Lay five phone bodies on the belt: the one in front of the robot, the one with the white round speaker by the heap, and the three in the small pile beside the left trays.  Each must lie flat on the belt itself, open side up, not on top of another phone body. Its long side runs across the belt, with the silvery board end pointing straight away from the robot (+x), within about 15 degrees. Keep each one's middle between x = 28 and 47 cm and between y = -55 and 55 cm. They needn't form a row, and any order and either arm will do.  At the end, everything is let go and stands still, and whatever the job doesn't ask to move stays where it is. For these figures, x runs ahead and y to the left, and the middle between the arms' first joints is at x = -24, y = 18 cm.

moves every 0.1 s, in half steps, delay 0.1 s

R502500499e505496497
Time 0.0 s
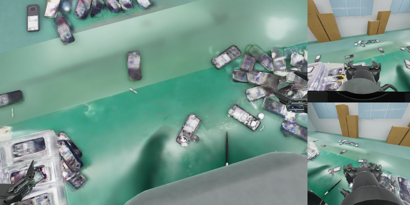C575 R596719320447557563576499565090e602699190 L414718263499559581600500501089e452676124

R511500497500500494500e519482491
R525504493498500487500e539464481
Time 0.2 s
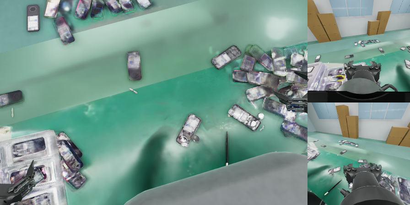C575 R597718321448557563576497565090e604697189 L414718263499559581600500501089e452676124

R532504491495498482500e558442474
R536504490494494479500e575422473
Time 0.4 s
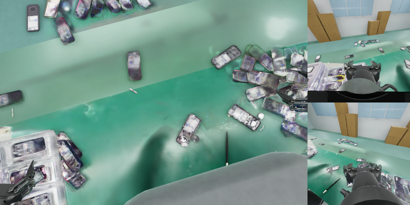C575 R600718321452561563576494565090e609692187 L414718263499559581600500501089e452676124

R535504490492492477500e585402476
R531508489491492474500e589386481
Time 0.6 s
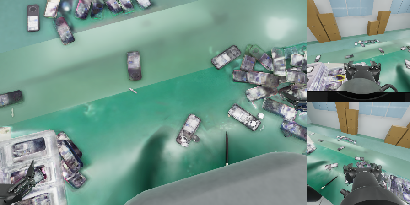C575 R604718321455565561574489566090e617683185 L414718263499559581600500501089e452676124

R520512489489490474500e590370492
R507518490488486478500e589360509
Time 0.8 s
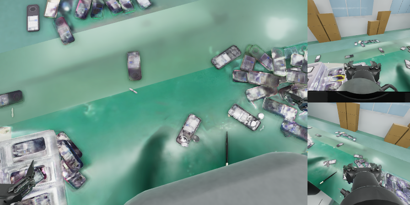C575 R606718321460570559572484568090e626671184 L414718263499559581600500501089e452676124

R493528489486484479500e584356528
R481542486482486482500e576356544
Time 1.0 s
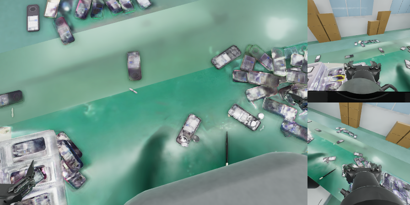C575 R606720321462574555568482571090e634658186 L414718263499559581600500501089e452676124

R465552479481484486500e565362562
R457564468480484490500e554374575
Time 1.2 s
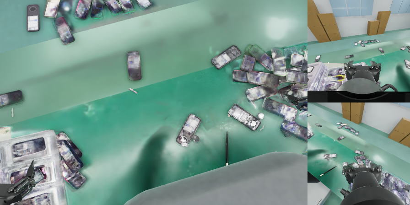C575 R603725320463579550564483575090e641644192 L414718263499559581600500501089e452676124

R450574458480488492500e543388586
R449580449477490493500e532406593
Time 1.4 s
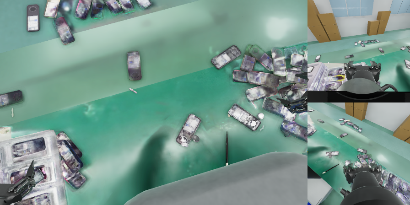C575 R599731318464582544562485577090e645633200 L414718263499559581600500501089e452676124

R447580440476490497500e525426596
R452576437478494497500e516444591
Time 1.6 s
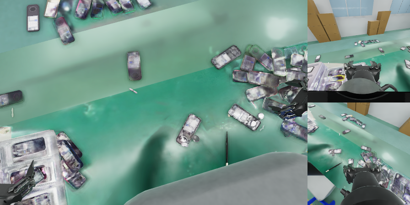C575 R594738313464586537560490580090e648626209 L414718263499559581600500501089e452676124

R459570435480496498500e511460581
R464558441481496500500e507474567
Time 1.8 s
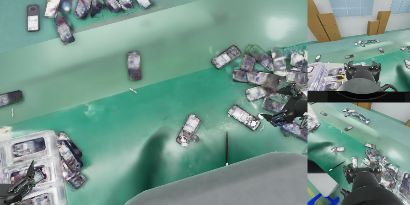C575 R590745307464588532559495581090e649621217 L414718263499559581600500501089e452676124

R475546451485498500500e503484551
R486528471492498500500e501492532
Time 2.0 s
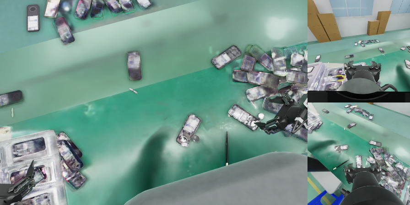C575 R587750303464589527559499581090e649620222 L414718263499559581600500501089e452676124

R493512481e500496513
R499504491
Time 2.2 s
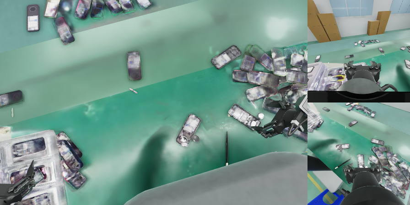C575 R587751301464590525558500581090e649619224 L414718263499559581600500501089e452676124

R501502496
hold
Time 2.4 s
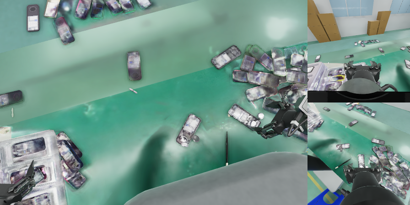C575 R587751301464590525558501581090e649619224 L414718263499559581600500501089e452676124

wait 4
R500504500500500500474 L511514499492494498470
R500506500500500500474 L522528496485486495470
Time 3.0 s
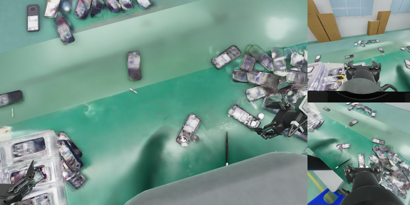C575 R586751301464590525558501581082e649619224 L414720263498561579600499503080e453677124

R501510498500500500483 L539534502481484492479
R501512498 L546540501480482492495e360414484
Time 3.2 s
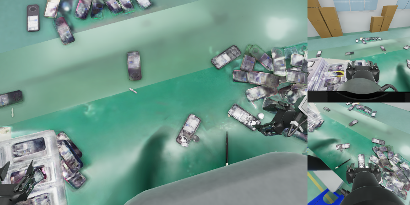C575 R586752301464590525558500581065e650619225 L416723263493566575599497512060e446673124

R503516497 L555552492473484492500
R502516499 L555556490471482491500
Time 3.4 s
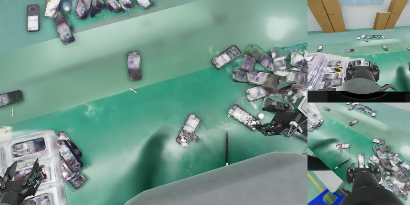C575 R586753301464590526558500582065e650620226 L420728263489572568598496520060e432667125

R503518497 L557554492473482492500e374494564
R501518498 L554548496476482490500
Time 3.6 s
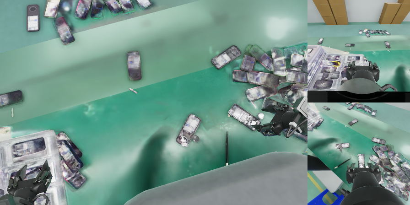C575 R586755301464590526558500582065e650620227 L425734262486579559596495528060e419666130

R501518496 L551546497476482490500
R501516498 L547544502478480491500e467576582
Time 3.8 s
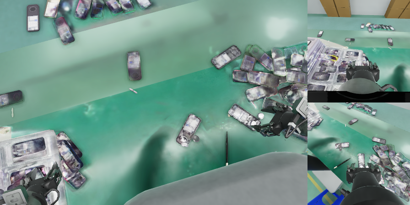C575 R586756301464590525558500582065e650621228 L429739261485585550593495536060e413671138

R501514498 L546546501478480491500e490584581
R501512498 L541544502479482494500
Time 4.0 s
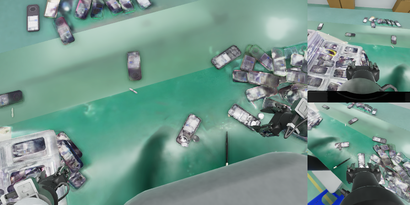C575 R586758301464590525558500581065e650621229 L434744260484590541590496544060e413680145

R501508498 L530528505487490494500
R502508499 L526524504489492495500e483524547
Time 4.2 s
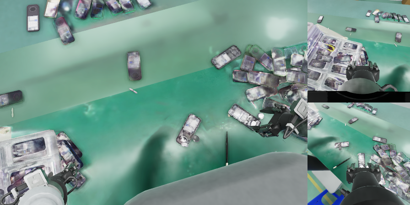C575 R586758301464590525558501582065e650621230 L437747260484592536588496548060e413686151

R502506499 L519526500489488496500e473518553
R502506499 L516524501489492496500
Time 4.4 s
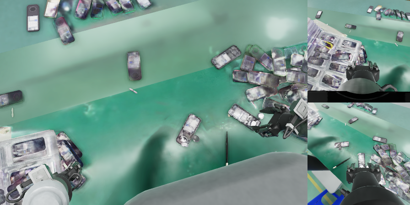C575 R586759301464590525558501582065e650621230 L439749260484594531585497552060e413689156

R501506498 L517520499490492497500
R501504498 L510512501494494498500e477502533
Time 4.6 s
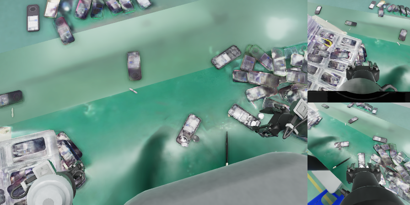C575 R586759301464590525558500582065e650621231 L440751260484595527584499555060e412691159

R502504499 L511510499495496496500e450482539
R502504499 L504510501496498501500
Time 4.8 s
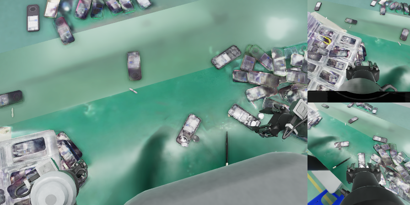C575 R586759301464590525558500582065e650622231 L442752260485596525582498557060e409691162

R502504499 L506510500496498501500
L507510498494496498500e445470548
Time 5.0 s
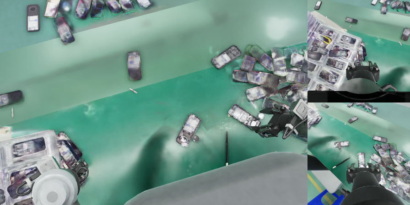C575 R586760301464590525558501581065e650622231 L443753260485596523582499558060e404688167

R500502500 L504508499e450472547
L504508501496498501500
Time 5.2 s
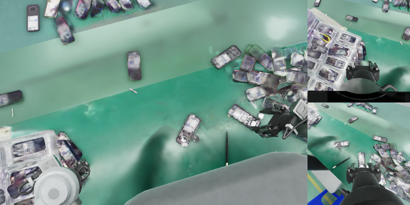C575 R586760301464590525558501581065e650622231 L443754260485596522581499559060e400686171

R500502500 L507508498
L498504501
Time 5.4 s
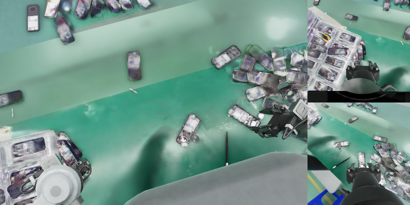C575 R586760301464590525558501581065e650622231 L444755260485597520580500559060e397685174

hold
hold
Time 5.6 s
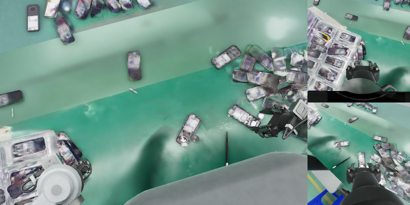C575 R586760301464590525558501581065e650622232 L444755260485597520580500559060e397685174

hold
R490518512 L494522506505496504500
R480534523500502500500 L490544512510492507500
R473540525 L494556505506492506500
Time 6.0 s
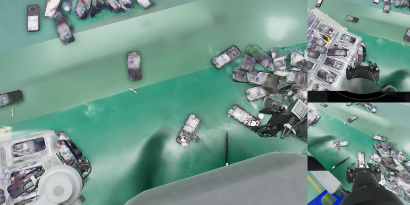C575 R586764302465590525559501580065e650624236 L442759262481595524579500562060e398686173

R473538527 L494554505503494503500
R476538522 L492550506
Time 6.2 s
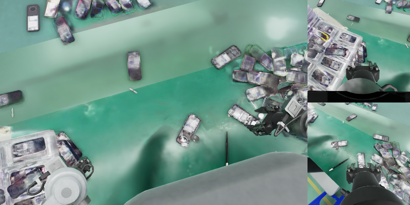C575 R584768304464590525559501580065e649626242 L442764263479594526577500563060e400687173

R478538518 L489546507
R484524512 L493530504
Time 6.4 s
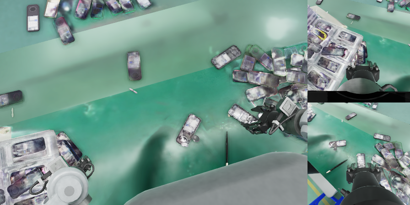C575 R582772306464590526559501580065e648628247 L441769264479594525577500564060e401688173

R490512505 L497514503
R497504503501500498468 L501504502500500500474
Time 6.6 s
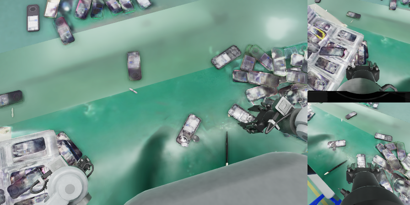C575 R581773307464590525559501581065e648629250 L440770264479595525577500564060e401688173

R497500503501500498468 L502502501502500501474e494498506
R496498501500500500478 L502502501502500501482e494496506
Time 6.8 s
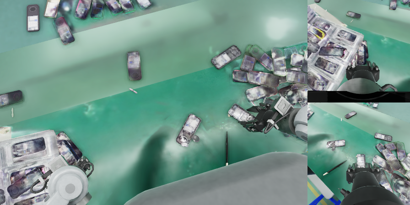C575 R581774307465590526559500581046e648629250 L440771264479594526577500564047e401688173

R496498501499500502487 L502500501500500500487
R496498501499500502487 L502500501500500500487
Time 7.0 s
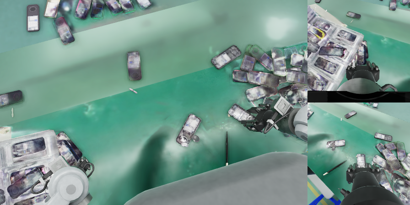C575 R581774307465590525559500581046e648629251 L440771264479594526577500564047e400688173

R498498501500500500487 L502500501500500500487
R499490502 L511498504500516500490
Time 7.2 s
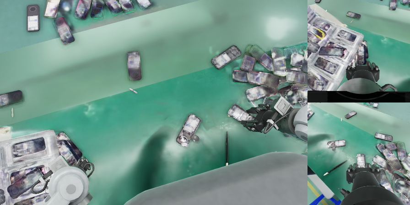C575 R581774307465590525559500581046e648629250 L440771264479594526577500564047e400688174

R498480501 L522496505500532500490
R493450523502516501490 L523466526501538498490
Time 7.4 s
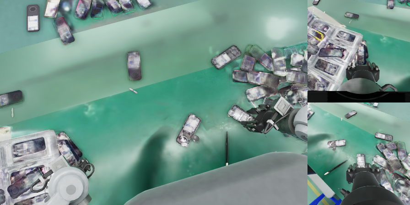C575 R581772306465590525559501581047e648629249 L442771265482594528584500555047e399687175

R488424545502532501490 L510436541500538500490
R484442537503520503490 L500452535504520501490
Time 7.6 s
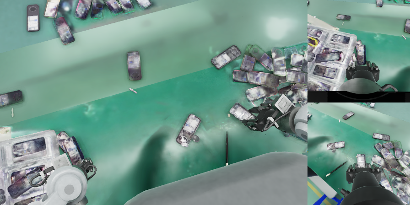C575 R581766309469591527568501573047e649628245 L444765268486595529591500542047e396685177

R489474522505504504490 L497482516
R500496506
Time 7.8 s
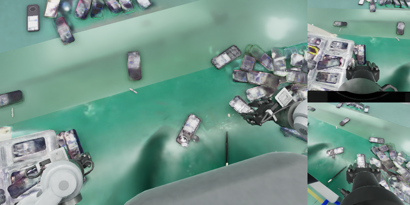C575 R580763311469590529569501572047e649628243 L444763270486594530591500540047e395684178

R499496504
R499498504
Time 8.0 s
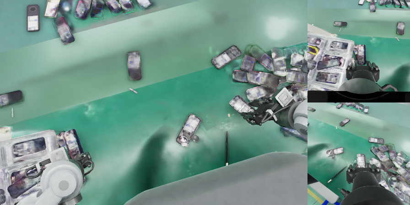C575 R580763311468590530570501572047e649628243 L444763270486594530591500540047e395684178

R499498504
hold
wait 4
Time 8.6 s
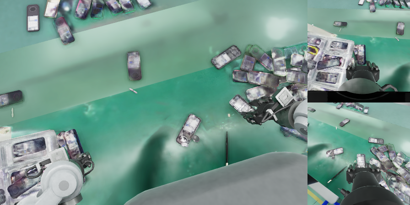C575 R579763312468590530570500572047e649628244 L444763270486594530591500540047e395684178

R482500524500506500490 L492500520500502500490
R464500548500514500490 L485500541
R461500546500510500490 L485502541500502500490
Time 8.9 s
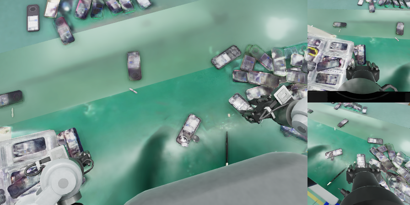C575 R577763316470590532574501567047e648629247 L443763273487594531592500539047e395685180

R458500548500508500490 L483502543e483490543
R460500557501512498490 L482502551500504500490e477486554
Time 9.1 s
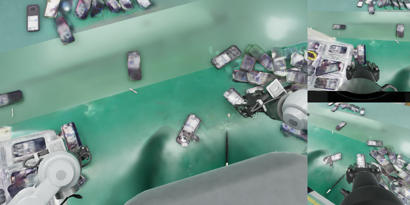C575 R574764320472590532576501564047e647631253 L442763277488594530592499539047e394685184

R452498563502512501490 L474502557
R448498561502512501490 L479504554500504500490
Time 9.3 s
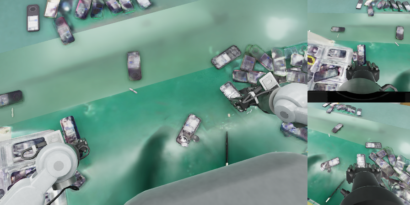C575 R569764326473590534580501560047e645633260 L439763283487594531593500537047e393685189

R452500563502514501490 L482504553e490492547
R447498563502512501490 L479502554500502500490e484484552
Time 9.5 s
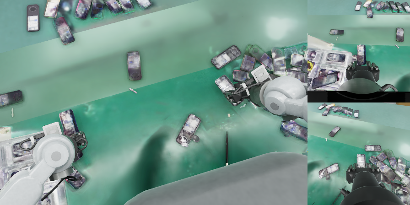C575 R565764332476590536583501555047e642635266 L438763289489594531593499536047e392684193

R450498562500512500490 L475502553
R447498563502512501490 L479504554498504499490
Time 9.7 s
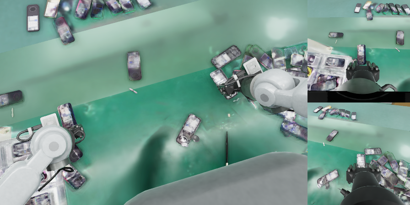C575 R561764337478590536586501551047e638637273 L436763294488594532594500535047e392683198

R449498564502512501490 L482504553
R450500560500514500490 L479504556500502500490e489482549
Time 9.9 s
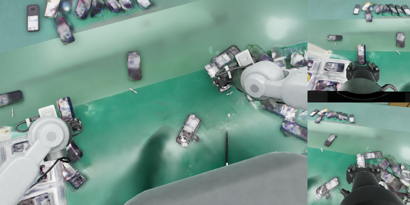C575 R556764344479590538589501546047e634638279 L434763300489594531594500533047e392683202

R450498562502514501490 L479504556e485474554
R448498561502512501490 L473502553499504502490
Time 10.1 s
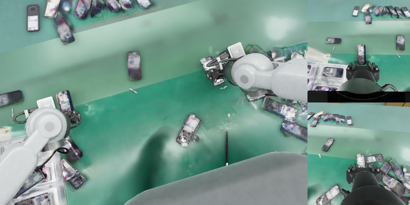C575 R552764350482590539591501541047e630640285 L432763306489594532595500532046e391682207

R449504558500512500490 L478510552
R449508558500514500490 L480516552
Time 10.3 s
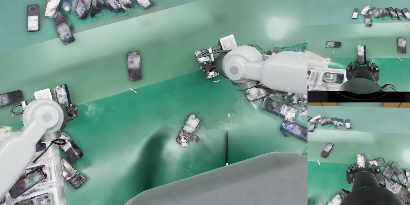C575 R548763356484590540593501536047e625641290 L430764311490594532595500530046e391681211

R452508554500512500490 L481520549e498482547
R471510527 L487512528e486468538
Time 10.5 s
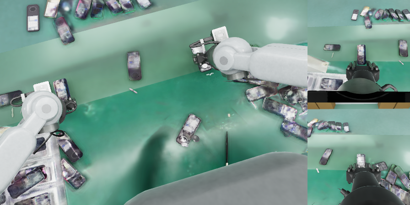C575 R543763363486590542595501532047e620643294 L429766316490594532595499531046e391680216

R478520518 L486512519
R482530518498502499490 L491518516
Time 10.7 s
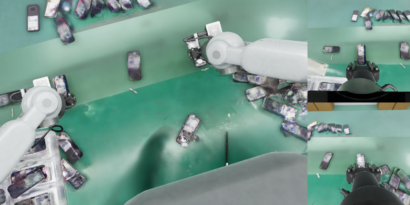C575 R541764365486590542595500531047e617644297 L428766318490594532595500531046e391678219

R480530519 L490518518
R481526513 L493516515e492474527
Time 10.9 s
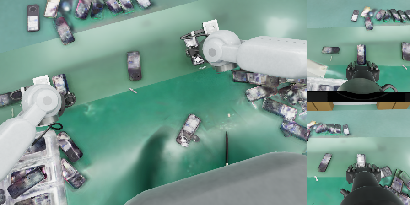C575 R539766368486590542595500531047e614645299 L427768320490594532595500531046e391678221

R487522509 L493512510e487466528
R489520503 L489508507
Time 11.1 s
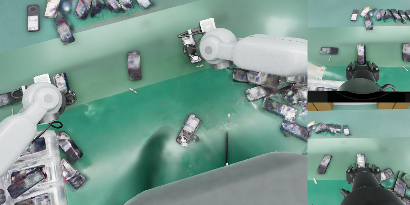C575 R537767370486589542595500531047e612646300 L427769322490594532595500531046e391676223

R494520498 L493510504
R497522495 L499510504e493480515
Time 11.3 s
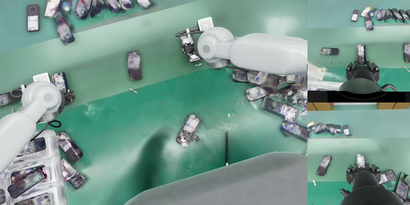C575 R536768371486590542595500531047e611647301 L426770322490594532595500531046e390674224

R499520496 L499510502e490474518
R499520496 L496508501
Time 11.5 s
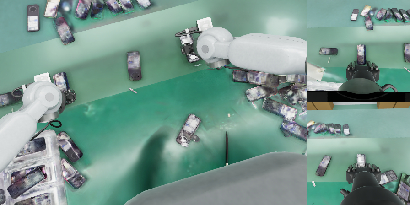C575 R536770371486590542595501531047e610647301 L427771323490594532595500531046e390672226

R497520495 L494510498
R498520493 L498508501
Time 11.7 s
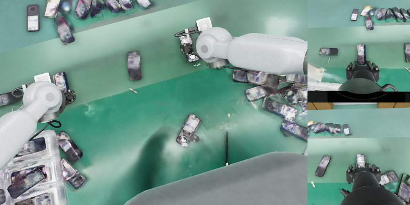C575 R536770372486590542595501531047e610648301 L426772322490594532595500531046e390672227

R500516494 L499506502e494480513
R502514492 L500504500e494480513
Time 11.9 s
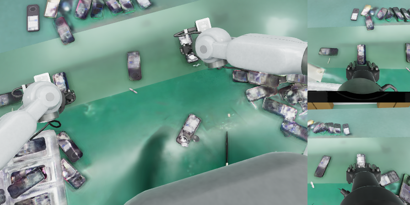C575 R536771372486590542595501531047e609648302 L427772323490594532595500531046e389671228

R502512492 L496500501
R501510490
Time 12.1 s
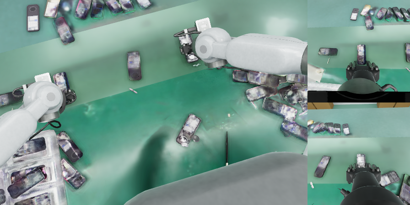C575 R536771372486590542595501531047e609649302 L427772323490594532595500530046e389669228

R502510492
R502510492
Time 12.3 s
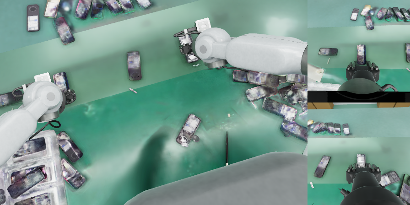C575 R536772372486590542595501531047e609649302 L426772323490594532595500531046e389669228

R502506494
R499504496
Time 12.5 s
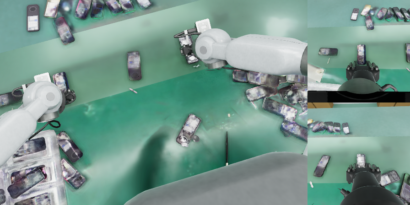C575 R536772371486590542595501531047e609649302 L426772323490594532595500531046e389669228

hold
hold
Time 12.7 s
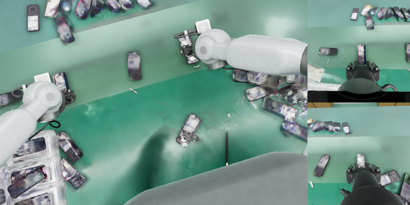C575 R536773371486590541595501531047e609649302 L426772323490594531595500531046e389669228

hold
hold
R500500500500502500518 L500500500500502500514
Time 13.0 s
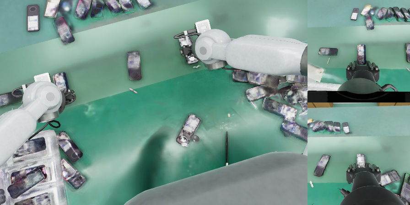C575 R536773371486590541595501531047e609649302 L426772323490594531595500531046e389669228

R500500500500502500518 L500500500500502500513
R500500500500500500514 L498500499500500500510
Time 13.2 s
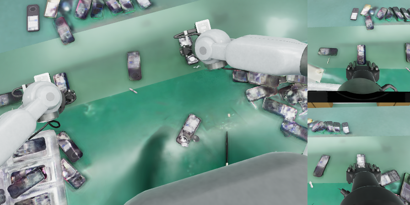C575 R536773371486590542595501530060e609649302 L426772323490594531595500530056e389669228

hold
hold
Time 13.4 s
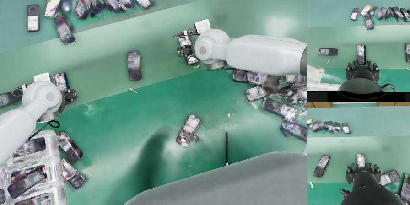C575 R536773371486590542595501530063e609649302 L426772323490594531595500530058e389669228

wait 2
R502470480498502499500 L506470481
R504438459498506499500 L511440464500498500500
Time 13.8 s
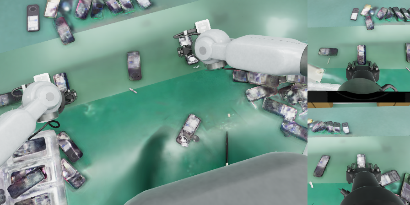C575 R537772368488591540596500529063e610648301 L426771321490595531595501531058e388668227

R493426456499510502500 L520436456502494501500
R488434457501512504500 L528450450502492499500
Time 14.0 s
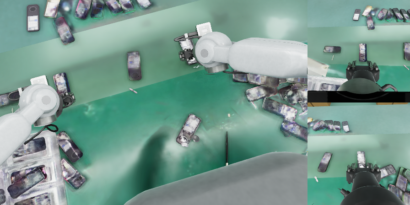C575 R537765363489591540597500526063e613646299 L426764317488594531594501534058e385666223

R486446452499512502500 L528464442501492498500
R490464445498516501500 L528478435501488498500
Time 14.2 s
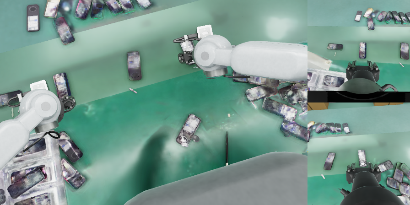C575 R537761357491591540598500521063e615645298 L428760310487594531593501537058e384665220

R487478441497520503500 L531490432501484498500
R491488434495520503500 L532498428499484498500
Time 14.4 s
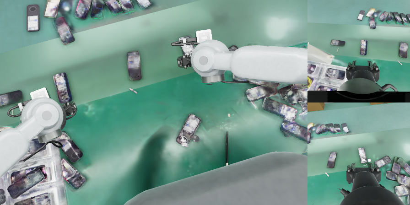C575 R536758351493592540599501513063e616645298 L431759304485594530590500544058e383665216

R492498424493520502500 L530500430498486499500
R492502422494520500500 L528502429500486500500
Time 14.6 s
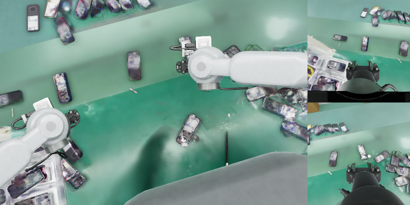C575 R535758344496592538600502505063e616646297 L433759297483594529587500549058e382665214

R491502422494520500500 L529504427501484498500
R488502423493520502500 L525502424498486499500
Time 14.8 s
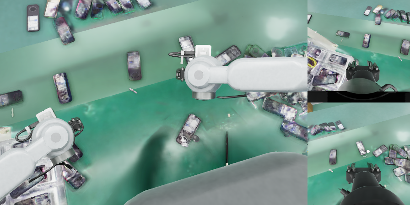C575 R535758337500593537600502496063e615647297 L435759290482594528584500555058e382666211

R490502424493520502500 L524502428498488499500
R491504422491520501500 L524502428499488498500
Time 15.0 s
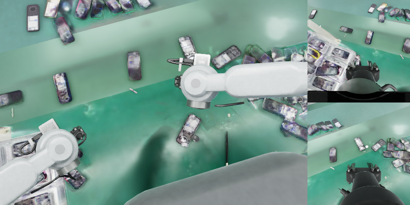C575 R535758329502594535599502488063e614649298 L437759283480594527581500559058e382666208

R489504421491518501500 L521502425498486499500
R490502424493518502500 L521500425500488500500
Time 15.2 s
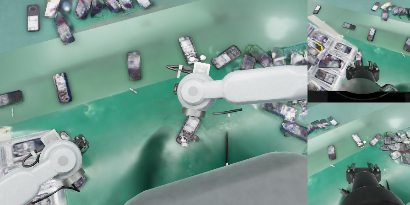C575 R535759322504595532598502480063e613651298 L438760276478594526577500564058e382666205

R491502422493520502500 L525502426501488498500
R491502422494520500500e474508515 L523502424498488499500
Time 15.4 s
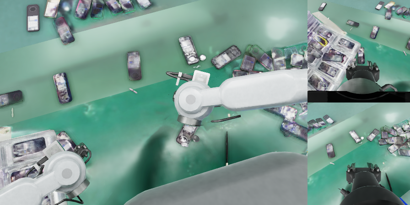C575 R534759314506595530596502472063e612652299 L440760269477594525574500568058e382667203

R491502428494518500500e474504517 L522502429498488499500
R492498443496514501500 L518502441499490498500
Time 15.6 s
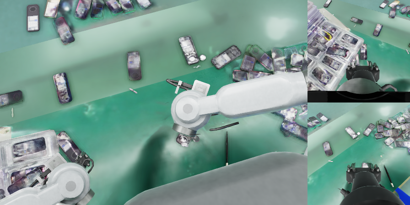C575 R534760306509596526594501465063e610653300 L442760262476594524570500571058e382667200

R491496460498512501500 L515500452498494499500
R495500475 L508500473
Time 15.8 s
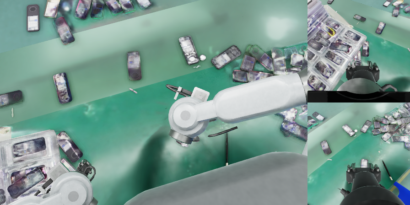C575 R533759302509596526592502460063e608654301 L443760257475594523568500573058e382667199

R497502476496504501500 L509500478499498498500
R499500475498506499500 L507500477501494498500
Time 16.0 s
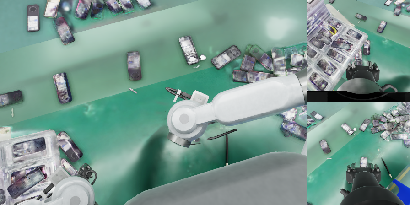C575 R533760300509597524591501459063e607655301 L443760255475594523568500574058e382667198

R497500474498506499500 L508500473
R495500475 L509500478498498499500
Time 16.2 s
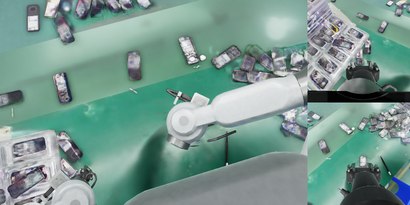C575 R533760298510597524590501456063e607655301 L444760253475594523566499575058e382667197

R498500480498504501500 L506500481e500498508
R499500483 L506500487500498500500e499496510
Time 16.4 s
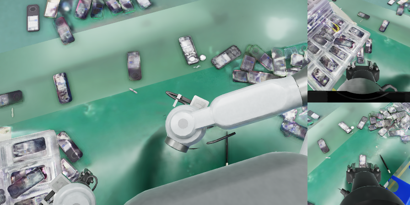C575 R533760296510597523589501455063e606656301 L444760251475594522565500576058e382667197

R500500487498504499500e491494508 L505498489
R499500489e489494507 L505498489
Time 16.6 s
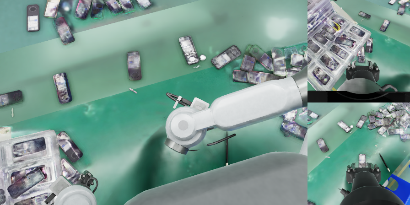C575 R533760293511597521589500454063e606656301 L445760250475594522565500576058e382667198

R497496497500502500500 L505500489500498500500
R496496499 L504500489
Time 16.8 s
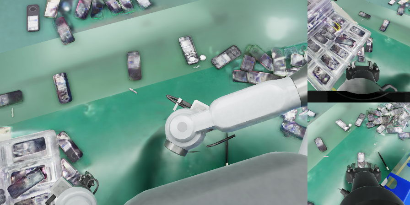C575 R533760293511597521588500453063e605656302 L445760249474594522564500577058e382667198

R497498497 L505500491
R499500496 L504500495
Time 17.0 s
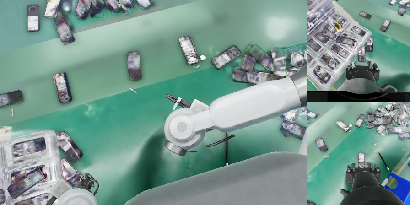C575 R533760293511597521588500453063e605657301 L445760248474594522564500577058e382667197

hold
hold
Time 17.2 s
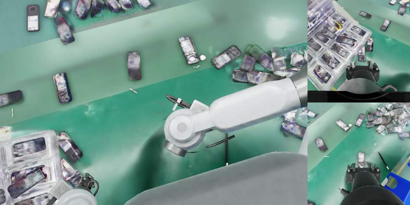C575 R533760293511597521588500453063e606657301 L445760248474594522564500577058e382667197

hold
R509518511 L497518503
R518534522500502500500 L493536510498504499500
R522546524 L488544511
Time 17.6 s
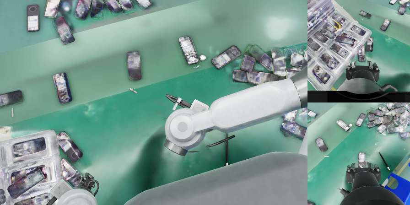C575 R534763295510597521588501453063e607658300 L445763249475594522565500576058e382667198

R518548518 L486542510
R513546512 L489540507
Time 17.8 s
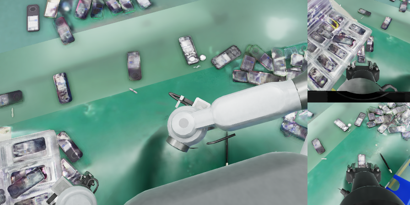C575 R535767297510597522588501452063e608659299 L443767250475594522566500575058e382668198

R512546508 L489538507
R510532503e506522487 L493526504
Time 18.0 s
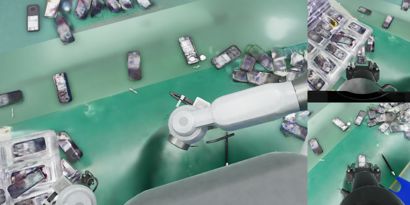C575 R536772298511597522588501452063e608661298 L443771251475594522566500575058e383669198

R507518498e506518487 L496514501
R502506499500502500470 L500506500500502500475
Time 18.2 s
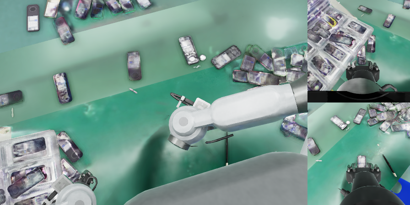C575 R536773298511597521588501452063e608663297 L442773252475594522565500576058e383669198

R502502501500502500470 L502504501500502500475
R501502502500500500479 L500502500500500500483
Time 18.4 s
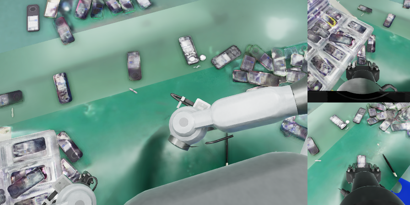C575 R536774298511597521588501452046e608663297 L442773251475594522566500575046e383669198

R501502502500500500487 L500502500500500500488
R502502501500500500487 L500502500500500500487
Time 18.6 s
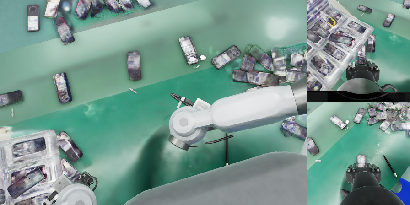C575 R536774298511597521588501452046e609663297 L442773251475594522566500575046e383670198

R502500501500500500487 L500502500500500500487
R502498501 L517500486
R502494501 L534498471
R500492500 L545498462499504498490
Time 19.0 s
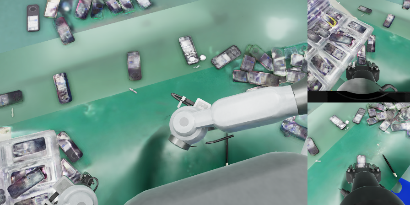C575 R537774298511597521588500452046e609663296 L444773249474594522566500575046e384671199

R498490501 L542498465
R495488503 L527498481500516500490
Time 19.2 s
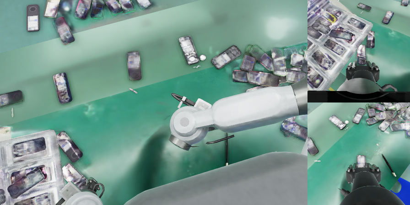C575 R537773297511597521588500452046e609663296 L448773246475594522567500574046e385673199

R494486505 L517498493498530499490
R488454526502484501490 L507458519500534500490e486472485
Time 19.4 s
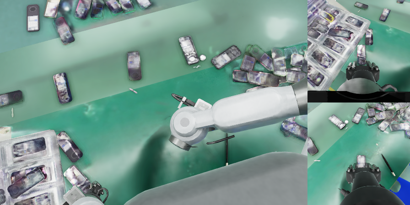C575 R537773297512597520588500452046e609662297 L451773245478594524575501567046e384672198

R483424543502468501490 L507418540500536500490e479460487
R486442540503480503490e514468502 L508436536502520499490
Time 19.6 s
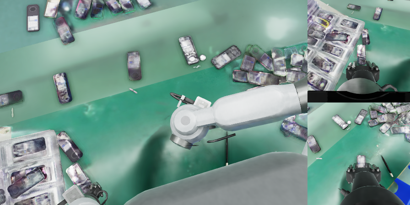C575 R536767299510597521593499463046e610659297 L451766247481595526583502555046e383669197

R493474523503496503490 L503476518504504499490
R498494508
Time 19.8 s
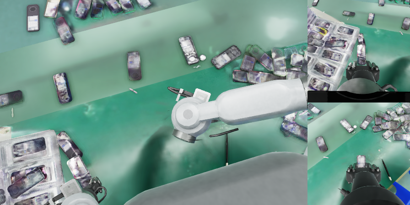C575 R535764302508597522593500464046e611657297 L452763250482594528584500554046e382668197

R498496501
R498496501
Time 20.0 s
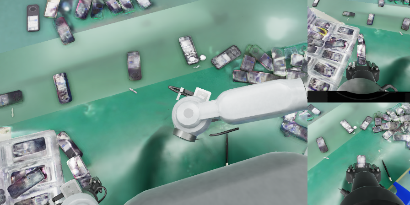C575 R535764302508597522593500464046e612657297 L451763250482594528584500554046e382668198

R498496501
R498498501
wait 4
R492498525502492501490 L498500529500504500490
R483500549502484501490 L494500559500506500490
R485500556502486501490 L491498570502506499490
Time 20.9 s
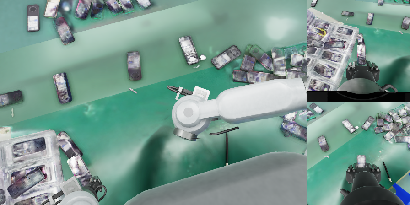C575 R534764306506597522596500471046e611657298 L451763254483595527586501552046e382668199

R484498558502486501490 L491500570502506499490
R482498559502482501490e483474520 L490500574502506501490
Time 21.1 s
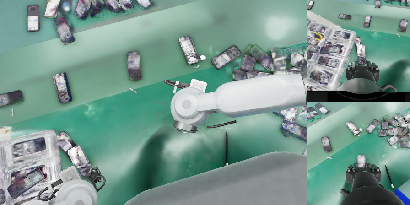C575 R532764311505597523597500477046e610655299 L451763260484595528587500550046e382668202

R479498567502482501490e480472523 L490500581502506501490
R490498547502488499490 L492500554
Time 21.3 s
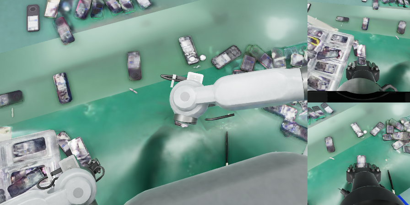C575 R530764317503597523599501484046e609653300 L450763268485595529588500547046e383669205

R490500547502490499490 L492500554502504501490
R484502552500482500490 L495500565500508500490
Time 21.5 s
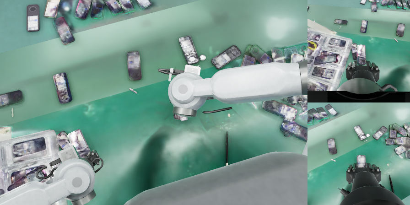C575 R529764320502597523599501488046e608652301 L449763272485595529589500546046e383669208

R482500566502482501490 L489498582502506501490
R490498545502490499490 L492500554
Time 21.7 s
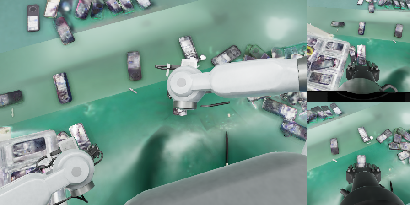C575 R527764326500597523600501496046e607651302 L449763280486595529590500543046e384669211

R488498545502490499490 L492500552502504501490
R484500554500482500490 L495500563500508500490
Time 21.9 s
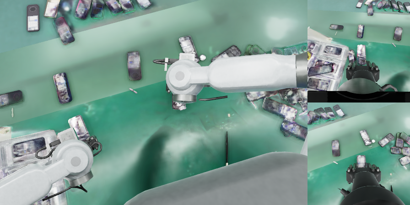C575 R525764329500597524600500500046e606650303 L448764283486595529591500542046e385670214

R484500566502482501490 L489498582502506501490
R492498546502490501490 L492498554
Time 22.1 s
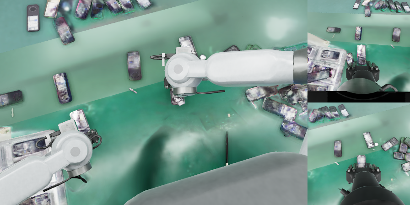C575 R523764336498597524600501507046e604650304 L448763291487594530592500539046e385670217

R489500543500488500490 L490500551500504500490
R484500554500482500490 L493502563501508498490
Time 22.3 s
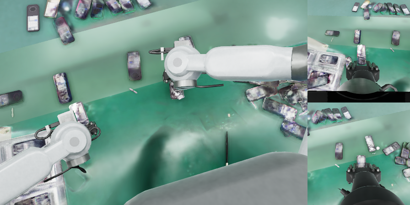C575 R522764338496597523599501512046e603649305 L447764295487595530593501537046e386670220

R483498568502482499490 L487498582502506499490
R490498545502490499490 L490498551
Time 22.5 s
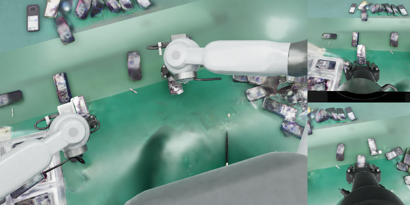C575 R520764345495597523598501519046e601649306 L446764303489595531594500534046e387670223

R488504545502492501490 L492498554502502501490e514510523
R484510552500486500490 L495502563500506500490e518512531
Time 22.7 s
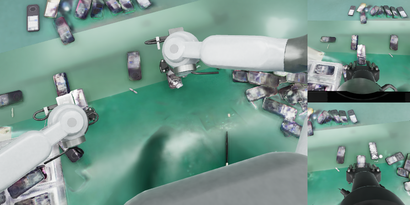C575 R519765348494597523597501523046e599648307 L446764307489594531594500533046e389671225

R484508564502486499490 L493502577500506500490
R488504545502492501490 L490500551
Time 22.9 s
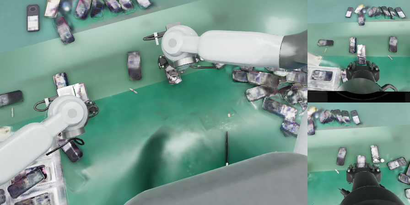C575 R517766354493597523596500528046e597648308 L445764314490595531595500530046e390672228

R492510533 L491510543
R493518529e471494512 L496520541
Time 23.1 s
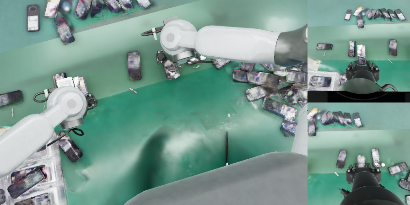C575 R516766358492597523596501529046e595648309 L445765318490594531595500531046e392672231

R494520527e469494513 L496518541
R495514524 L494514534
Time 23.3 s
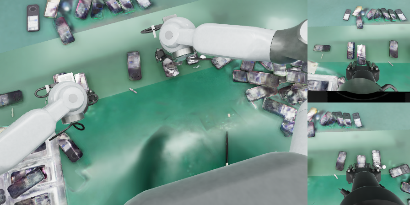C575 R516769360492597523596501529046e592648310 L444767322490594531595500531046e394673234

R495510522 L496512528500502500490e506488523
R497510516 L495510522e502484521
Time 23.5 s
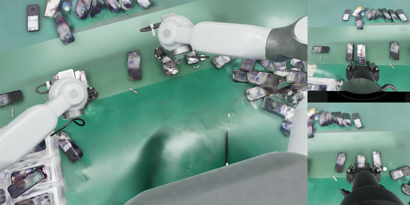C575 R515769362492597523596501529046e590648311 L444768325490594531595500530046e394672236

R500512508 L496510513
R501516502e486492506 L500510508
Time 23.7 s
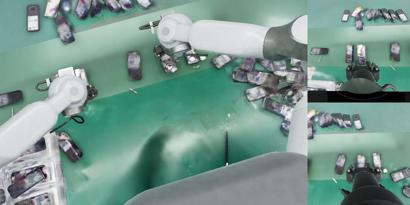C575 R514769364492597524596501529046e589648311 L444769326490594531595500530046e395672237

R503518497e486490506 L500510506
R503510505 L500510506
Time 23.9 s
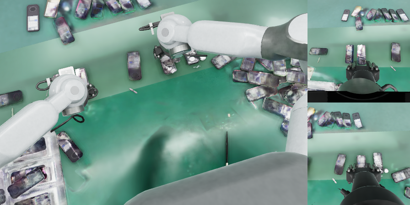C575 R515772362492597522596501529046e588648311 L443770327490594531595500530046e395672238

R499504510 L501512504e502490513
R500506508 L503512505e502488515
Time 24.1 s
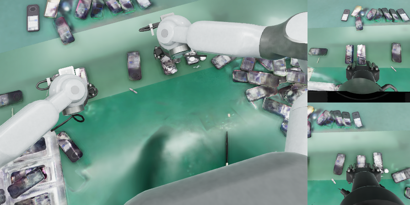C575 R514772363492597523596501529046e587647312 L444772327490594531595500530046e395671239

R501508504 L500506508
R502506501 L500502506
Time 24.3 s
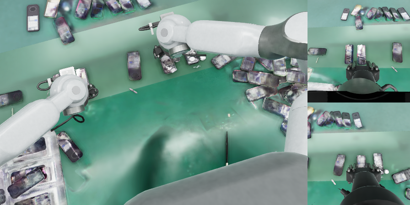C575 R514772364492597523596501529046e587648312 L443772327490594531595500530046e396671240

R502506499e493492504
R504506499e493492504
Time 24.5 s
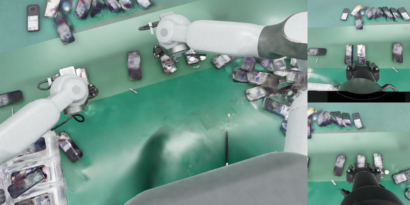C575 R514773363492597523596501529046e587647312 L443773328490594531595500530046e396671240

R503500505
R500498506
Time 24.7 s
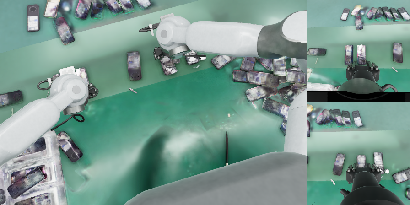C575 R515773363492597523596501529046e586647312 L443773328490594531595500530046e396671240

R499498504
hold
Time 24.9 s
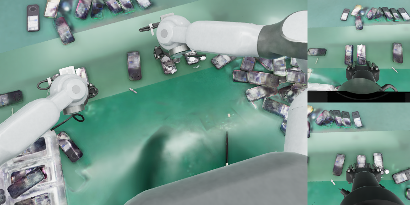C575 R514773364492597523596501529046e586647312 L443772328490594531595500530046e396670240

hold
hold
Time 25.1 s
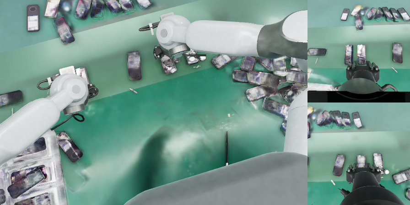C575 R514773364492597523596501529046e586647312 L443772328490594531595500530046e396670240

hold
hold
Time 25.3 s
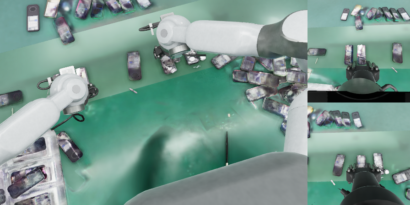C575 R514773364492597523596501529046e586647312 L443772328490594531595500530046e396670240

hold
R500500500500498500518 L500500500500500500514
R500500500500498500518 L500500500500500500513
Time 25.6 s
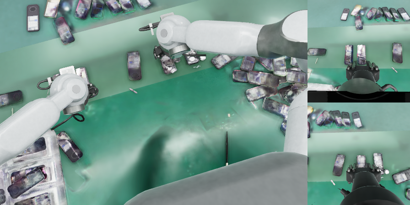C575 R514773364492597523596501529049e586646312 L443772328490594531595500530048e396670240

R502500501501500498514 L500500500500500500510
R502500501500500500505
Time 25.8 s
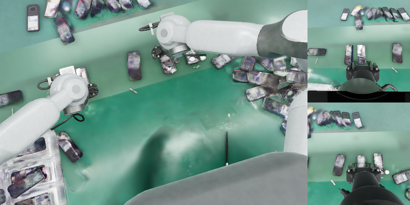C575 R515773364492597523596500529063e586646312 L443772328490594531595500530058e396670240

hold
hold
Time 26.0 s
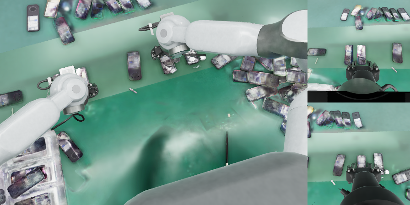C575 R514773364492597523596501529064e586646312 L443772328490594531595500530058e396670240

hold
R501490496 L501474484
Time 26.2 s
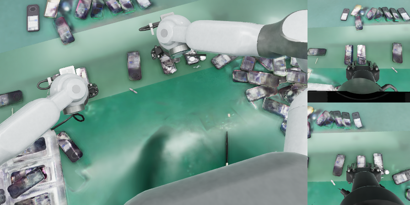C575 R514773364492597523596501529064e586646312 L443772328490594531595500530058e395670240

R502478492 L502448467500498500500
R500476494 L504448474
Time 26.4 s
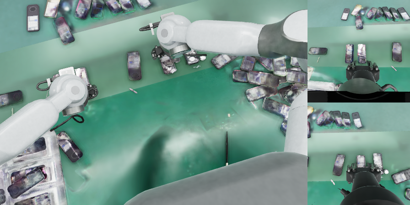C575 R515771363492597523596500530064e587645312 L443768324489595530595501531058e394669238

R500472492 L505458464502496499500
R502468488 L498464445502492501500
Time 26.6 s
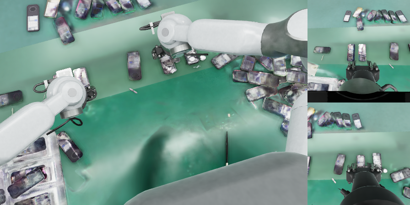C575 R515769362493597523596500530064e589644312 L443764321489594531595500532058e391667235

R500466485e510468501 L497464434500490500500
R499478491e501474502 L504478459
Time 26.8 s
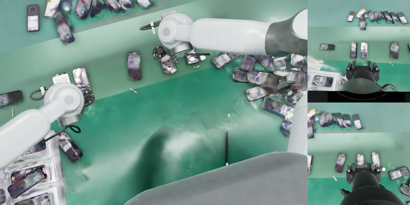C575 R515766361492597523596501529064e590642312 L442760315487594531593501536058e389666232

R503480490500498500525 L502492459501492498500
R505476483500500500525 L498498439500486500500
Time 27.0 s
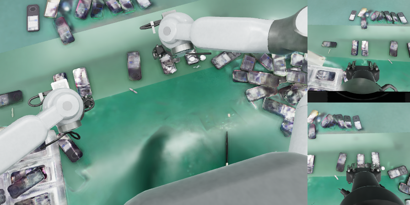C575 R516764360492597523595501530072e590639312 L442759312487594531592500539058e387666228

R507472477500500500517 L499502422498484499500
R502482486500500500505 L505500451500492500500
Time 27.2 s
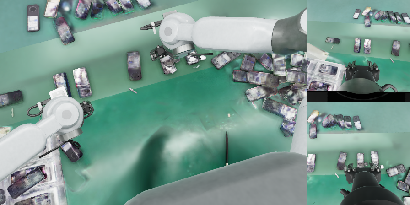C575 R517761358492597523595500530088e592638312 L442759304485594530590500545058e386666225

R502482486 L501502450500492500500
R504476480 L497502436500486500500
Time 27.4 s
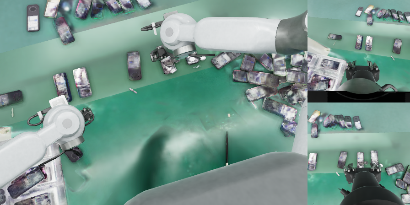C575 R517760357493597523595500530089e593637311 L442759301484594530588500547058e385666222

R503472476 L497504420498484499500
R502480486 L503502451498492499500
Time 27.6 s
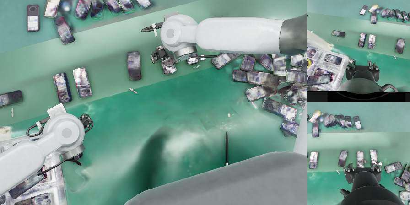C575 R518758354493597523595500530089e595636311 L441759293483594529585500553058e384665219

R502482488 L501502450500490500500
R502480486 L497500443500486500500
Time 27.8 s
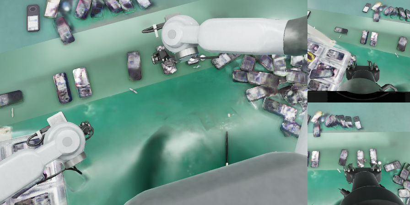C575 R518756353493597523595500530089e596635310 L441759289482594528583499556058e383665215

R500478485 L500504433498488499500
R500480487 L501502450500490500500
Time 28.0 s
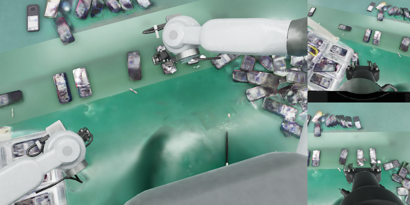C575 R519754352493597523595500530089e597634310 L441760283480594527580499560058e382665213

R498488493 L501502469
R499492496 L499500477500496500500
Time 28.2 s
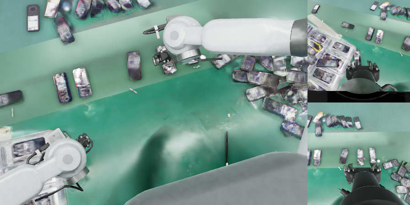C575 R519753351493597523595500530089e598633309 L441760279480594526579499561058e382665211

R500492494 L496500474499494502500
R500492494 L499502470498494501500e497490497
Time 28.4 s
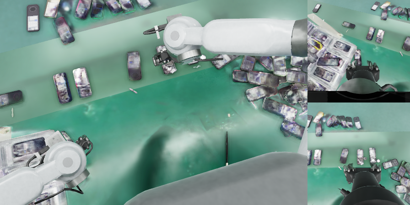C575 R519753350493597523595500530089e599633309 L440760277479594526578500563058e382665210

R497492495 L501502477e496488501
R499492498 L499500483500498500500
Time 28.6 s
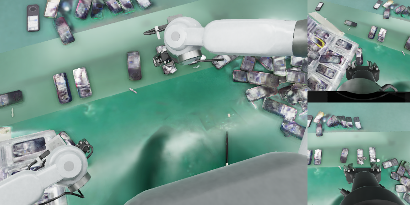C575 R519752350493597523595500530089e599633309 L441760275479594525577500564058e381664210

R497494497 L498498487500496500500
R499494498 L499498489
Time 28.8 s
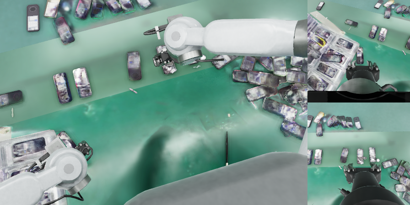C575 R519752350493597523595500530089e599633309 L441760274479594525576500565058e381663209

R497496497 L498500485
R499494498 L498502485500498500500
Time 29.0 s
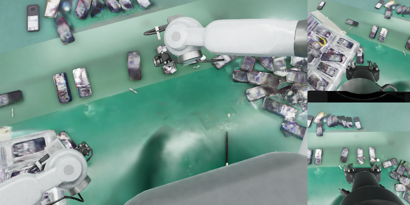C575 R519751349493597523595500530089e600633309 L441760273478594525576500566058e381663209

R499494498 L498502485
R498496499 L500500492e498490508
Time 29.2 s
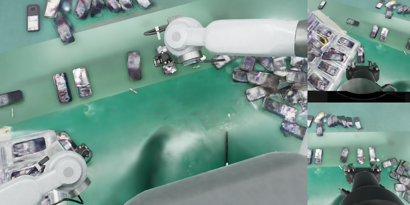C575 R519751349493597523595500530089e600632309 L440760271478594525575500566058e381663208

R496498499 L499500496e497490510
R496498499
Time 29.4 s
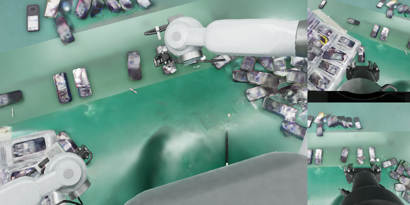C575 R519751349493597523595500530089e600632309 L440760271478594525575500566058e380662209

hold
hold
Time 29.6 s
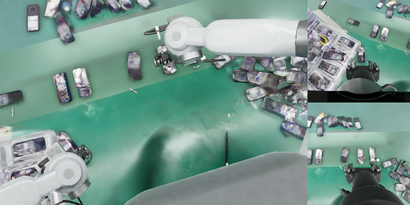C575 R519751349493597523595500530089e600632309 L440760271478594525575500566058e380662209

hold
L497518503500496500500
L491536508
L489544509
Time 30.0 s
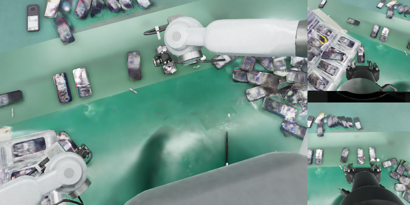C575 R519751349493597523595500530089e600632309 L440763272478594525574499567058e381663210

L487542509
L489540509
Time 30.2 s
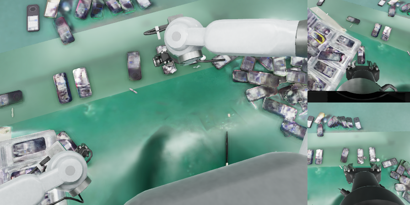C575 R519751349493597523595500530089e600632309 L439767273478594525574499567058e381664210

L488540507
L490526505
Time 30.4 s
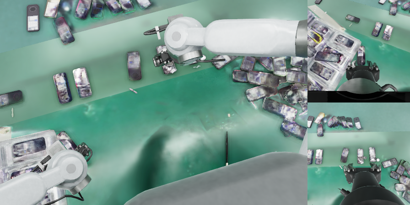C575 R519751349493597523595500530089e600632309 L438771274478594525574499567058e382665211

L494514500
L498506499500498500475
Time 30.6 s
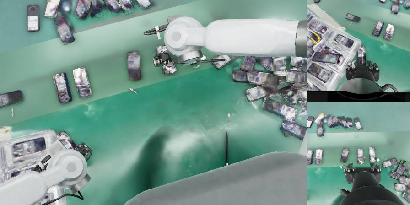C575 R519751349493597523595500530089e600632309 L437772274478594524574500568058e382666211

L500504500500500500475
L500502500499500502483
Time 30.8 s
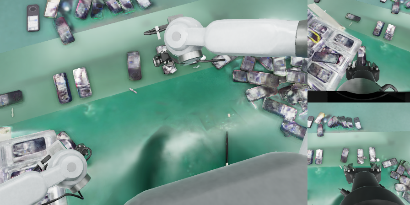C575 R519751349493597523595500530089e600632309 L437773274478594524573500568046e382666211

L500502500499500502488
L500502500500500500488
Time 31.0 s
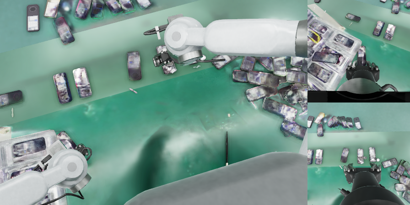C575 R519751349493597523595500530089e600632309 L437773274477594524573500568046e382666211

L500502500500500500488
L511500504500516500490
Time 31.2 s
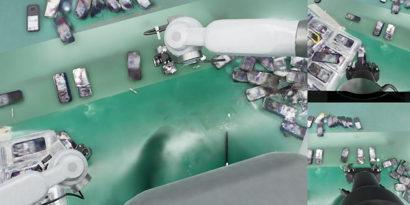C575 R519751349493597523595500530089e600632309 L437773274477594524573500568046e382666212

L525498506500532500490
L523458522500538500490
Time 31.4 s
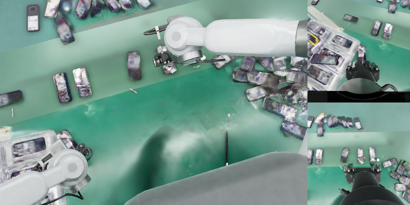C575 R519751349493597523595500530089e600632309 L439773275480594527581500559046e382665212

L514420538500538500490
L503436537502520499490
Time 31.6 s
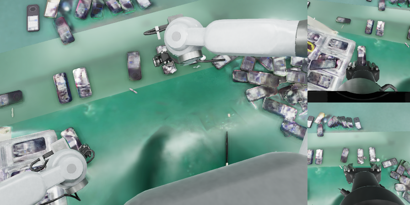C575 R519751349493597523595500530089e600632309 L441766278484595528589501546046e381662212

L502476515
hold
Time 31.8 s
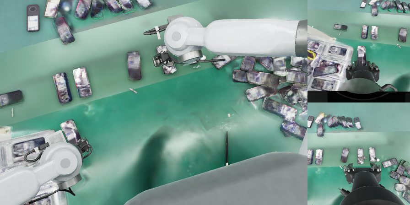C575 R519751349493597523595500530089e600632309 L441763280485594529589500545046e380660212

hold
hold
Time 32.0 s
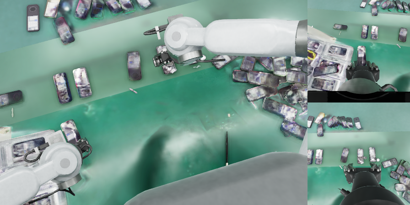C575 R519751349493597523595500530089e600632309 L441763280485594529589500545046e380660213

L510498528502502501490
L520498556502506501490
L519498567
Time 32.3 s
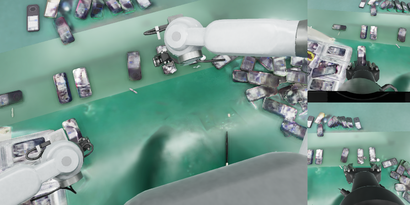C575 R519751349493597523595500530089e600632309 L444763285487594530591499542046e381661216

L513500567499504502490
L516500570499506502490
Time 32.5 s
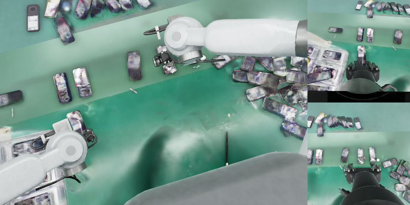C575 R519751349493597523595500530089e600632309 L446763290487595529591500541046e384663221

L518498577502506501490
L511500552
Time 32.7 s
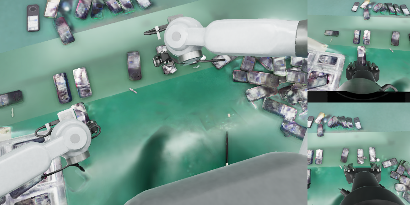C575 R519751349493597523595500530089e600632309 L449763298488595530592500538046e386664226

L511500554502502501490
L517500562499504502490
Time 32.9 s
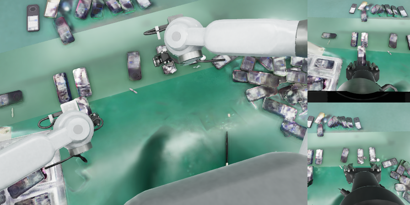C575 R519751349493597523595500530089e600632309 L450764302488595530593500537046e388665231

L521498575502506501490
L511498554e521512527
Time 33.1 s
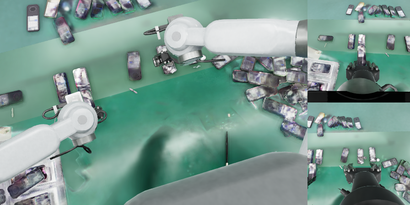C575 R519751349493597523595500530089e600632309 L453763310489594531594500535046e390666235

L509500551500502500490e523514528
L519502562499504502490
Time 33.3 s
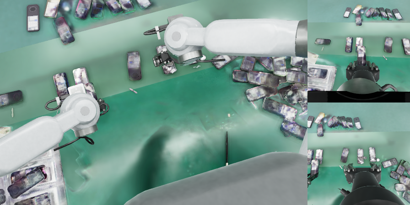C575 R519751349493597523595500530089e600632309 L454764314489595531594500534046e393667238

L521500574502506501490
L513500552
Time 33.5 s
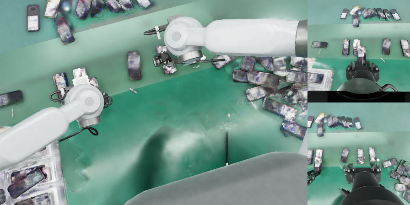C575 R519751349493597523595500530089e600632309 L457764321490594532595500531046e396668242

L505510544
L512520543
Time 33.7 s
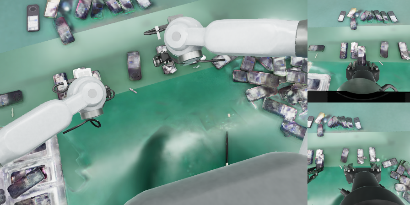C575 R519751349493597523595500530089e600632309 L458765325490594532595500531046e399669246

L510520543
L504516535
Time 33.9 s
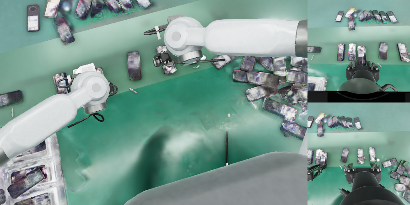C575 R519751349493597523595500530089e600632309 L459767329490594532595500531046e401670248

L504512526499500502490
L504508520
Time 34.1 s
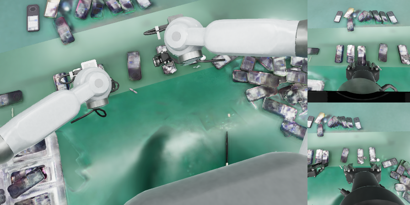C575 R519751349493597523595500530089e600632309 L460768332490594531595500531046e403670250

L502510515
L498512512
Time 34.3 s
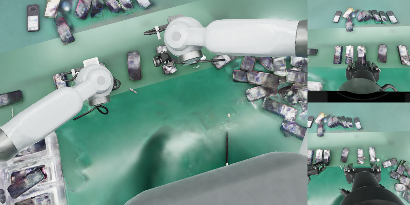C575 R519751349493597523595500530089e600632309 L460769334490594532595500531046e405671251

L500512506
L501512504
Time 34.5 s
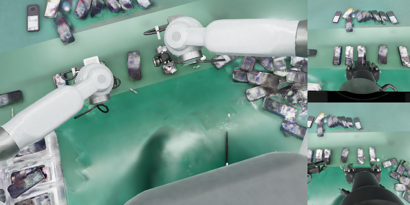C575 R519751349493597523595500530089e600632309 L460770334490594532595500531046e405671252

L501512504
L501512504
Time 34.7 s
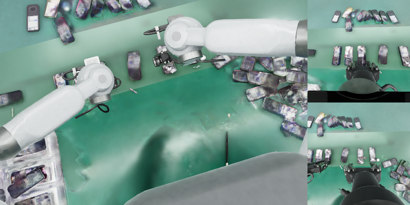C575 R519751349493597523595500530089e600632309 L461771335490594532595500531046e406672252

L501510502
L501506502
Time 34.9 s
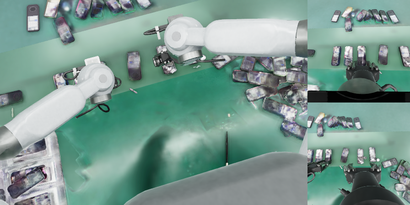C575 R519751349493597523595500530089e600632309 L461772335490594532595500531046e406672252

hold
hold
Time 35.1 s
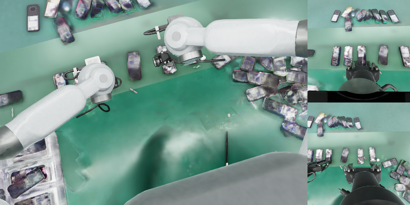C575 R519751349493597523595500530089e600632309 L461772336490594532595500531046e407672252

hold
L500502500500502500514
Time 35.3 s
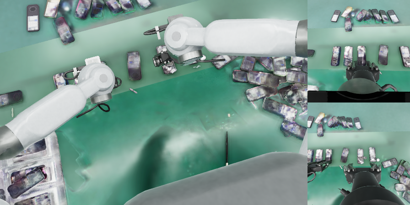C575 R519751349493597523595500530089e600632309 L461772336490594532595500531046e407672252

L500500500500502500513
L498500499500500500510
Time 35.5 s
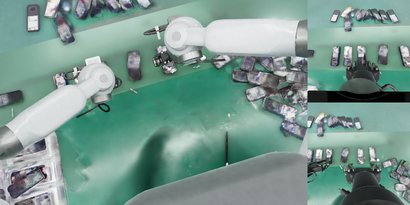C575 R519751349493597523595500530089e600632309 L461772336490594532595500530056e407672252

hold
hold
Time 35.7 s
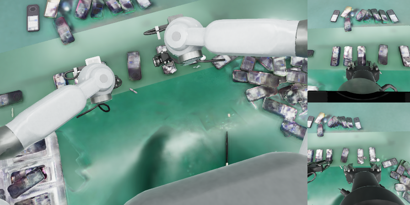C575 R519751349493597523595500530089e600632309 L461772335490594532595500530058e407672252

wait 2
L505468485
L509434469
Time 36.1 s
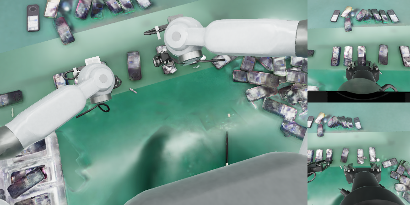C575 R519751349493597523595500530089e600632309 L460771334489595531595501531058e405671252

L521414458502500499531
L528412448502502499531
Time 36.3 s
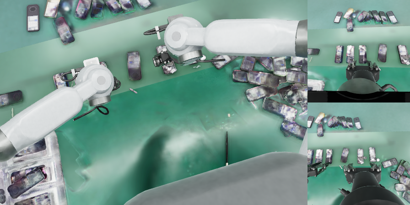C575 R519751349493597523595500530089e600632309 L461762330488594531595501531068e402669250

L529424446501504498521
L524432455501502496505
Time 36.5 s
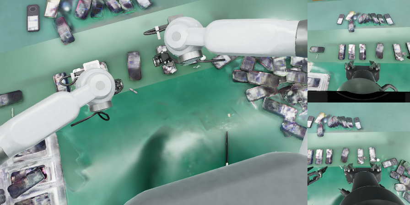C575 R519751349493597523595500530089e600632309 L464755324489594531595501530088e399667248

L516462476
L508486494
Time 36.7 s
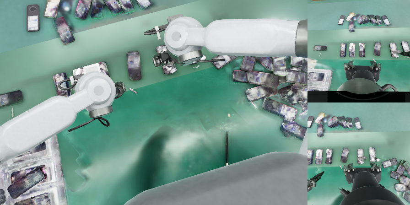C575 R519751349493597523595500530089e600632309 L465750320490594532595500530089e398666247

hold
hold
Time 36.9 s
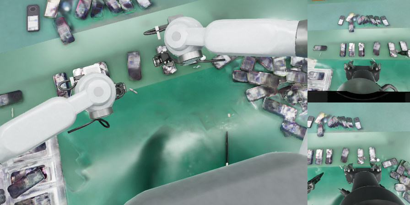C575 R519751349493597523595500530089e600632309 L465750320490594532595500530089e398666247

hold
hold
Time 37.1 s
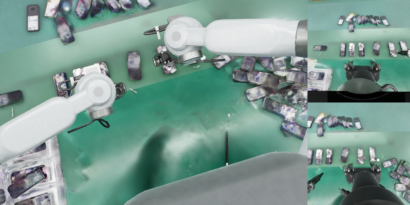C575 R519751349493597523595500530089e600632309 L465750320490594532595500530089e398665247

hold
hold
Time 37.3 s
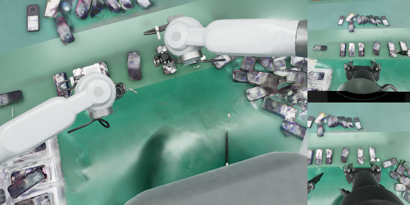C575 R519751349493597523595500530089e600632309 L465750320490594532595500530089e398665247

hold
hold
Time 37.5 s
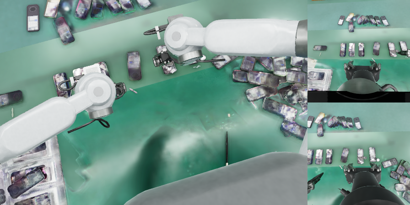C575 R519751349493597523595500530089e600632309 L465750320490594532595500530089e398665247

hold
hold
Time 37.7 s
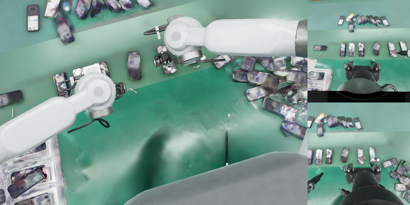C575 R519751349493597523595500530089e600632309 L465750320490594532595500530089e398665247

hold
hold
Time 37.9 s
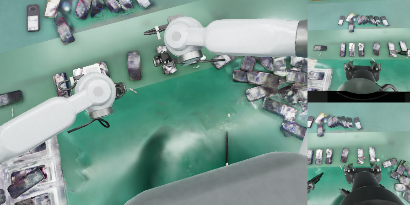C575 R519751349493597523595500530089e600632309 L465750320490594532595500530089e398665247

done
